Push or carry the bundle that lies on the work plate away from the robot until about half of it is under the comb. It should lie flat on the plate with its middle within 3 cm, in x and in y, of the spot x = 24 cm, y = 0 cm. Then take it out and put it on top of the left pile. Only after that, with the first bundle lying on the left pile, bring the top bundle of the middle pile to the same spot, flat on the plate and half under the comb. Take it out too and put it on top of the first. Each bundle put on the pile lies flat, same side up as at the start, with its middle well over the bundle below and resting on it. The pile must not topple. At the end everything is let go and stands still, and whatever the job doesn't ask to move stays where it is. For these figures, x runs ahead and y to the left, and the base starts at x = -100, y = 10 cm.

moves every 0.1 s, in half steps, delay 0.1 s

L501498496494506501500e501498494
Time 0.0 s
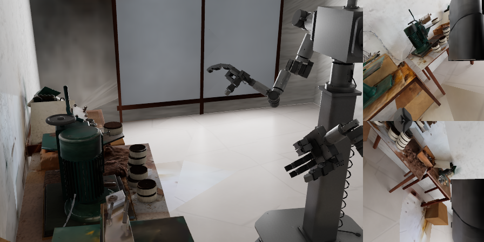C520 R560648806434573482525499403162e661619818 L615676599414536463463505593168e698623593 E500541

R498496498 L502498482473528504500e500494474
R496496497 L501496466448552509500e497486451
L501492448428570510500e497478431
L505486432416586511500e497468419
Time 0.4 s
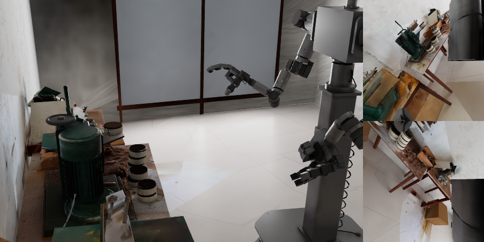C520 R560648806434573482525499403162e661619818 L614675592403520487495537593168e697620585 E500541

L509476418408594505500e496458411
L517470407405594499500e496448409
L519462404410590494500e500440413
L523458406419580489500e503438422
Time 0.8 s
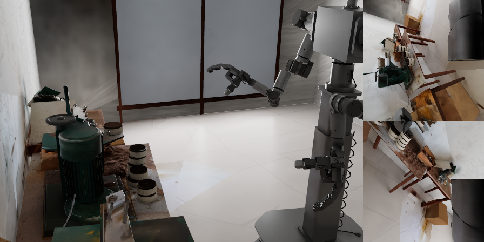C520 R560648806434573482525499403162e661619818 L616669573414529542543585531168e697610568 E500541

L523458418431566488500e505442436
L521464436447548489500e504452454
L515478462469528492500e502470474
L506490483488508496500e501488490
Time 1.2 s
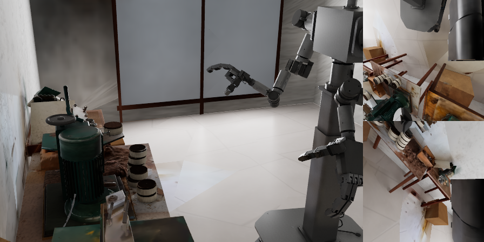C520 R560648806434573482525499403162e661619818 L620661560435554554551583479168e697601557 E500541

L505498495
L505500497
L505500497
L505500497
L505500497
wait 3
R502508500 L506510497493506495483
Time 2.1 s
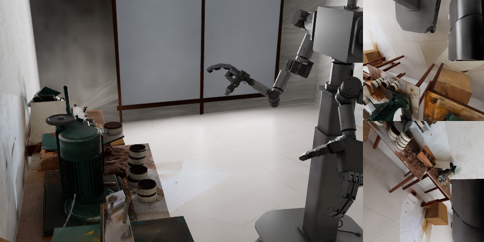C520 R560648806434573482525499403162e661619817 L620661560436555554552583478168e697600556 E500541

R500516498 L511520493485510492483
R500516498500500502500 L511520493485510492500
R500516498 L513518492483512492485
R500520498500500502500 L513520492479514489485
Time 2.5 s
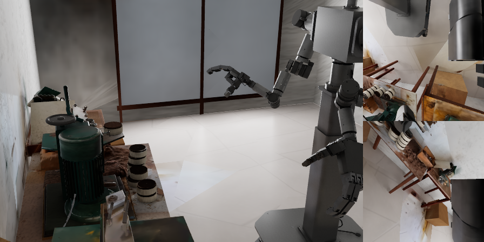C520 R560651806433572482525499403162e660619813 L623665557444566551555575463141e697602558 E500541

R500514498 L509516495485510492500
R500516498500500502500 L509514495485510492485
R502522498 L511518491479514489484e495502507
R502526498502500502500 L509516491477516491480e495504509
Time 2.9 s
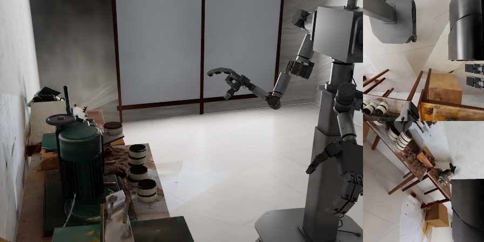C520 R561655806431570481525499403162e659619806 L626669556455577545556564448122e697604560 E500541

R501524496 L509514491475516490485
R501522494502500500500e501526496 L509512493475516489481
R500526498499498504500e502540512 L507514495477516491484
R500528498 L503510494477516493481
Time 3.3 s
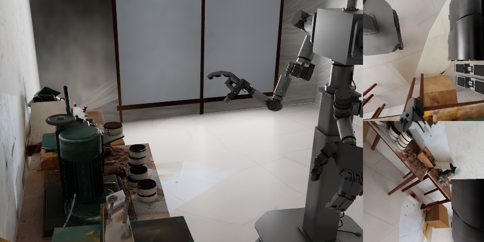C520 R560660804430568480526499404162e658621799 L627671553466587535552548430092e696608562 E500541

R500528498 L503508494477516493485
R500528498500500502500 L500506498477516495481
R501526496499500504500e507550525 L500504498477516493484e489532492
R501528496e509556536 L496504499477516495480e487532492
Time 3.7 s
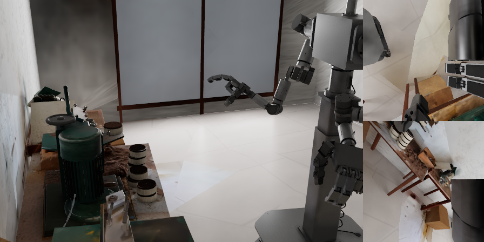C520 R560666803429568479528500404162e657626796 L628672553475594522545531416062e695614562 E500541

R501528506497502504500 L494500501476516497484
R502528498 L495498505476516497489
R502528498499498504500 L495498505478516497492
R501524496e509548523 L495494507478516499500e491530493
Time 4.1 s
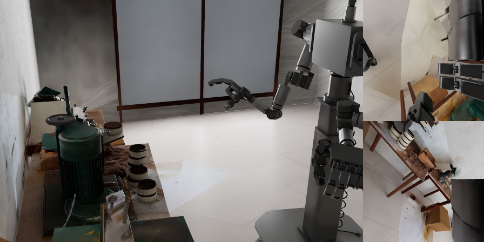C520 R561670804428566479527499404162e657633797 L627671553479597508536516408040e694619562 E500541

R500528498500500502500e510554530 L493494509478516501500
R502530498499500504500 L492492511478516499500
R500528498 L492490513478514501500
R500528498500498502500 L492490515479514503500
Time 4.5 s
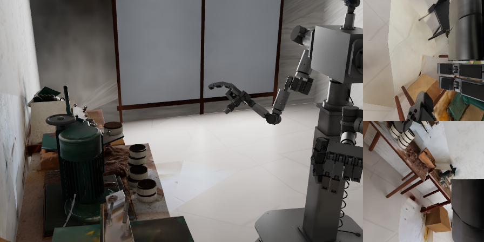C520 R561676804426564479527500404162e658642799 L625668555478597491524496403039e693626561 E500541

R501526496e505546523 L494488517479516503500
R502530498499500504500e508552529 L494490517479514503500
R502528500 L495488520481514505500e485528494
R500528498500500502500 L495488522483514508500e487522494
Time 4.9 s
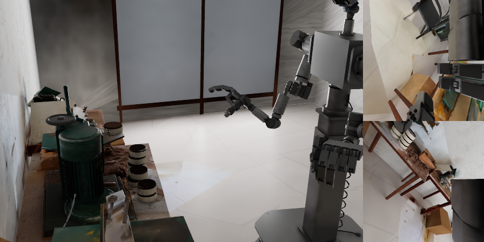C520 R561682803425562478527500404162e658647798 L624665559474594478513481403039e692632561 E500541

R500524500 L495488520483512506500
R500516500 L498492514490508503500
R501512496500500502500e500520498 L500492512492508503500
R501514496e505532511 L500490514489508505500
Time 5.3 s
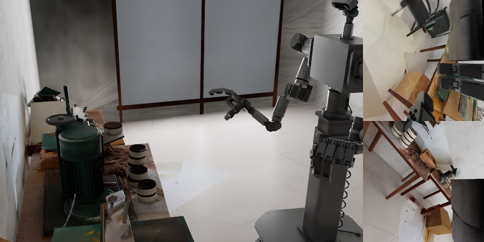C520 R561685803424561478528500404162e657650795 L623662562469591472508473404039e691635561 E500541

R500518498500500502500 L498494514491506505500
R500512500 L498496512494506503500
R500512500e488500484 L501496510494506503500e488502498
R500510500500500502500 L503494510494504503500e486506498
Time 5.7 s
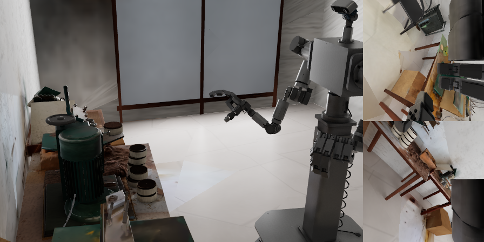C520 R561688803423560478528500404162e657654796 L623660565465588467504466406039e691638560 E500541

R500512500 L498492512495506503500
R500510500 L499496508495504503500
R500508500 L501496506495504503500
R500508500e491508505 L501496508495504503500
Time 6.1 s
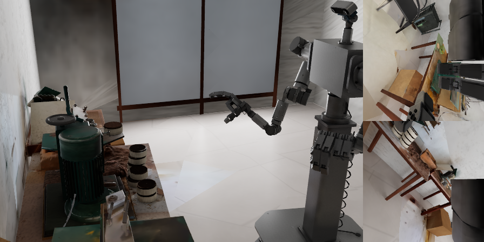C520 R561690803423560478528500404162e655655794 L623658567461585465502463407039e690639560 E500541

R500508500 L501498504
R500504500500500502500 L501498504
R500506500 L501498504498502502500e486500498
R500508500 L501498504e486500498
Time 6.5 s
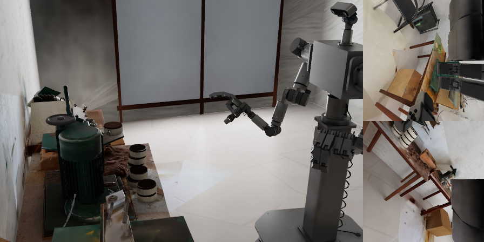C520 R561691803423560477528500404162e654656794 L624658568460584464501461408039e690640560 E500541

R500504500e491506509 L499496506498504502500
R500504500e491506509 L499498504
R500504502 L501498504498502502500
R498504500 L501498504
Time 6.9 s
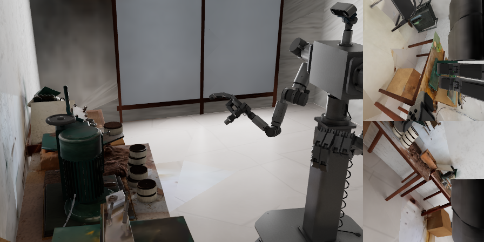C520 R562691803423559477528500404162e653657795 L624656569458583463500460409039e689640560 E500541

R498506498 L502500502498502502500
R500504500500500502500 L501498504
R500504500e491506509 Le486500502
R500506500 L499500504498502502500e484500500
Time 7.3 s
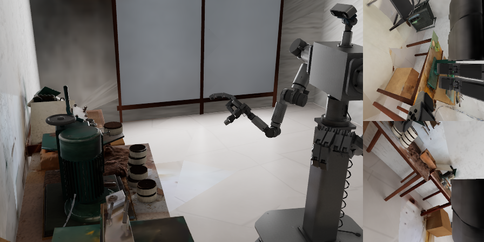C520 R562692802423559477528500404162e652658795 L624656570457582463499459409039e688641560 E500541

R500504500e491504509 L499496506
R500504500e491504509
R500504502 L500498502498502502500
L500498502
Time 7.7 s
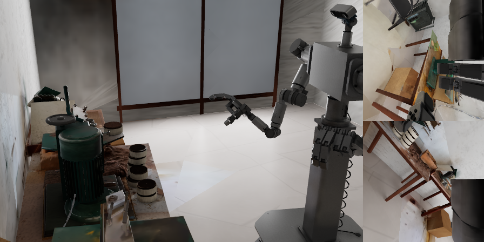C520 R561693802422559477528500404162e652658796 L624655570455581462499457410039e687641560 E500541

hold
hold
hold
hold
E710484
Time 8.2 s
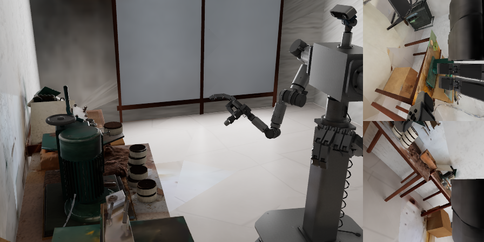C520 R561693802422559477528500404162e651659796 L624655570455581462499457410039e687642559 E509540

E710484
E662495
E593500
E525500
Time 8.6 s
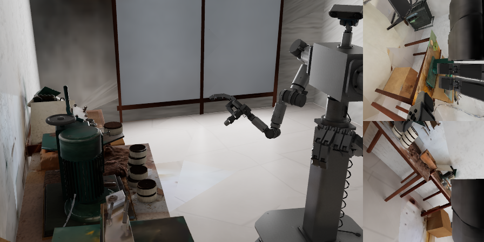C520 R561693802422559477528500404162e651659796 L624655570455581462499457410039e687642559 E538538

hold
hold
B505498498
B509496495
B514493493
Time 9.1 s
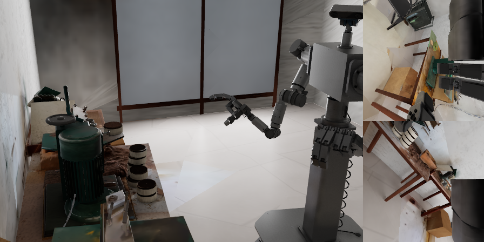C520 R561693802422559477528500404162e651659796 L623655571455581462498457410039e686642560 E542538

B517491491
B518490490
B518490489
B518490489
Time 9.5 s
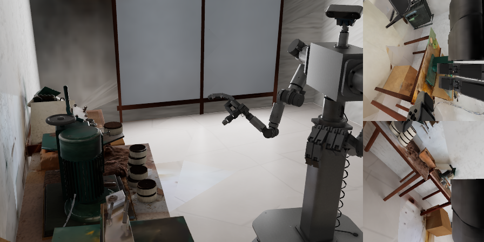C520 R558693806422559478527500404162e648659798 L617655573454581463497457410039e680642561 E542538

B518490489
B518490489
B518491490
B518491489
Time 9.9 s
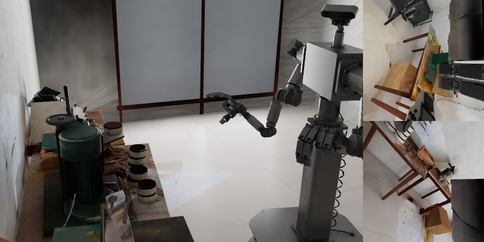C520 R555693810421559480525500403162e645659800 L609655576454581464495457410039e672642563 E542538

B517491489
B517490489
B518490489
B518490489
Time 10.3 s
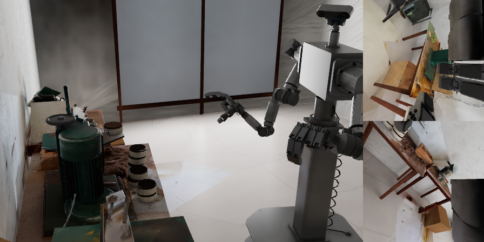C520 R553693814421559482523500403162e642659802 L602655579453581465493457410039e664642565 E542538

B518490489
B518490489
B518490489
B518490489
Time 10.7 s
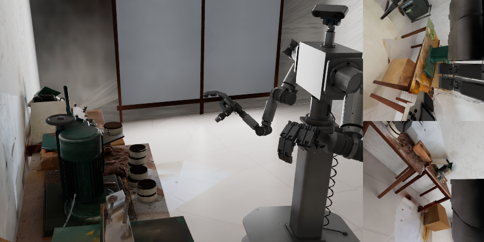C520 R550693818421559483521500402162e639659805 L595655583452581466491457410039e657642567 E542538

B518490489
B518491489
B518491490
B518491490
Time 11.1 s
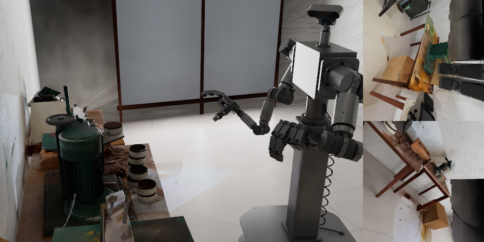C520 R548693823420559485519500402162e637659808 L587655586452581466490457410039e649642569 E542538

B518490489
B518490489
B518490489
B518490489
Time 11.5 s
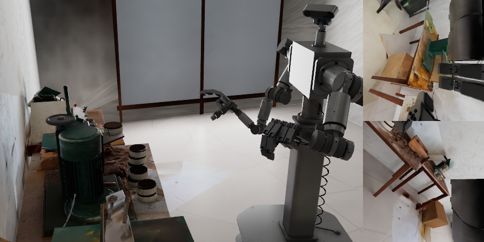C520 R545693827420559486517500401162e634659810 L580655590451581467488457411039e642642571 E542538

B518490489
B518490489
B518490489
B518491489
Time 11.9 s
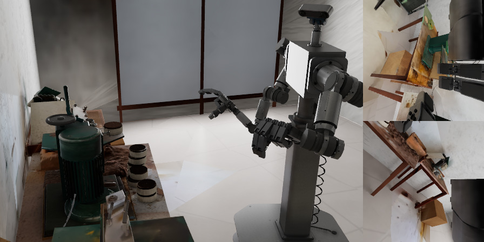C520 R543693832420559488515500401162e631659813 L573655594450581468486457411039e634642574 E542538

B518491489
B518491489
B518490489
B518490489
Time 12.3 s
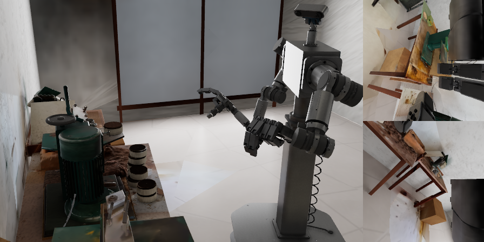C520 R540693836420559489513500401162e628659816 L566655597450581469484457411039e627642577 E542538

B518490490
B518490490
B518491489
B518491489
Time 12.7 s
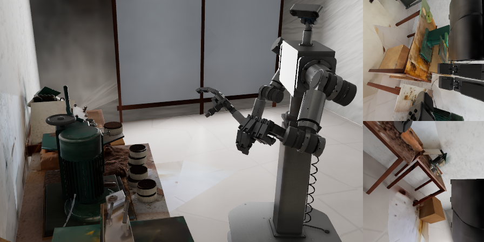C520 R538693840419559491511500401162e626659818 L559655602449581470483457412039e620642580 E542538

B518491489
B518490489
B518490489
B518490489
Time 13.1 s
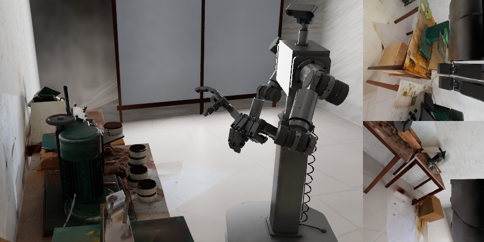C520 R536693845419559493509500400162e623659821 L552655606449581471481457412039e612642583 E542538

B518490489
B518491489
B518491489
B518491489
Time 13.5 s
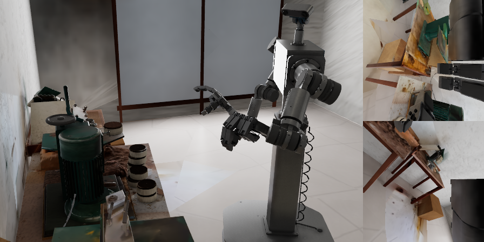C520 R534693850419559494507500400162e621659824 L546655610448581472479457412039e605642586 E542538

B518490489
B518490489
B518490490
B518491490
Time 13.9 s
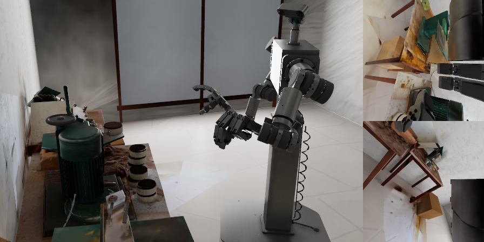C520 R532693854419559496505500400162e618659827 L540655614447581473478457413039e599642589 E542538

B518491489
B518491489
B518490489
B518490489
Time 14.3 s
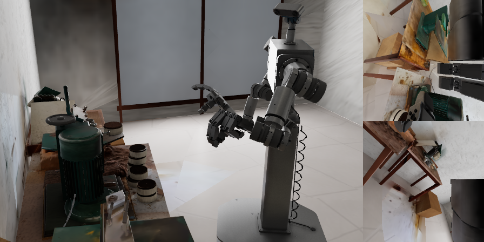C520 R530693859419559497503500400162e616659830 L532655619447581474476457413039e591642592 E542538

B518490489
B518491489
B518491489
B518491489
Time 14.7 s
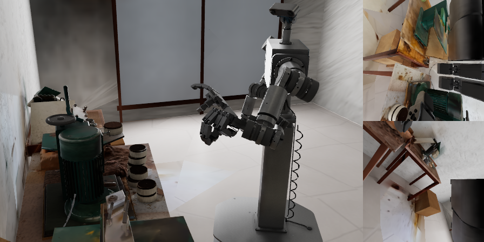C520 R528693864419559499501500400162e613659833 L526655624446581476474457414039e584642596 E542538

B518491489
B518490489
B518490490
B519490489
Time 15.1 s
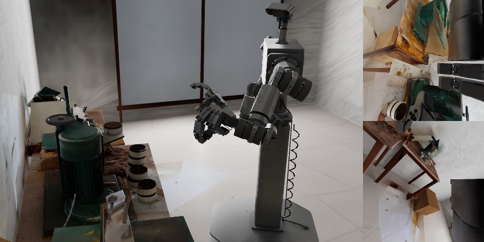C520 R527693868419559501499500400162e611659836 L520655629446581477472457414039e577642600 E542538

B519491489
B519491489
B518491489
B518491489
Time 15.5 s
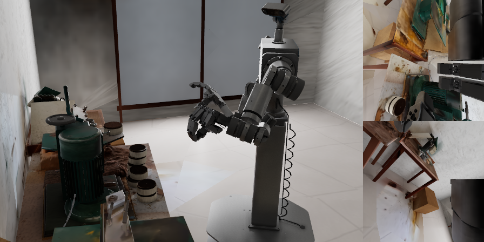C520 R525693873419559502497500400162e609659839 L513655633445581478471457415039e570642604 E542538

B518490489
B518490489
B518490489
B518491489
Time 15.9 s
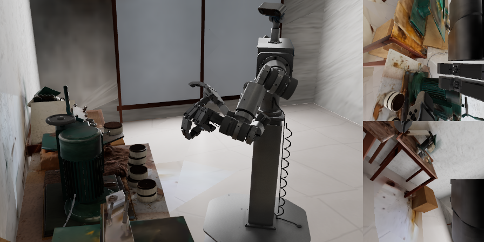C520 R524693878419559504495500400162e607659842 L507655639445581479469457415039e563642607 E542538

B518491489
B518491489
B518491490
B518491490
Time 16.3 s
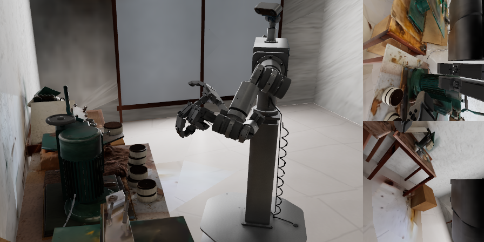C520 R522693883419559505493500400162e605659845 L501655644445581480467457416039e556642612 E542538

B518491489
B518491489
B518490489
B519490489
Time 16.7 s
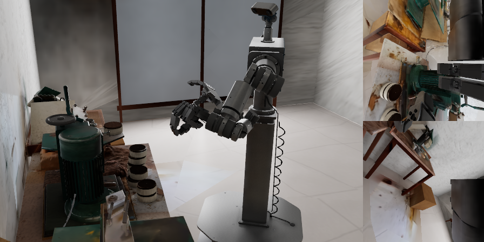C520 R521693887419559507491500400162e602659849 L495655649444581481466457417039e550642616 E542538

B519490489
B519491489
B518491489
B518491489
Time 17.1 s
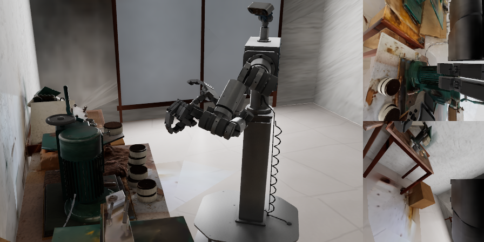C520 R520693892419559509489500401162e600659852 L489655655444581482464457417039e543642620 E542538

B518491489
B518491489
B518491490
B518491490
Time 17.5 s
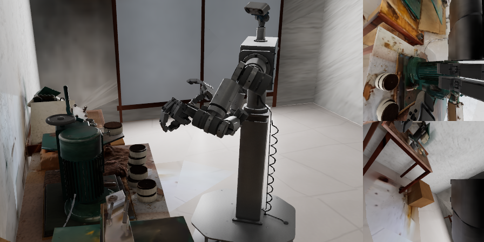C520 R519693897420559510488500401162e599659855 L484655659444581483463457418039e537642624 E542538

B518491489
B518490489
B518490489
B519490489
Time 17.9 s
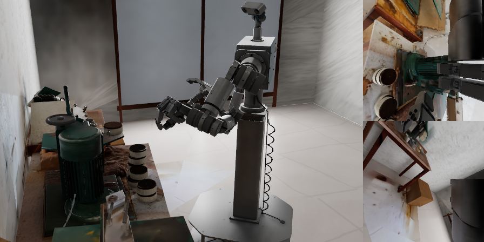C520 R518693902420559512486500401162e597659859 L478655666443581484461457419039e530642629 E542538

B519491489
B519491489
B518491489
B518491489
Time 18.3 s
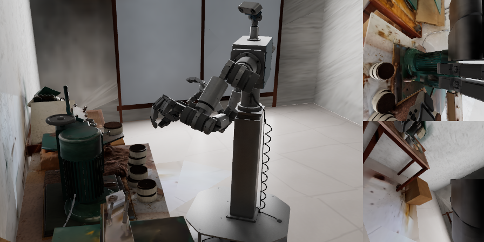C520 R517693907420559513484500401162e595659862 L472655672443581485459457420039e524642634 E542538

B518491489
B518491489
B518491490
B518491489
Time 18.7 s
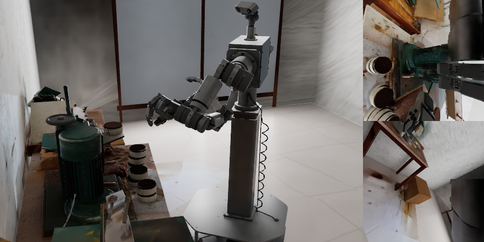C520 R516693912420559515482500402162e593659866 L466655677443581486458457420039e518642639 E542538

B518491489
B519491489
B519491489
B519491489
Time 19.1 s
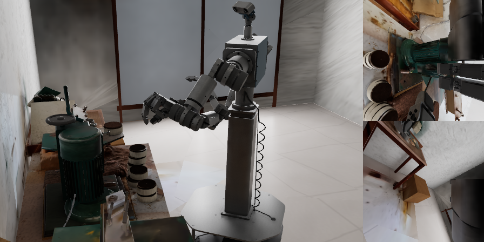C520 R515693917421559516480500402162e592659869 L461655683442581488456457421039e512642644 E542538

B518491489
B518491489
B518491489
B518491489
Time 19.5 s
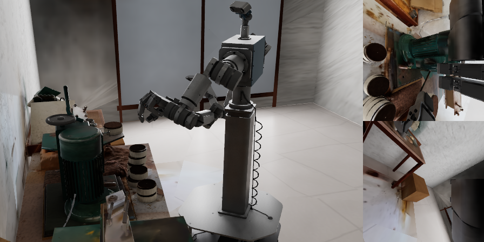C520 R514693922421559518478500402162e590659872 L456655689442581489455457422039e506642649 E542538

B518490489
B518490489
B518491490
B519491490
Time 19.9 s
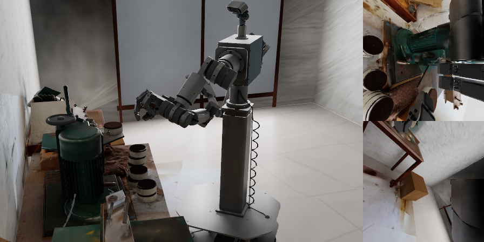C520 R514693927421559520476500403162e588659876 L451655696442581490453457423039e500642654 E542538

B519491489
B519491489
B519491489
B514493492
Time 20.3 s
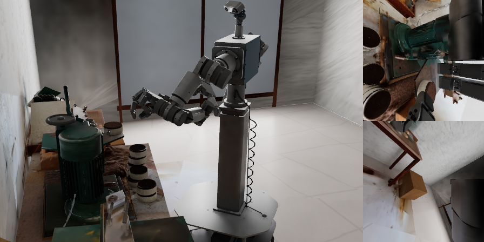C520 R513693932422559521474500403162e587659879 L446655702442581491452457424039e494642659 E542538

B509495495
B505498497
hold
hold
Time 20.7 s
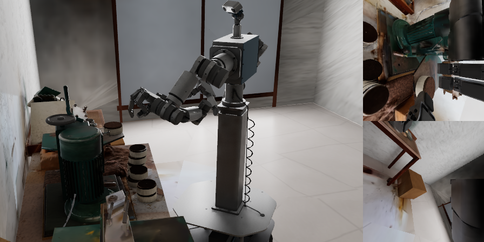C520 R513693934422559522473500404162e586659881 L444655705442581491451457424039e492642662 E542538

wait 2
L493502508501502504500e503506503
L476508530502504513500e509518511
L454518546502506520500e517528520
L439532546500508519500e522532524
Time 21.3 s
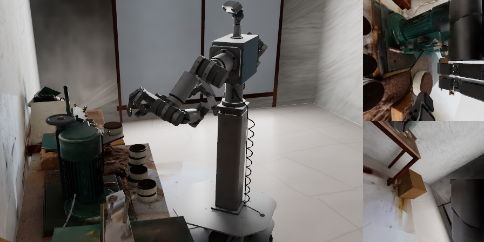C520 R513693934422558522473500404162e586659881 L438657711434575495452453426039e493645664 E542538

L433546531496504511500e524532524
L441550513e522528522
L461538502e514518515
L486516498e505506504
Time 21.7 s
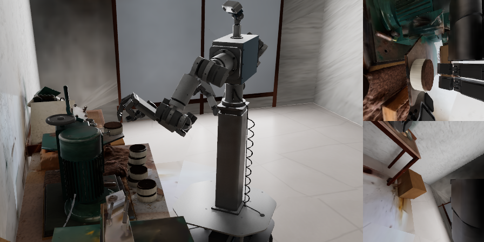C520 R513693934422558522473500404162e586659881 L426666716430572495453450427039e497650669 E542538

hold
hold
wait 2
L500512500
L500524500
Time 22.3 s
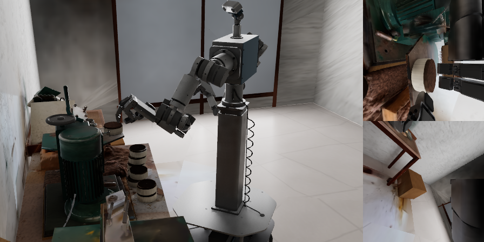C520 R513693934422558522473500404162e586659881 L426667716430572495453449428039e498651670 E542538

L502528501
L502522501
L504516499
L506514500
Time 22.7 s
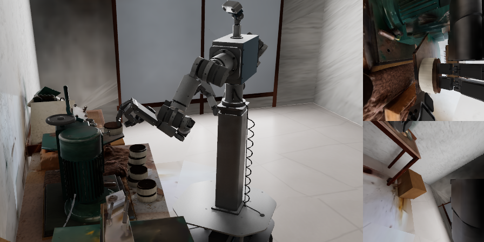C520 R513693934422558522473500404162e586659881 L426672716430571496453450427039e500653672 E542538

L506512502
L494506500
L482502496
L477502495
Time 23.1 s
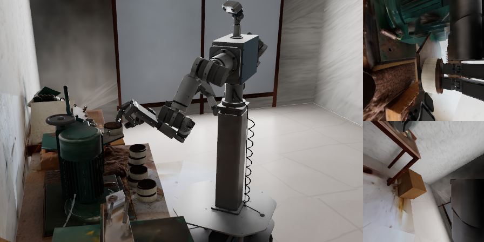C520 R513693934422558522473500404162e586659881 L425673716430572496453450427039e500654673 E542538

L474500496
L474500496
L474500496
L472500495
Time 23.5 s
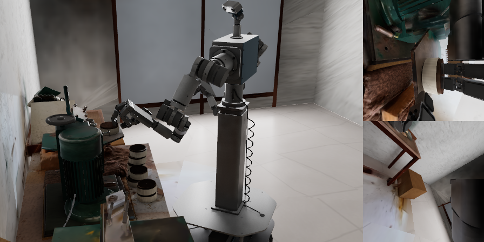C520 R513693934422558522473500404162e586659881 L419673715430572496453450427039e498653674 E542538

L472500495
L472500495
L480500498
L480500498
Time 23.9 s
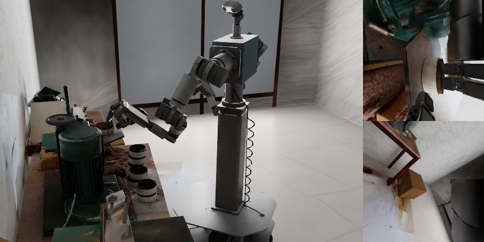C520 R513693934422558522473500404162e586659881 L414673714430572496453450427039e496652675 E542538

L474500496
L472500495
L472500495
L472500495
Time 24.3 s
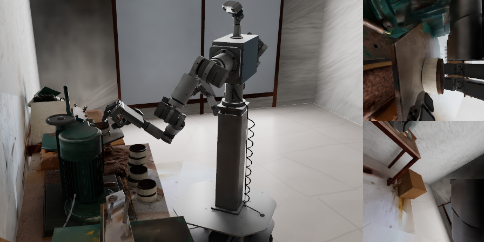C520 R513693934422558522473500404162e586659881 L408673713430572496453450427039e494651676 E542538

L474500496
L474500496
L478500497
L482500498
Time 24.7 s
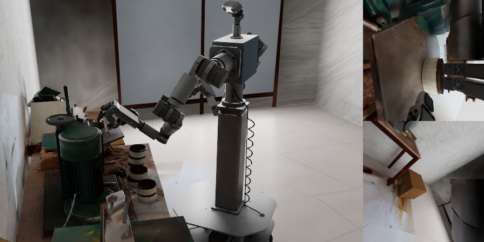C520 R513693934422558522473500404162e586659881 L403673713430572496453450427039e493651677 E542538

L482500498
L482500496
L484500497
L484500499
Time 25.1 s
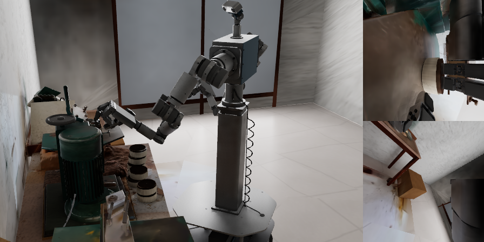C520 R513693934422558522473500404162e586659881 L399673712430572496453450427039e492650679 E542538

L485500500
L488502498
L490502499
L490500499
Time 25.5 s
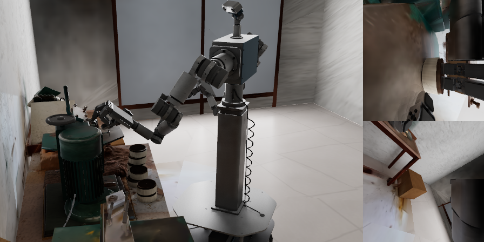C520 R513693934422558522473500404162e586659881 L396673712430572496453450427039e491650680 E542538

L492500499
L492500499
L492500499
L494502498
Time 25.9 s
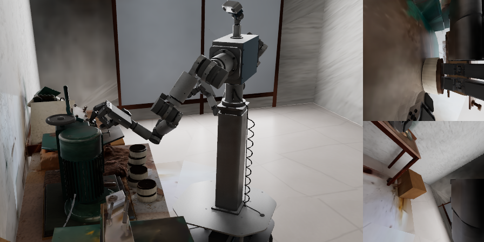C520 R513693934422558522473500404162e586659881 L394673712430572496453450427039e491650681 E542538

L494500498
L494500500
L496500501
L496500499
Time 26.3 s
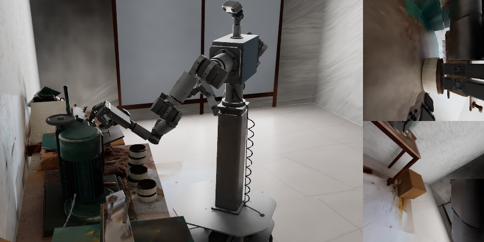C520 R513693934422558522473500404162e586659881 L393673711430572496453450427039e490650682 E542538

L496502499
L496502501
L494500500
L494500498
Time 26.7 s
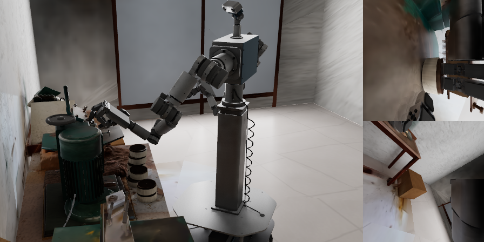C520 R513693934422558522473500404162e586659881 L393673711430572496453450427039e490650682 E542538

L496500499
L496502501
L496502501
L496500499
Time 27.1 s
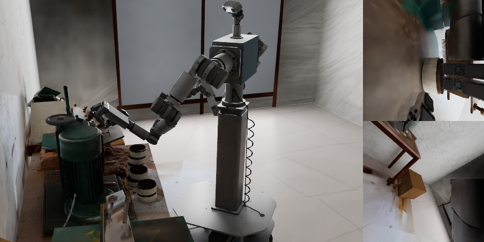C520 R513693934422558522473500404162e586659881 L391673711430572496453450427039e490650683 E542538

hold
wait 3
L508502502
L516504503
L522502503
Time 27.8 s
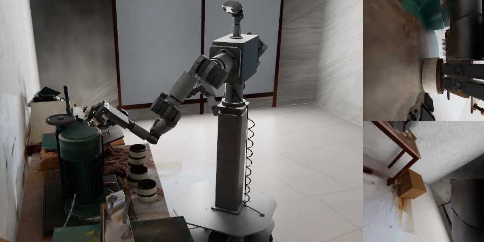C520 R513693934422558522473500404162e586659881 L393673711430572496453450427039e490650682 E542538

L526502504
L525502506
L526502504
L528502505
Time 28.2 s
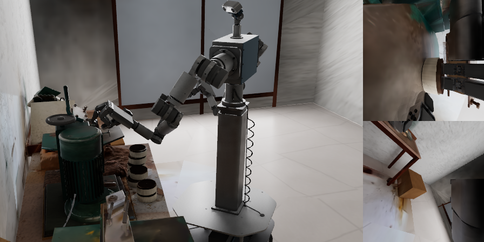C520 R513693934422558522473500404162e586659881 L398673712430571496453450427039e492650680 E542538

L528502505
L526500504
L526502504
L526502504
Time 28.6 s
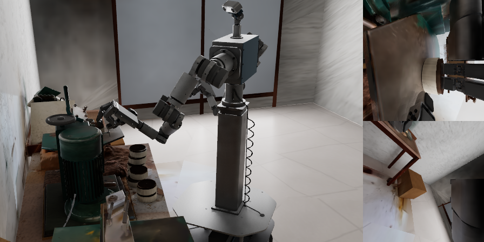C520 R513693934422558522473500404162e586659881 L404673713430571496453450427039e493651677 E542538

L526502504
L528502505
L528500505
L527502502
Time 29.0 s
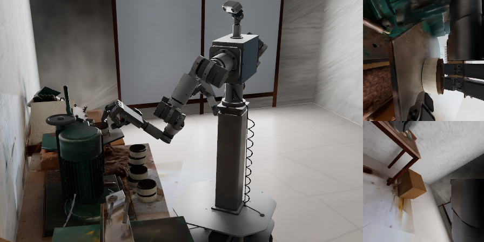C520 R513693934422558522473500404162e586659881 L410673714430571496453450427039e495652676 E542538

L526502504
L526500504
L526502504
L528502505
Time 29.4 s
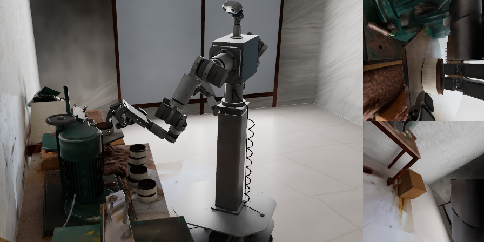C520 R513693934422558522473500404162e586659881 L416673715430571496453450427039e497652675 E542538

L528502503
L528502505
L526502504
L518502504
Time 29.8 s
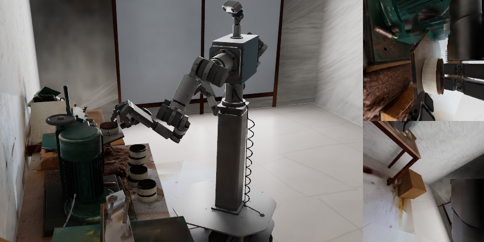C520 R513693934422558522473500404162e586659881 L422673715430571495454450427039e499653674 E542538

L512500502
L512500502
L504490501
L496478501
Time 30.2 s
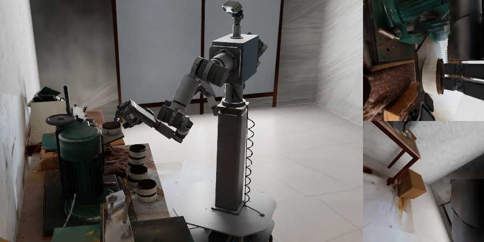C520 R513693934422558522473500404162e586659881 L424673716431572496453450427039e499653673 E542538

L496474499500502500512
L498474499500502500512
L500484500
L496490492500506485517
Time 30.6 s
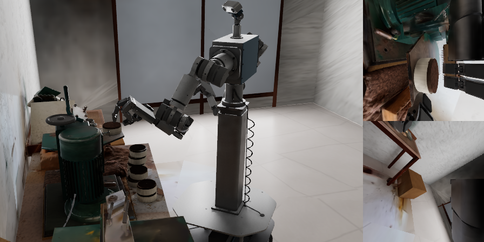C520 R513693934422559522473500404162e586659881 L424668716431572496452450428051e496649668 E542538

L490488484498510472517
L488486479496512472524
L489490482498510474519
L490492484498506480505
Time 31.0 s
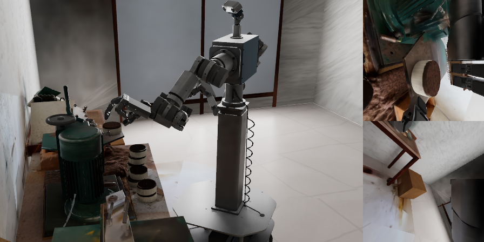C520 R513693934422558522473500404162e586659881 L421667712448585499437461433089e492639658 E542538

L492494487499508483516
L492494485499508483516
L490492484497506482500
L493494489498504487500
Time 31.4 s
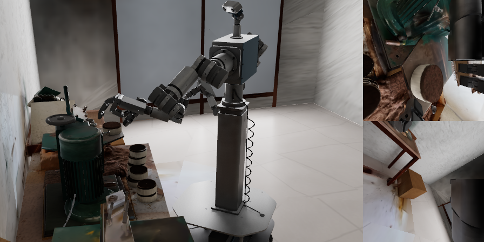C520 R513693934422559522473500404162e586659881 L420666710461592500428470437105e490628650 E542538

L495496490499504489510
L495498490500506487511
L493494489499504489500e492452487
L492494491499504489500e490456491
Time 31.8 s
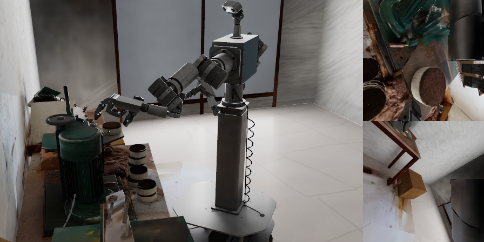C520 R513693934422559522473500404162e586659881 L419666708470595502423477440117e489619646 E542538

L494494494499504491500
L494496492498502493500
L496496494499502491500
L496496494499504491500
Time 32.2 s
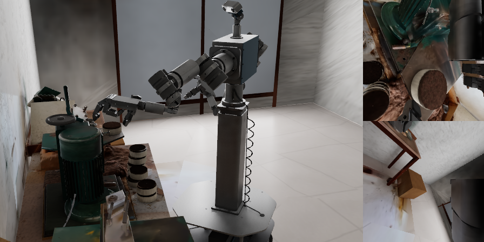C520 R513693935422559522473500404162e586659881 L418665707477597501420482442117e489612644 E542538

L496496494501504492500
L496496494501502492500
L496496494498502493500
L496496494498502493500e501474496
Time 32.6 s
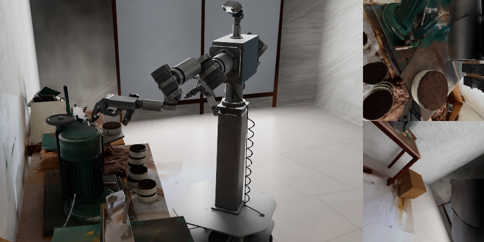C520 R513693935422559522473500404162e586659881 L418665706484599501418487445117e491607641 E542538

L497496495500502494500e502474494
L497494497499502496500
L496490499499506483500
L498486499499512470500
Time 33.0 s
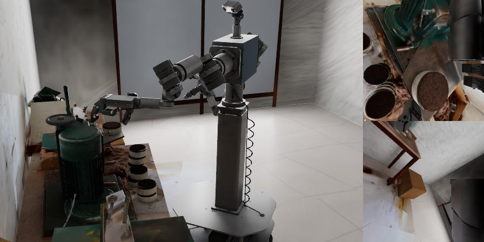C520 R513693935422559522473500404162e586659881 L418666706494600501414496448117e492602639 E542538

L493482496500506485500
L493488496
hold
hold
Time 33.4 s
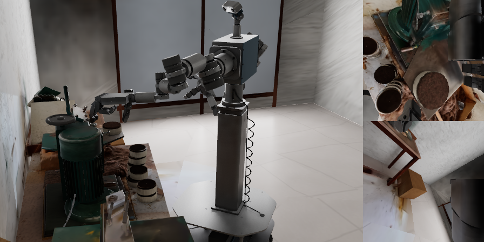C520 R513693934422559522473500404162e586659881 L417662705500600501413500450117e496598637 E542538

hold
L499512502
L501524503
L503530503
L501530503
L501530503
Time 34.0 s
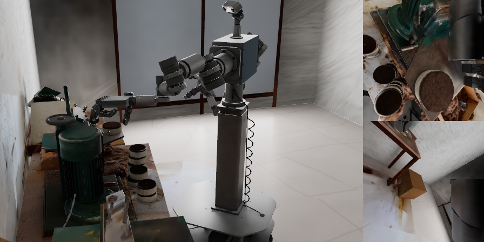C520 R513693934422558522473500404162e586659881 L417668705500600501413500450117e494600638 E542538

L501528503
L501518503
L502516501500500500495
L500518500500500500495
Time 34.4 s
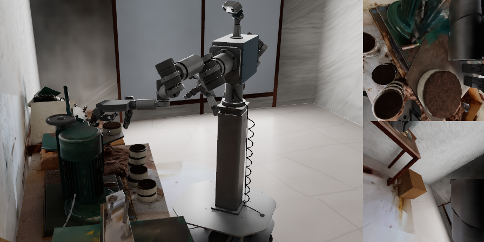C520 R513693934422558522473500404162e586659881 L417672706500600501413500450115e492602639 E542538

L500518500
L494510500500500500475
L488504498500500500475
L492500499500500500495
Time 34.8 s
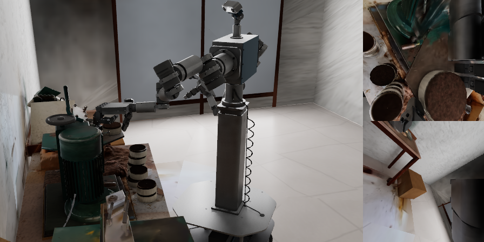C520 R513693934422558522473500404162e586659881 L416675705500600501413501450088e491604640 E542538

L496498499500500500482
L500500500500500500481
L500500500500500500492
hold
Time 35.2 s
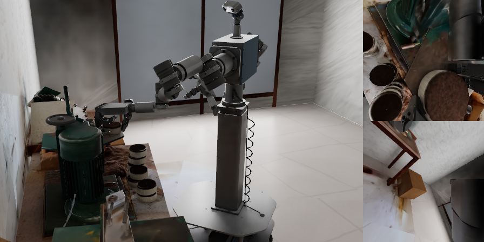C520 R513693934422558522473500404162e586659881 L416675705501600500413501450073e491604640 E542538

hold
hold
L500496500
L500494500
L500484500
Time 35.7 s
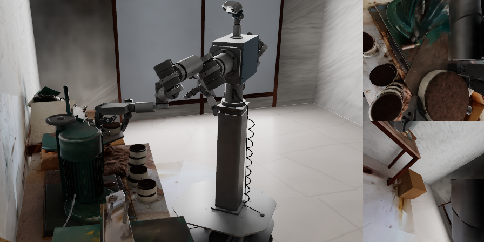C520 R513693934422558522473500404162e586659881 L416674705501600500413501450073e492603640 E542538

L500474500
L497470501
L498472499
L500484500
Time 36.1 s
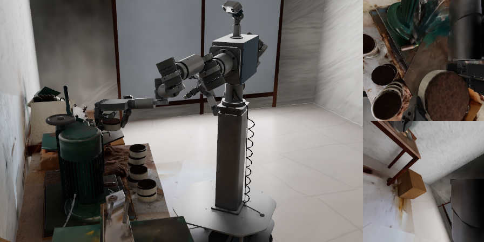C520 R513693934422558522473500404162e586659881 L416669705501600500413501450073e493601639 E542538

L498496499
hold
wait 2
L511500493500502500500
L519502485500506500500
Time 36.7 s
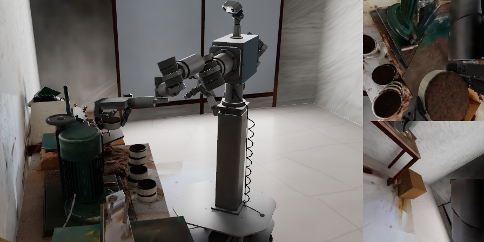C520 R513693935422558522473500404162e586659881 L416668705500600501413500451073e495600638 E542538

L521504481497508501500
L519504479497506501500
L521502479500506500500
L521502479500506500500
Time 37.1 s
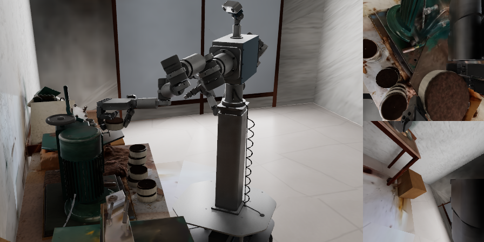C520 R514693935422558522473500404162e586659881 L421668701500600501410500456073e499597635 E542538

L519504479498506499500
L521504479498508499500
L521502479500508500500
L521504479500506500500
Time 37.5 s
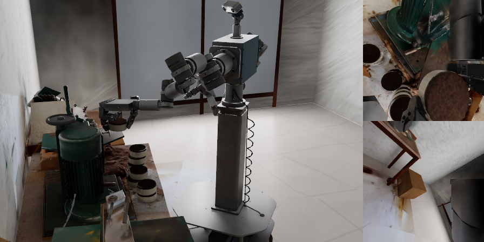C520 R514693935422558522473500404162e586659881 L425668697499600501408500462073e505593632 E542538

L519504479498506499500
L519504481498506499500
L521502481500506500500
L523504480500508500500
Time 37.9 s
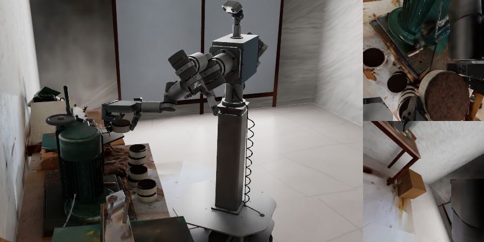C520 R514693935422558522473500404162e586659881 L429669694500600501406500466073e510590631 E542538

L521504479498506499500
L521504479498506499500
L519504479500508500500
L519506479498506499500
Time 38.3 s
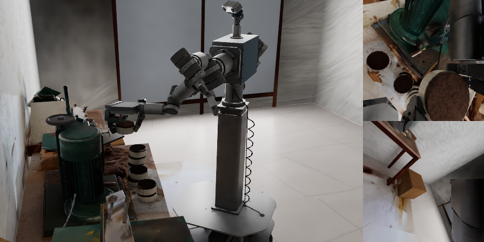C520 R514693935422558522473500404162e586659881 L434669690500600501404500472073e513587630 E542538

L521506481498506499500
L521504481500508500500
L521506479500508500500
L521508479498506499500
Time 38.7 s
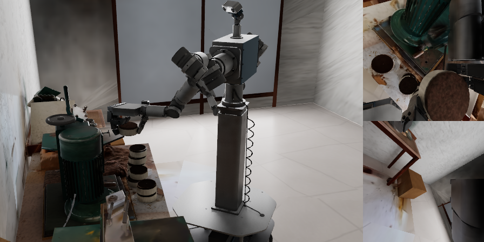C520 R514693935422558522473500404162e586659881 L439670686500600501403500478073e516585630 E542538

L521508479498506499500
L521506481500508500500
L519512481
L515518480
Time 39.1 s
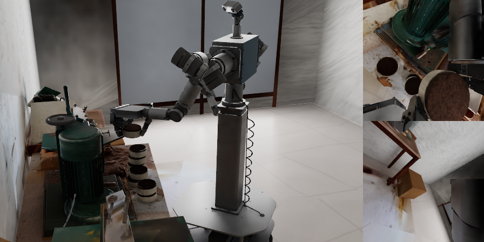C520 R514693935422558522473500404162e586659881 L443671682500600500402500481073e516583630 E542538

L516518482
L516518484
L516518484
L516518484
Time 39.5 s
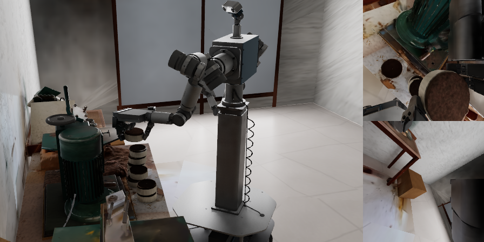C520 R514693935422558522473500404162e586659881 L446675678500600500402500481073e513584630 E542538

L516520484498498499500
L513522485
L512522487500498500500
L513522485
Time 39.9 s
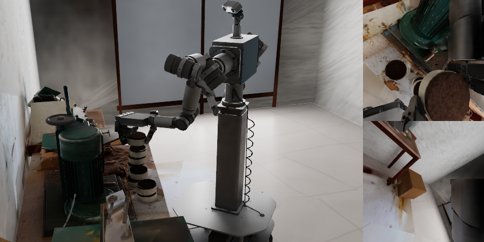C520 R513693935422558522473500404162e586659881 L448679675499600500402499480073e509586631 E542538

L515522486
L513522485501498498500
L512522487
L512522487500498500500
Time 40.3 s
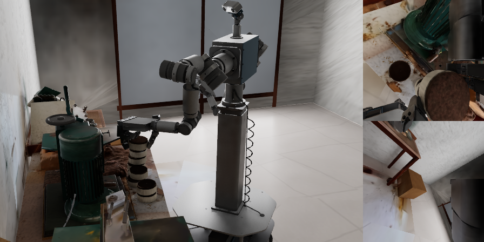C520 R513693935422558522473500404162e586659881 L451683672500600500402500479073e504589632 E542538

L513522485
L514524488
L513524485499498497500
L512522487
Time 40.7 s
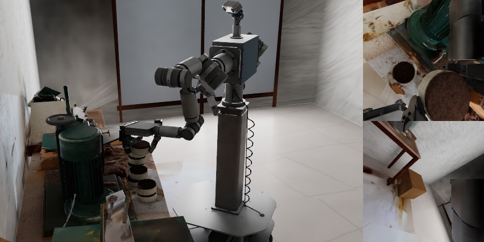C520 R513693935422558522473500404162e586659881 L454688668500600500403500477073e500594634 E542538

L512520487500498500500
L513522485
L513522485
L513522485500498500500
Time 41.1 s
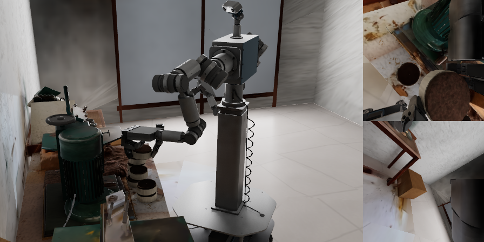C520 R513693935422558522473500404162e586659881 L456692665499600500403499476073e496600636 E542538

L513522485
L514522488
L512522487499498497500
L511524487
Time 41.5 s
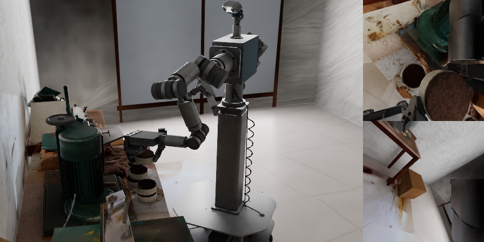C520 R513693935422558522473500404162e586659881 L459697662500600500403500475073e495606637 E542538

L508524488500498500500
L511524487
L511524487500498500500
L511524487
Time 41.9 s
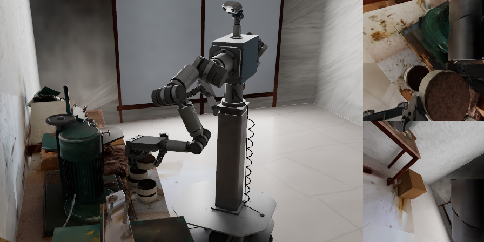C520 R513693935422558522473500404162e586659881 L460702659500600500404500473073e494612639 E542538

L506526489500496500500
L503526490
L502526492500498500500
L501528492500496500500
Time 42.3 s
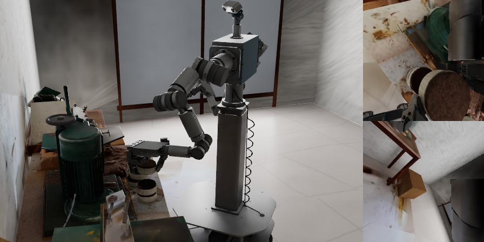C520 R513693935422558522473500404162e586659881 L461707657500600500404500471073e495619640 E542538

L501526492
L502526492500498500500
L501526492500496500500
L500526494
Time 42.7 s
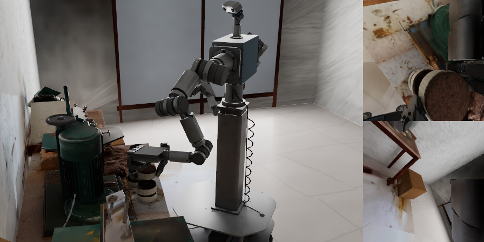C520 R514693935422558522473500404162e586659881 L461713655500600500405500468073e497625642 E542538

L500526494500498500500
L499528491498496499500
L498522493
L501516498
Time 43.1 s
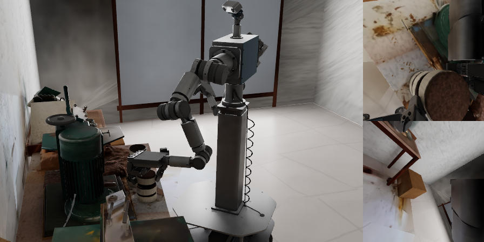C520 R514693935422558522473500404162e586659881 L461718654500600499406500466073e499630643 E542538

L500518500
L500514500
L502508501
L502504501500500500515
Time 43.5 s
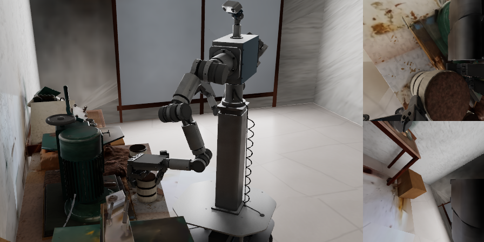C520 R514693935422558522473500404162e586659881 L461721654500600499406500466073e500632644 E542538

L500502500500500500515
hold
hold
hold
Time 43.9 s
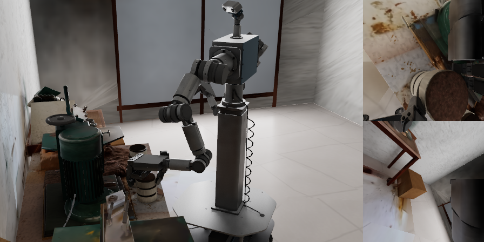C520 R514693935422558522473500404162e586659881 L461721654500600499406500466087e500633644 E542538

hold
L506500500500500500521
L513500500500500500521
L509490499500500500515
L503478499501500498509
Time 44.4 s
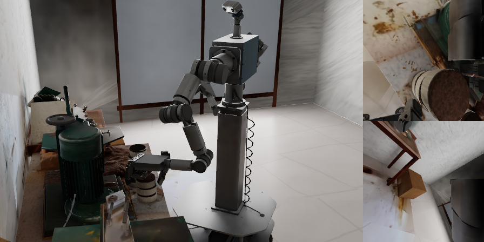C520 R514693935422558522473500404162e586659881 L463720654500600500406500466115e500632644 E542538

L501474498
L498472499
L498472499
L498472499
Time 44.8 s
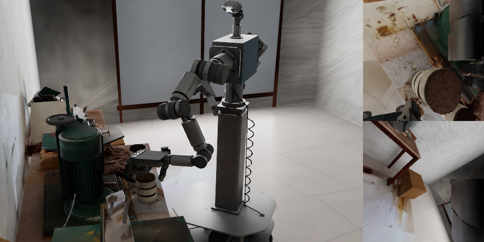C520 R513693935422558522473500404162e586659881 L463714654501600500406501466118e498626642 E542538

L500472500
L500474500
L498480499
L498486499
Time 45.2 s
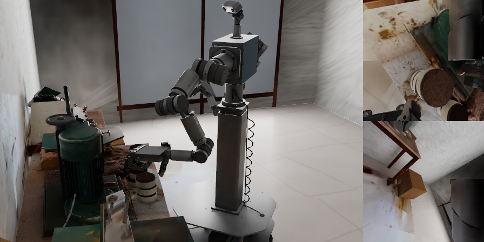C520 R513693935422558522473500404162e586659881 L463709654501600500406501466118e496622640 E542538

L501494498
hold
hold
hold
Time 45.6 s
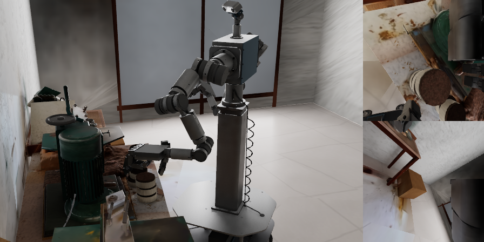C520 R513693935422558522473500404162e586659881 L462708654501600500406501466118e496621641 E542538

L492510518e496506505
L470536568500506500500e486516517
L447554626503516499500e474524529
L431546661504522501500e464522541
L435526656501522503500e464516541
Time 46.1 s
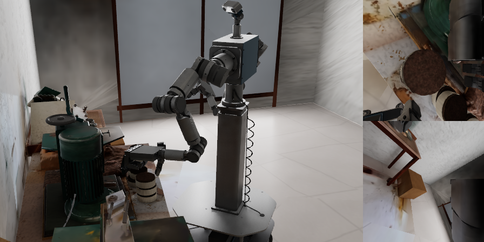C520 R513693934422558522473500404162e586659881 L453718676501600499403501476118e492624645 E542538

L457508606501516503500e474506527
L482500543502506501500e490504511
L496500507
hold
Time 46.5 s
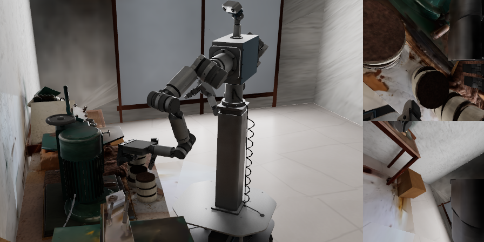C520 R514693935422558522472500404162e587659881 L447719691500600501401500483118e487626650 E542538

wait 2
L500512500
L501524503
L501528503
L501528503
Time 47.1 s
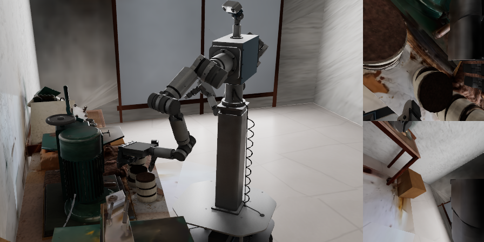C520 R514693935422558522472500404162e587659881 L447723691500600500401500483118e488629652 E542538

L502526501
L502524501
L500522500500500500494
L500520500500500500494
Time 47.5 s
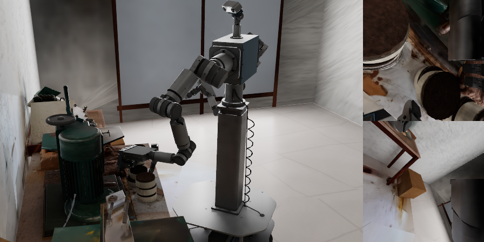C520 R514693935422558522472500404162e587659881 L447728691500600500401500483116e489634654 E542538

L502518501
L495510503500500500475
L489502503500500500475
L491500501500500500495
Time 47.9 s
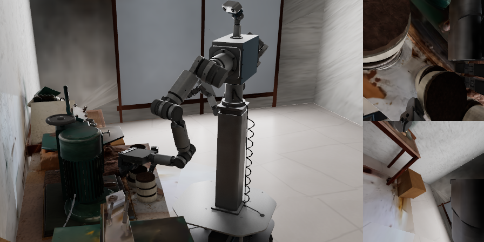C520 R514693935422558522472500404162e587659881 L446731691500600500401500483089e490636655 E542538

L498500499500500500481
L500500500500500500481
L500500500500500500493
hold
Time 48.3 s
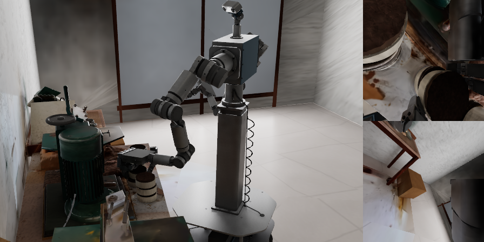C520 R514693935422558522472500404162e587659881 L446731692501600499401501483073e490636656 E542538

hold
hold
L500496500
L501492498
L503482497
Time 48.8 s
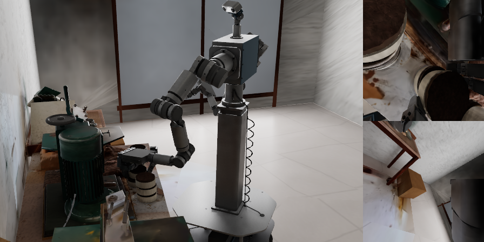C520 R514693935422558522473500404162e587659881 L445730692501600500401501483073e490635655 E542538

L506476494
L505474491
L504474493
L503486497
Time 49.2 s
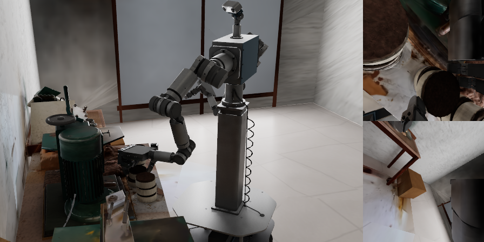C520 R514693935422558522473500404162e587659881 L447724691501600500401501483074e489631653 E542538

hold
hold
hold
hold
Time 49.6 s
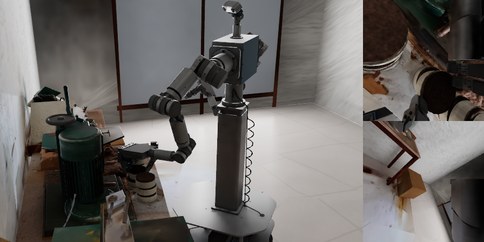C520 R514693935422558522473500404162e587659881 L447724691500600501401500483071e488630652 E542538

hold
hold
L500500500500500500534
L501500498500500500534
L500500500500500500510
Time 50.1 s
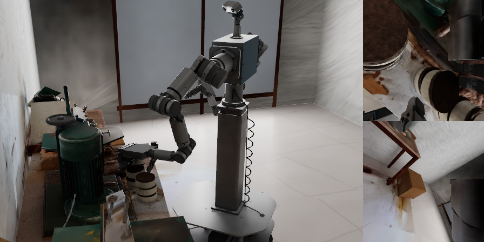C520 R514693935422558522473500404162e587659881 L447724690500600500401500483105e488630652 E542538

hold
hold
hold
L497510503500500500507
L494520506500500500507
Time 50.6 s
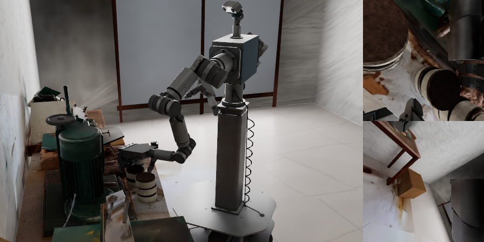C520 R514693935422558522473500404162e587659881 L446724690500600500401500483110e489630652 E542538

L494520506
L497510503
L499510502
L500516500
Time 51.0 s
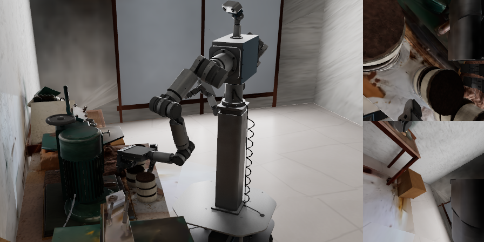C520 R514693935422558522473500404162e587659881 L445728691500600500401500483113e489633654 E542538

L500516500
L500512500
L500504500500500500460
L500500500500500500460
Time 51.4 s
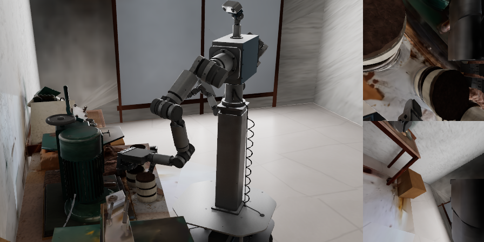C520 R514693935422558522473500404162e587659881 L445730691500600500401500483084e490636655 E542538

L500500500500500500479
L500500500500500500487
L500500500500500500493
hold
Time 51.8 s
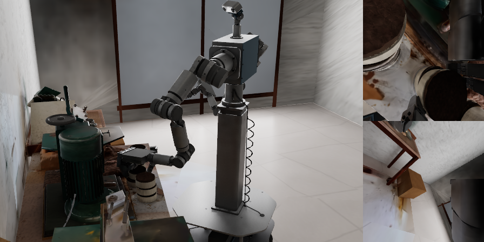C520 R514693935422558522473500404162e587659881 L445730691500600500401500483067e490635655 E542538

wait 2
L503496499500500500506
L503492497
L504484495
L504476495
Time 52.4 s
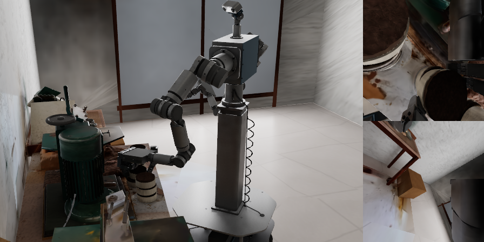C520 R514693935422558522473500404162e587659881 L446729691501600500401501483067e490634654 E542538

L504474495
L504472495
L503484497
hold
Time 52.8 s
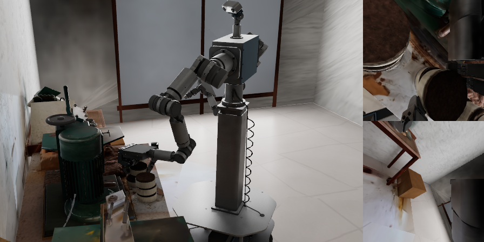C520 R514693935422558522473500404162e587659881 L447724690500600499401500483067e488629652 E542538

hold
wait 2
L503488499
L505476497
L506474495
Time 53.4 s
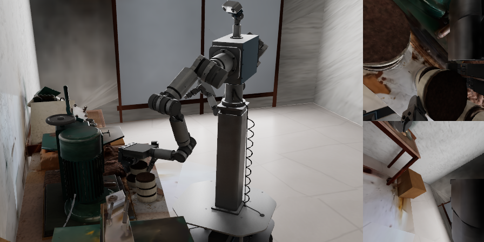C520 R514693935422558522473500404162e587659881 L448721690501600500401501483067e488627650 E542538

L506474495
L506474494
L506474495
L508476494
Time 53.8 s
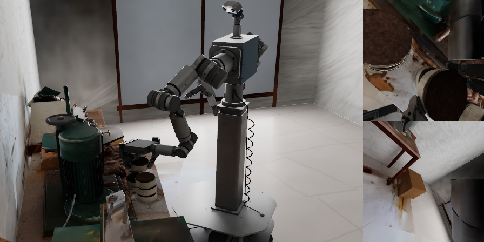C520 R514693935422558522473500404162e587659881 L449716689501600500401500483067e488623648 E542538

L511476493
L511476493
L509476492500502500500
L511476493
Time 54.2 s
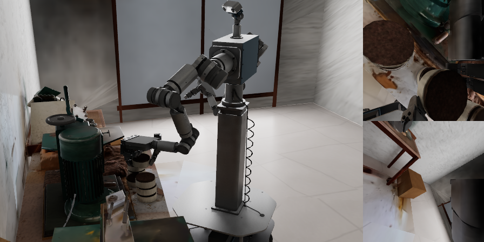C520 R514693935422558522473500404162e587659881 L452710687501600500401501484067e488617645 E542538

L511478493
L506476494
L506474494
L504472495
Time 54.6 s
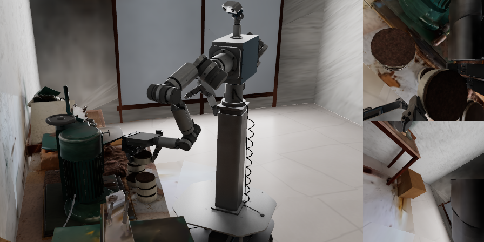C520 R514693935422558522473500404162e587659881 L453705686501600500401500484067e489612642 E542538

L504472495
L504472495
L504474495
L501474496
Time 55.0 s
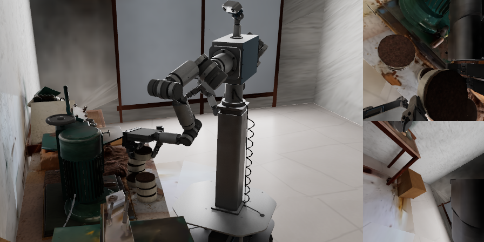C520 R514693935422558522473500404162e587659881 L454699685501600500401501485066e491606640 E542538

L501474498
L501472498
L499472497
L499472497
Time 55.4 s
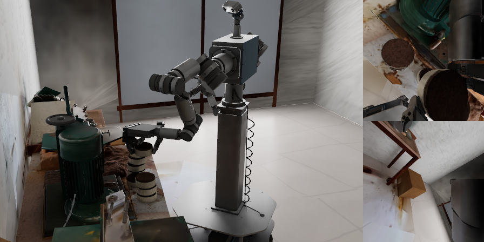C520 R514693935422558522473500404162e587659881 L455693685501600499401501485066e494600637 E542538

L499472497
L497474497
L496472499
L496472501
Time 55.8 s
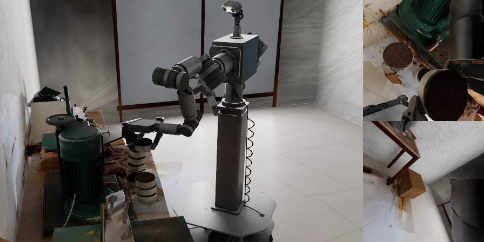C520 R514693935422558522473500404162e587659881 L454687684501600499401500485066e499594634 E542538

L494472500
L494470500
L494470500
L489472501
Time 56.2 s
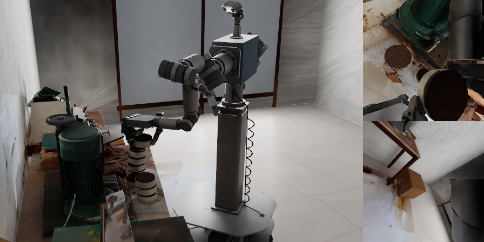C520 R514693935422558522473500404162e587659881 L454682684501600499401501485066e506588632 E542538

L488476505
L486476506
L486474506
L486474506
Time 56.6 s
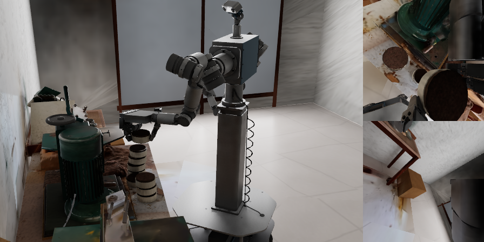C520 R514693935422558522472500404162e587659881 L452677686501600499401501485066e513585630 E542538

L486476506e515488500
L483480507501496503500e506492502
L482486509
L479486512500496500500
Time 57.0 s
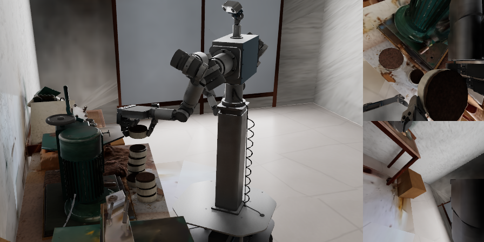C520 R514693935422558522473500404162e587659881 L448673688501600500401501483066e517584630 E542538

L477484512500494500500
L479484514
L479484512500496500500
L477490514500492500500
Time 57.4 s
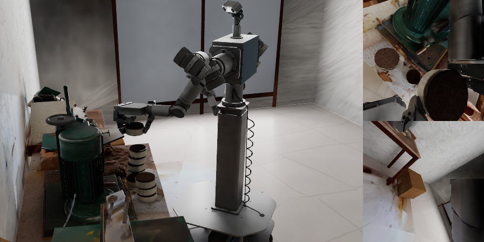C520 R514693935422558522473500404162e587659881 L444669690501600499402501479066e517584629 E542538

L476496516502492501500e478508503
L478500516502494501500e473510504
L478502516500492500500
L476500517500492500500
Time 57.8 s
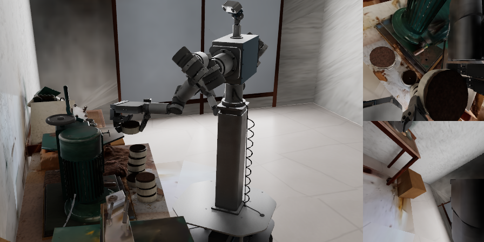C520 R514693935422558522473500404162e587659881 L439669693501600499404500473066e514586630 E542538

L476500517502492501500
L476500516502492501500
L478500516500494500500
L478500516500492500500
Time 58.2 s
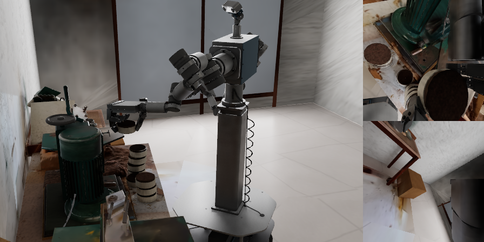C520 R514693935422558522473500404162e586659881 L433669696500600499405500467066e510590631 E542538

L476500517502492501500
L476500517502494501500
L478500516500494500500
L478502516500492500500
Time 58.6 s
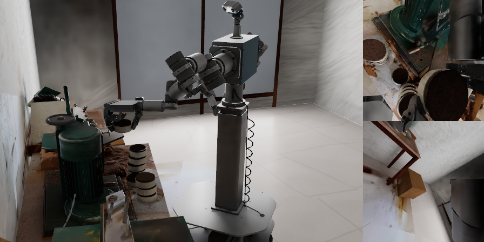C520 R514693935422558522473500404162e586659881 L428669699500600499407500462066e504594632 E542538

L476502516502492501500
L477502518503492499500
L476504516500492500500
L476502517500492500500
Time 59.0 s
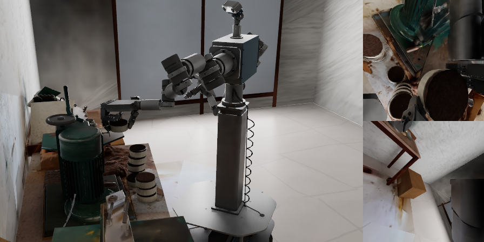C520 R514693935422558522473500404162e586659881 L423670702500600499410500456066e499597635 E542538

L478504516500492500500
L479506514
L481512515502498501500
L479514512502496501500
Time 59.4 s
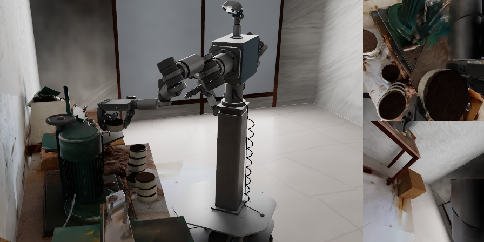C520 R514693935422558522473500404162e586659881 L418671705500600500412500452066e493601638 E542538

L481514513
L491516510
L497518501
L500514500
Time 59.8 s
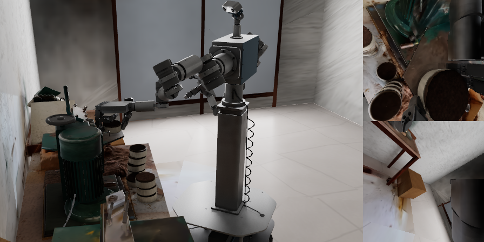C520 R514693935422558522473500404162e586659881 L415674707499600501413500451066e490604641 E542538

L500510500
L500504500500500500522
L500502500498500499522
L502500501500500500507
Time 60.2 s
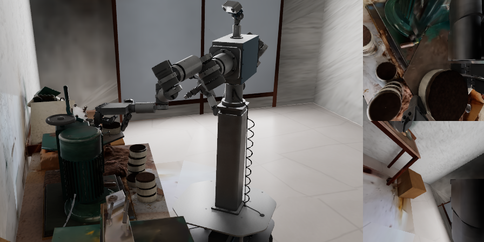C520 R514693935422558522473500404162e586659881 L416676707500600500413500451083e490604641 E542538

hold
hold
hold
L506500502500500500521
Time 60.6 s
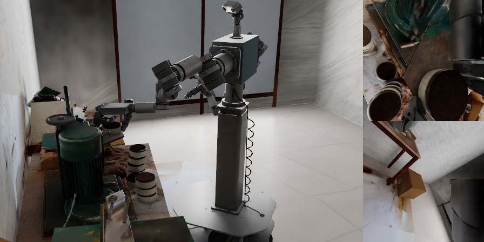C520 R514693935422558522473500404162e586659881 L416676707499600500413500451087e490604641 E542538

L512500502500500500521
L508490501501500498507
L502478501
L501472503501494515500
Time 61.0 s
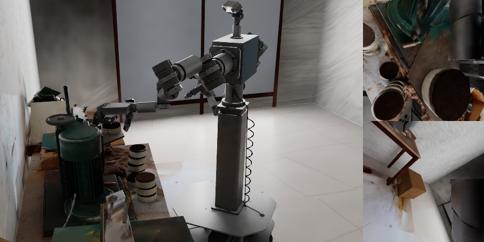C520 R514693935422558522473500404162e586659881 L417674707501600501413501451110e489605642 E542538

L503474505503488530500
L514488515504490528490
L517496520502492526490
L512500516501494517500
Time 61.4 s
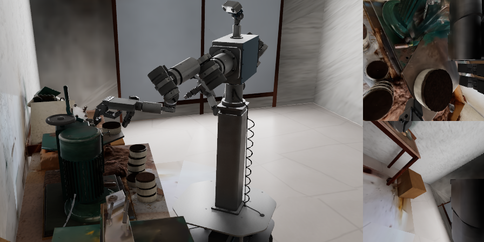C520 R514693935422558522473500404162e586659881 L418668709477597502420482443101e486612646 E542538

L512502514501494515480
L512498516502492520480
L512502516503494518495
L509502511503498511500
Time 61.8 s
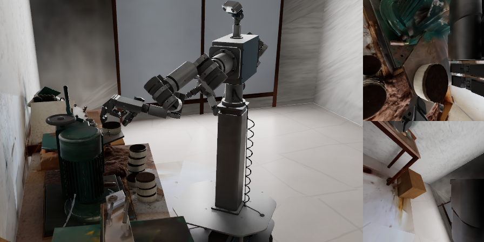C520 R514693935422558522473500404162e586659881 L420668712464593501426472439081e484623653 E542538

L508502509501496511476
L507498511501494515476e491532535
L509500511501496515494e493530536
L507500511502496513500
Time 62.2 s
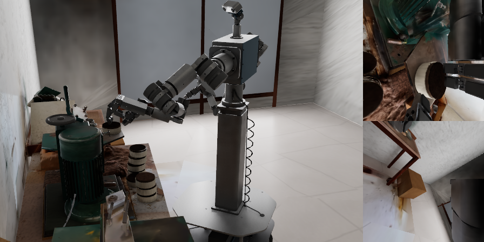C520 R514693935422558522473500404162e586659881 L421667714454589500432465436057e483630659 E542538

L506500508501496509500
L506500508501496511481
L504500508502496513481
L504502508502496513495
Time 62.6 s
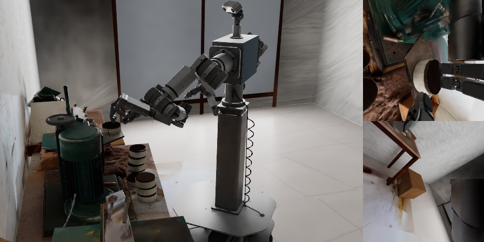C520 R514693935422558522473500404162e586659881 L422667715447584499437460433038e484635664 E542538

L505500506501496511500
L505500506501496509500
L503500503501496509500
L503500503501494517500
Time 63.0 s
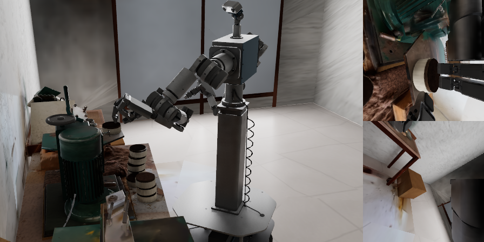C520 R514693935422558522473500404162e586659881 L423667716440580498443455431038e486641669 E542538

L505500506503492524500
L505504506503494518500
L501504503500498506500
L500504500
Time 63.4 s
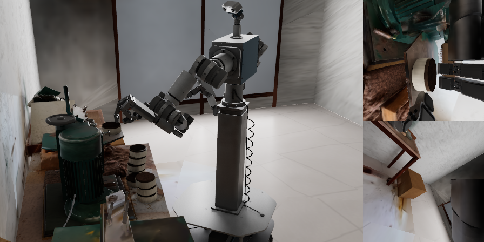C520 R514693935422558522473500404162e586659881 L423667716431572496452449428038e489646674 E542538

L500504500
L502506501
L502504501
L500504500
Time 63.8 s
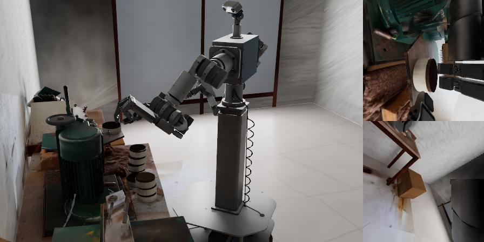C520 R514693935422558522473500404162e586659881 L424668716431572496452449428038e489646674 E542538

L501504498
hold
hold
hold
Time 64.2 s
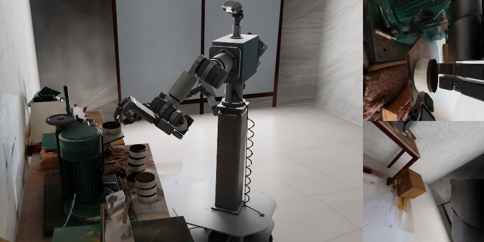C520 R514693935422558522473500404162e586659881 L424668716431572496452449428038e489647675 E542538

hold
L502510501
L504520501
L504518501
L506516502
L506514502
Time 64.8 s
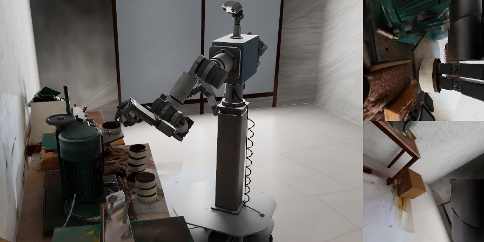C520 R514693935422558522473500404162e586659881 L424672717430572496452449428039e491649676 E542538

L504512499
L494506498
L484502497
L478500497
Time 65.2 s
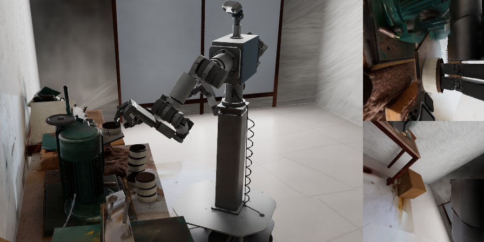C520 R514693935422558522473500404162e586659881 L423673717430572497452450428039e491649677 E542538

L474500496
L475500494
L475498494
L472498495
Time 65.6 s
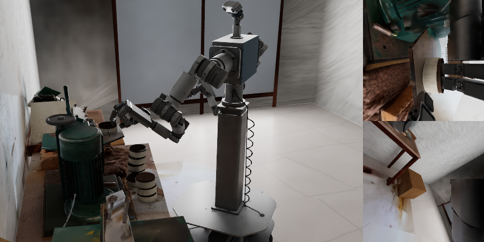C520 R514693935422558522473500404162e586659881 L418673716430572497452450428039e490648677 E542538

L472500495
L475500494
L483500495
L482500496
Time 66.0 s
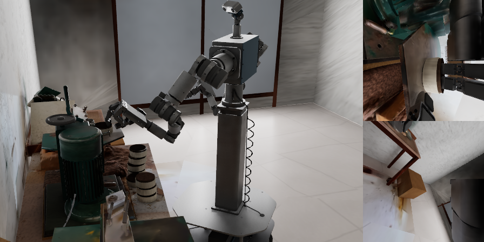C520 R514693935422558522473500404162e586659881 L413673715430572497452450428039e489647677 E542538

L476500497
L472500495
L472500495
L475500494
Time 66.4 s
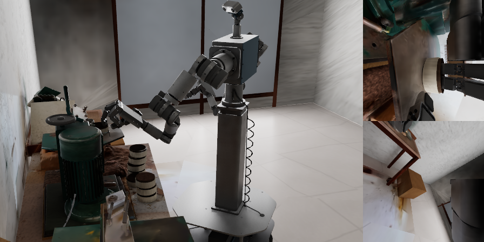C520 R514693935422558522473500404162e586659881 L407673714430572497452450428039e488647678 E542538

L475498494
L474498496
L482500496
L484500497
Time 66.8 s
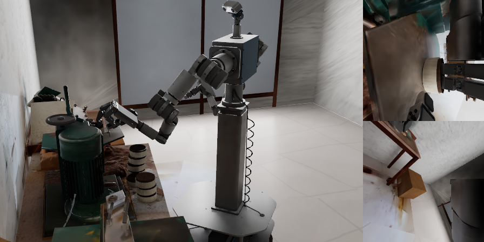C520 R514693935422558522473500404162e586659881 L402673713430572497452450428039e487646679 E542538

L482500496
L482500496
L484500497
L486500498
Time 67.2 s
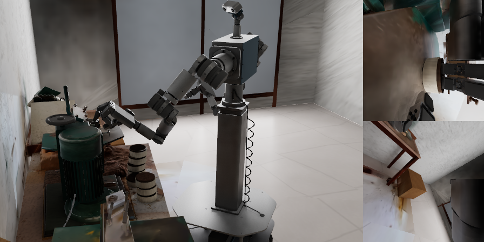C520 R514693935422558522473500404162e586659881 L398673712430572497452450428039e486646681 E542538

L488500498
L488500498
L490500499
L492500499
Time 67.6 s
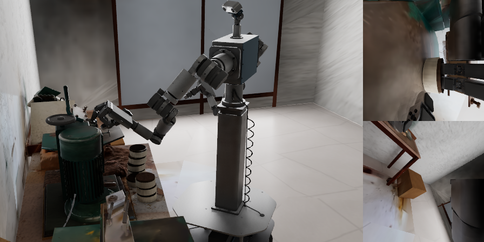C520 R514693935422558522473500404162e586659881 L396673712430572497452450428039e486646682 E542538

L492500498
L492500498
L492500499
L494500500
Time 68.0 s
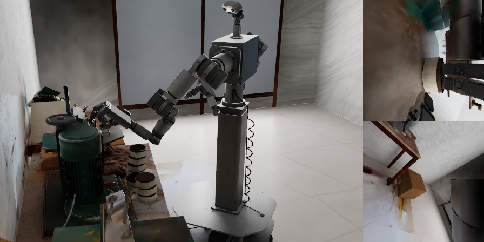C520 R514693935422558522473500404162e586659881 L394673712430572496452450428039e486646682 E542538

L494500498
L494500498
L496500499
L496500501
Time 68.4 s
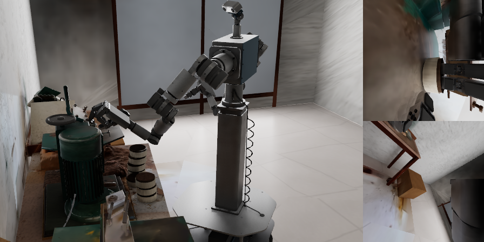C520 R514693935422558522473500404162e586659881 L393673711430572497452450428039e485646683 E542538

L496500501
L496500499
L496500499
L494500500
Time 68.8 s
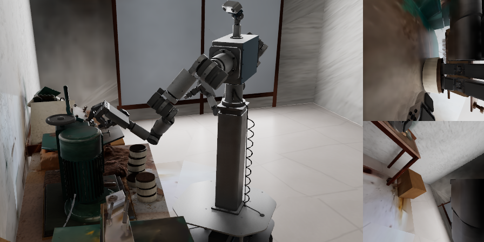C520 R514693935422558522473500404162e586659881 L392674711430572497452450428039e485646684 E542538

L494500500
L496500499
L496500499
hold
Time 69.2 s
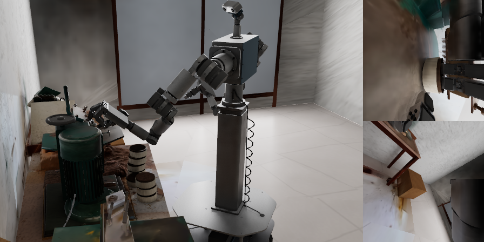C520 R514693935422558522473500404162e586659881 L391673711430572497452450428039e485646684 E542538

hold
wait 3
L508500502
L516502503
L522502503
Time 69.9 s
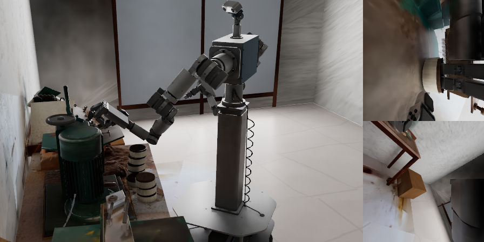C520 R514693935422558522473500404162e586659881 L392673712430572496452450428039e485646683 E542538

L526502504
L526502504
L526500504
L528500505
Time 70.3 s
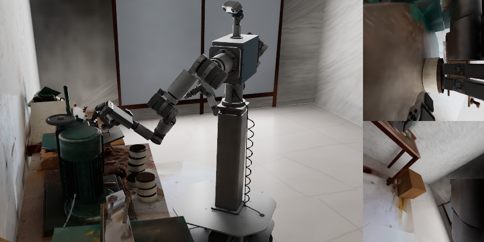C520 R514693935422558522473500404162e586659881 L398673712430572496452450428039e486646681 E542538

L528502503
L528502503
L516500503
L516502503
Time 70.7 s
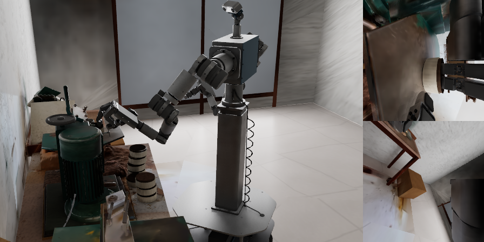C520 R514693935422558522473500404162e586659881 L403673713430572496452450428039e487646679 E542538

L524500503
L526500504
L526502504
L528502503
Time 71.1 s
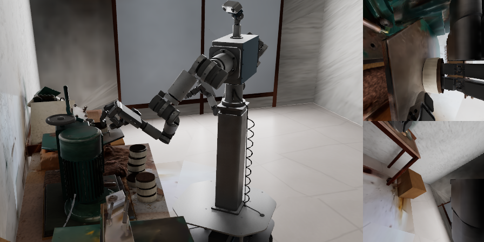C520 R514693935422558522473500404162e586659881 L409673714430571496452450428039e488647678 E542538

L528500503
L526500504
L516502503
L516502503
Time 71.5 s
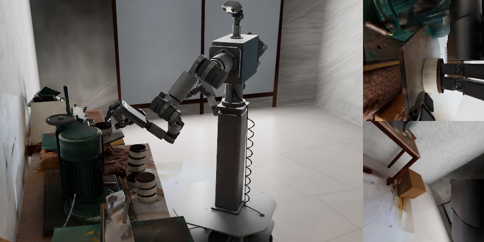C520 R514693935422558522473500404162e586659881 L414673714430572496452450428039e489648677 E542538

L524500503
L528500505
L528502505
L526502504
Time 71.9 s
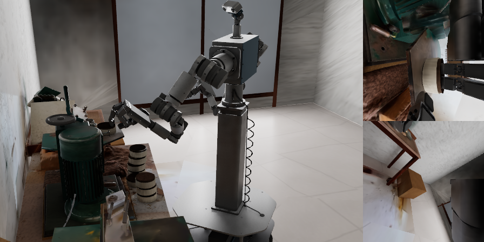C520 R514693935422558522473500404162e586659881 L419673715430571496453450428039e490648676 E542538

L526502504
L520500502
L514500502
L512502502
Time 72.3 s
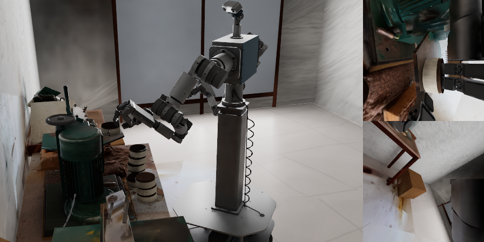C520 R514693935422558522473500404162e586659881 L424673715430571496452450428039e491649676 E542538

L504490501
L496478501
L496472499502500501512
L500472500502500501512
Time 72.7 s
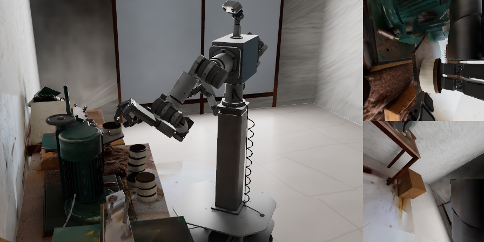C520 R514693935422558522473500404162e586659881 L424670716431572496452450428047e490647674 E542538

L499484502
L494490492499506485517
L488488484496510472517
L487486481496512472524
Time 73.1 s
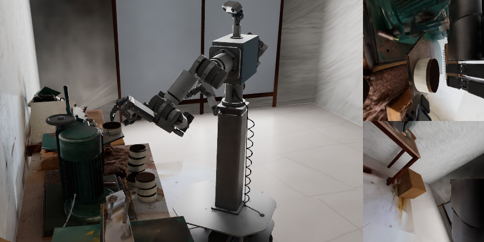C520 R514693935422558522473500404162e586659881 L423667714439579498444455430069e487641668 E542538

L487488481498510474519
L488492484498506480505
L490492484499506483516
L490494486500508481516
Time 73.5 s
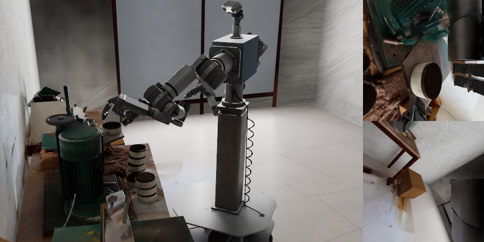C520 R514693935422558522473500404162e586659881 L421666711454589500432465435101e483628658 E542538

L490494484497506482500
L494494487497504489500
L492494491499504491510
L492496491500504487510
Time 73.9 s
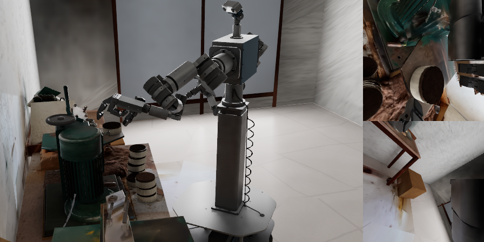C520 R514693935422558522473500404162e586659881 L419666709465594500426472439113e483619651 E542538

L493494489500504487500e499456483
L493494489499504489500e500458485
L492494491499504491500
L494494494500502494500
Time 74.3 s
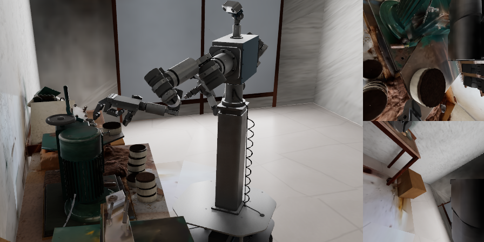C520 R514693935422558522473500404162e586659881 L418665707473596501421479442116e484611648 E542538

L495496494500502494500
L495498494499504491500
L495496494499504491500
L495494494501502492500
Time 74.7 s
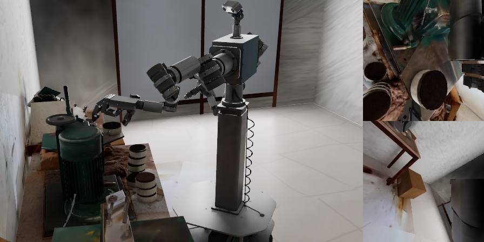C520 R514693935422558522473500404162e586659881 L417665706480598501418484444116e487606644 E542538

L495496494500502494500
L495496494498502493500
L497498495499502491500
L495496496
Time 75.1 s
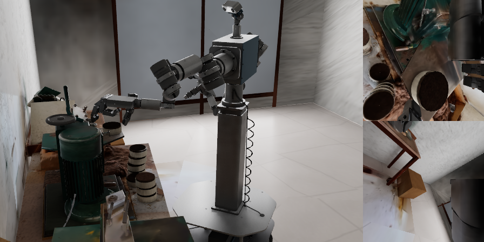C520 R514693935422558522473500404162e586659881 L417665705487599501417489446116e490602641 E542538

L497490497499506483500
L500486500497512470500e551468464
L493480496500504485500
L495492496
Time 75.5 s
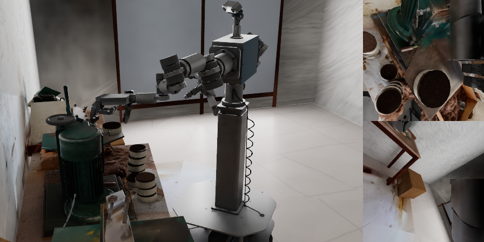C520 R514693935422558522473500404162e587659881 L416662705500600500413500450116e495598637 E542538

hold
hold
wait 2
L500512500
L500524500
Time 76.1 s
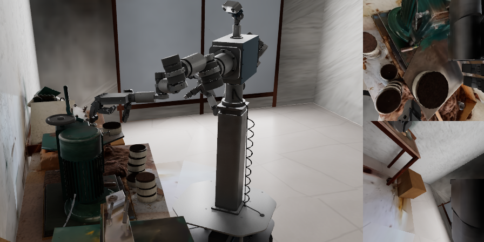C520 R514693935422558522473500404162e586659881 L416663705500600500413500450116e495598637 E542538

L504530501
L504528501
L504528501
L502528501
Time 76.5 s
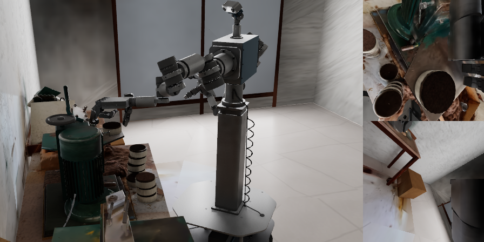C520 R514693935422558522473500404162e586659881 L417669705500600500413500450116e493600639 E542538

L502518501
L502514501
L500518500
L500518500
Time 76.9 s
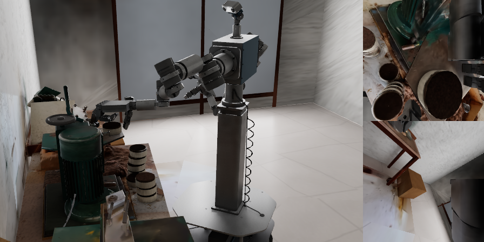C520 R514693935422558522473500404162e586659881 L417673705500600500413500450116e491602640 E542538

L494510500500500500472
L488502498500500500472
L492500498500500500494
L496500499500500500472
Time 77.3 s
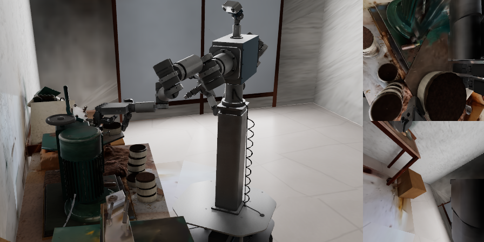C520 R514693935422558522473500404162e586659881 L416675705501600501413501450089e491603640 E542538

L498500499500500500472
L500500500500500500489
hold
hold
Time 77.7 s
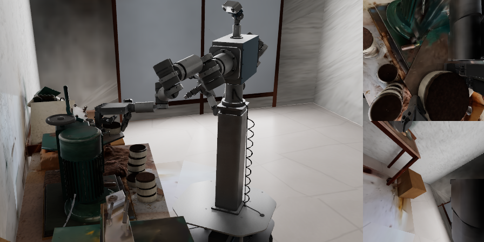C520 R514693935422558522473500404162e586659881 L416675705501600500413500450065e491603640 E542538

hold
L499496502
L500492500
L500482500
L500474500
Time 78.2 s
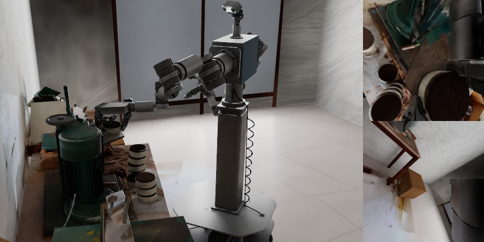C520 R514693935422558522473500404162e586659881 L416673705501600500413501450065e491602640 E542538

L497472501
L498472499
L500484500
L498494499
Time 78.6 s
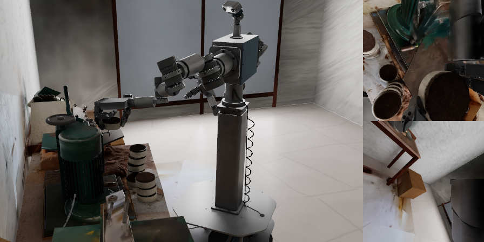C520 R514693935422558522473500404162e586659881 L415668705501600500413500450065e493600638 E542538

hold
hold
hold
L511502493500504500500
L519502485500508500500
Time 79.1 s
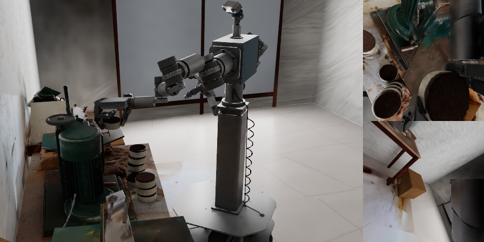C520 R514693935422558522473500404162e586659881 L416667705500600500412500452065e495599637 E542538

L521502479500506500500
L521502479500506500500
L519504479499508502500
L519504481497506501500
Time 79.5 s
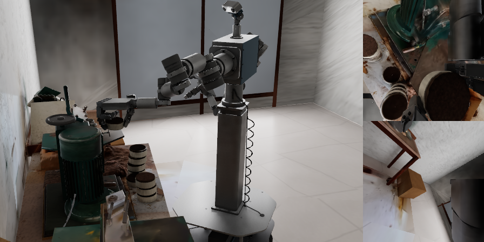C520 R514693935422558522473500404162e587659881 L420668701499600501410500457065e500596634 E542538

L521504481498506499500
L521502481501506498500
L522504478498506499500
L521502479500508500500
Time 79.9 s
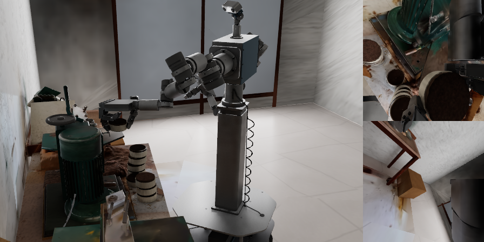C520 R514693935422558522473500404162e587659881 L425668697499600500408500461065e505593632 E542538

L521502479500508500500
L519504479498506499500
L519504481498506499500
L521502481500506500500
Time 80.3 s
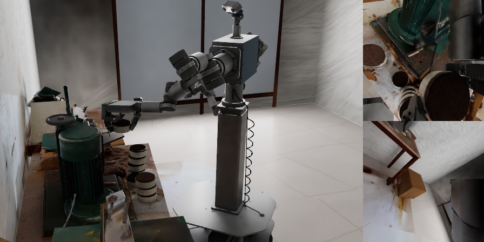C520 R514693935422558522473500404162e587659881 L429669694500600500406500467065e510590630 E542538

L521504479500506500500
L521504479498506499500
L521504479498508499500
L521502481499508502500e506484502
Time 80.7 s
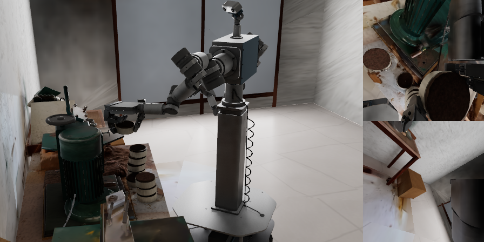C520 R514693935422558522473500404162e587659881 L434669690500600501404501473065e514587630 E542538

L521504481499506502500e503484503
L523510480499506497500
L519506479498508499500
L519506479498508499500
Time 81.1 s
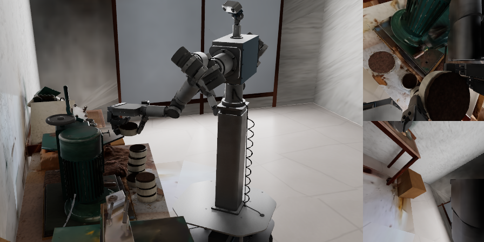C520 R514693935422558522473500404162e587659881 L438670686500600500402500478065e516584630 E542538

L521508479498506499500
L519506479500506500500
L519510481
L517514480
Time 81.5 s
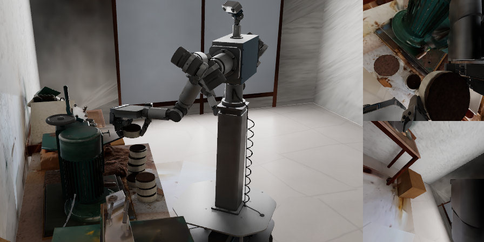C520 R514693935422558522473500404162e587659881 L442671681500600500402500482065e516583630 E542538

L517514480
L517514480
L516514482
L516514482
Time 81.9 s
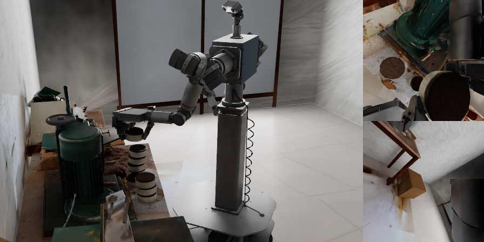C520 R514693935422558522473500404162e587659881 L446674677500600500402500482065e514583631 E542538

L516516482500498500500
L514518481
L514518483498498499500
L514518483498496499500
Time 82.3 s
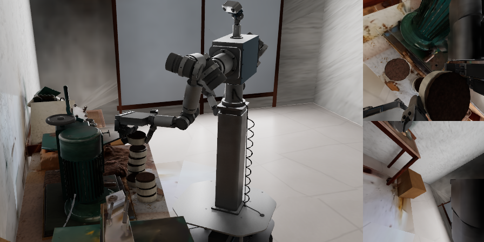C520 R514693935422558522473500404162e587659881 L449677673499600499402499480066e511584631 E542538

L514518483
L514518483
L516518484500498500500
L516518482
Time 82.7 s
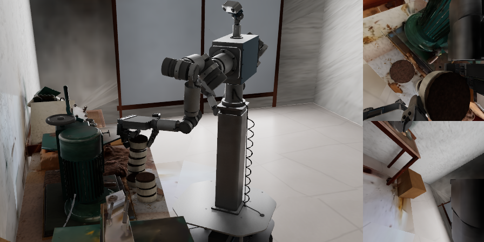C520 R514693935422558522473500404162e587659881 L451680669499600500402499478066e507587632 E542538

L514518481501498498500
L514518483
L514518483500498500500
L514518483
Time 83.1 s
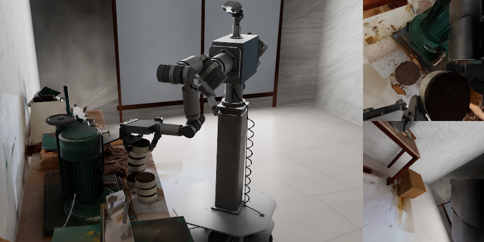C520 R514693935422558522473500404162e587659881 L454684665499600500403499476066e502591633 E542538

L516520484499498497500
L514520483
L514520483500498500500
L514520483
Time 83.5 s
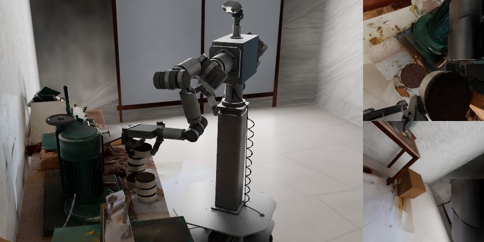C520 R514693935422558522473500404162e587659881 L457688662499600500403499475066e498596635 E542538

L514522483501498498500
L514520483
L511522487500498500500
L506526489500496500500
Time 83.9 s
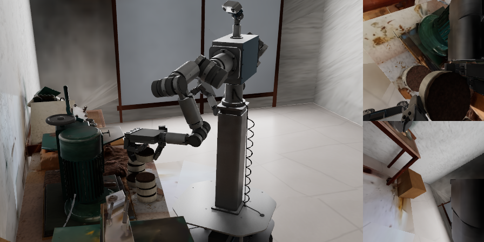C520 R514693935422558522473500404162e587659881 L459692658499600500404499473066e495602637 E542538

L503528490
L503526490499498497500
L504526489498496499500
L503524490
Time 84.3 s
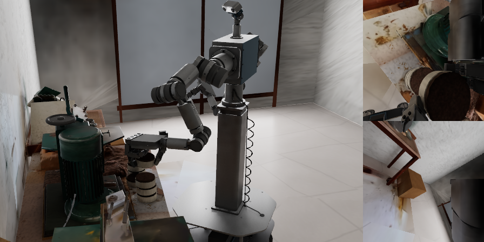C520 R514693935422558522473500404162e587659881 L460698656500600499404499471065e494609638 E542538

L502526492501496498500
L501528492
L498526493500498500500
L498526493500496500500
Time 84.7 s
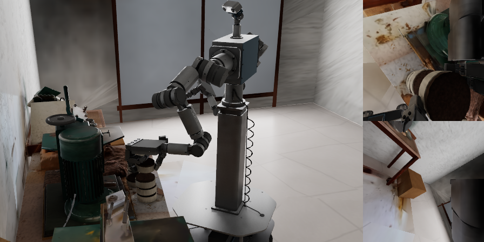C520 R514693935422558522473500404162e587659881 L460704654500600499405500468065e494615640 E542538

L500526494
L500524494500498500500
L499522496
L500520500
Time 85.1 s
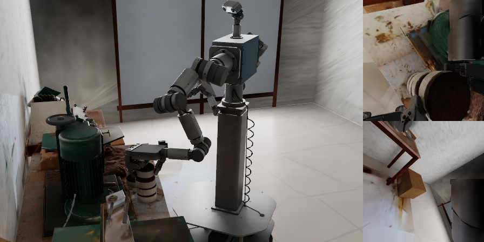C520 R514693935422558522473500404162e587659881 L460708653500600500406500467065e495620641 E542538

L501514503
L502508501
L501504498500500500523
L500500500500500500523
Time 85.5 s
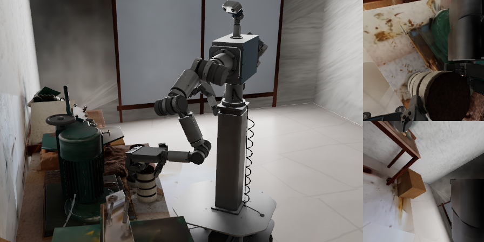C520 R514693935422558522473500404162e587659881 L460711653500600500406500466080e495623642 E542538

L500500500500500500506
hold
hold
hold
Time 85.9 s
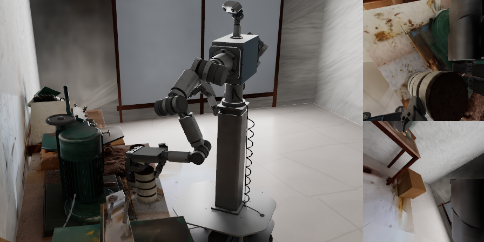C520 R514693935422558522473500404162e587659881 L460711653500600500406500466087e495623642 E542538

L506500500500500500521
L513500500500500500521
L508490501500500500515
L502478501500500500509
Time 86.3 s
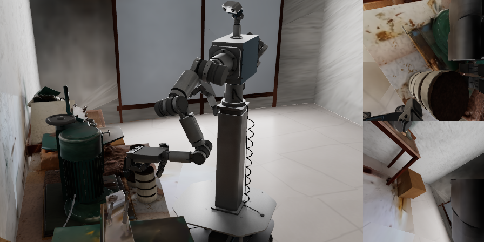C520 R514693935422558522473500404162e587659881 L462710653501600500406501466116e495622641 E542538

L498472499
L498472499
L501474498
L501474498
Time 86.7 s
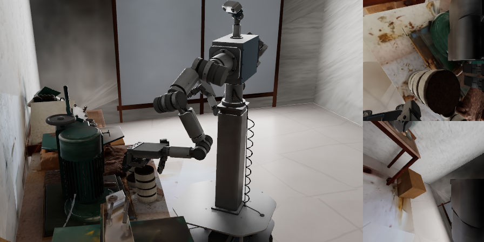C520 R514693935422558522473500404162e586659881 L461704653500600500406500466118e495617640 E542538

L500472500
L500472500
L503474499
L506474500
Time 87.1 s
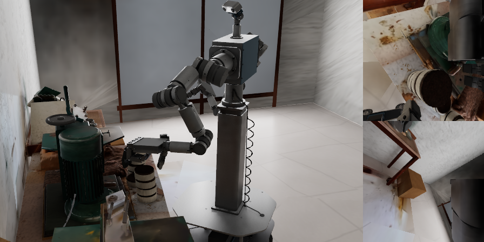C520 R514693935422558522473500404162e586659881 L462698653500600500406500466118e494611638 E542538

L508474501
L508474501
L509474499
L511474499
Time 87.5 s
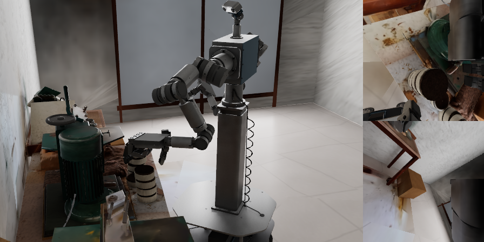C520 R514693935422558522473500404162e586659881 L464693653500600500406500466118e495606637 E542538

L510474501
L508478501
L503490499
hold
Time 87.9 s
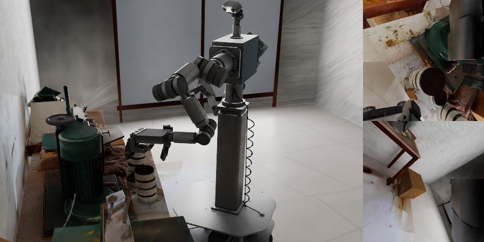C520 R514693935422558522473500404162e586659881 L465689653500600500406500466118e496602636 E542538

hold
hold
hold
hold
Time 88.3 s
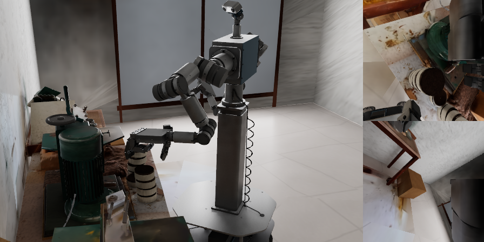C520 R514693935422558522473500404162e586659881 L465688653500600500406500466118e496602636 E542538

hold
hold
hold
hold
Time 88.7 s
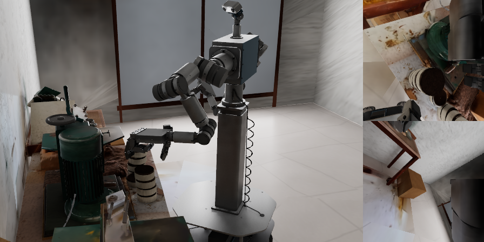C520 R514693935422558522473500404162e586659881 L465688653500600500406500466118e496602636 E542538

hold
hold
hold
hold
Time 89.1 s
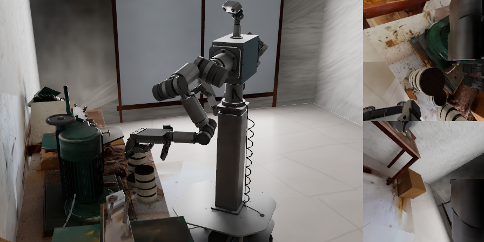C520 R514693935422558522473500404162e586659881 L465688653500600500406500466118e496602636 E542538

done
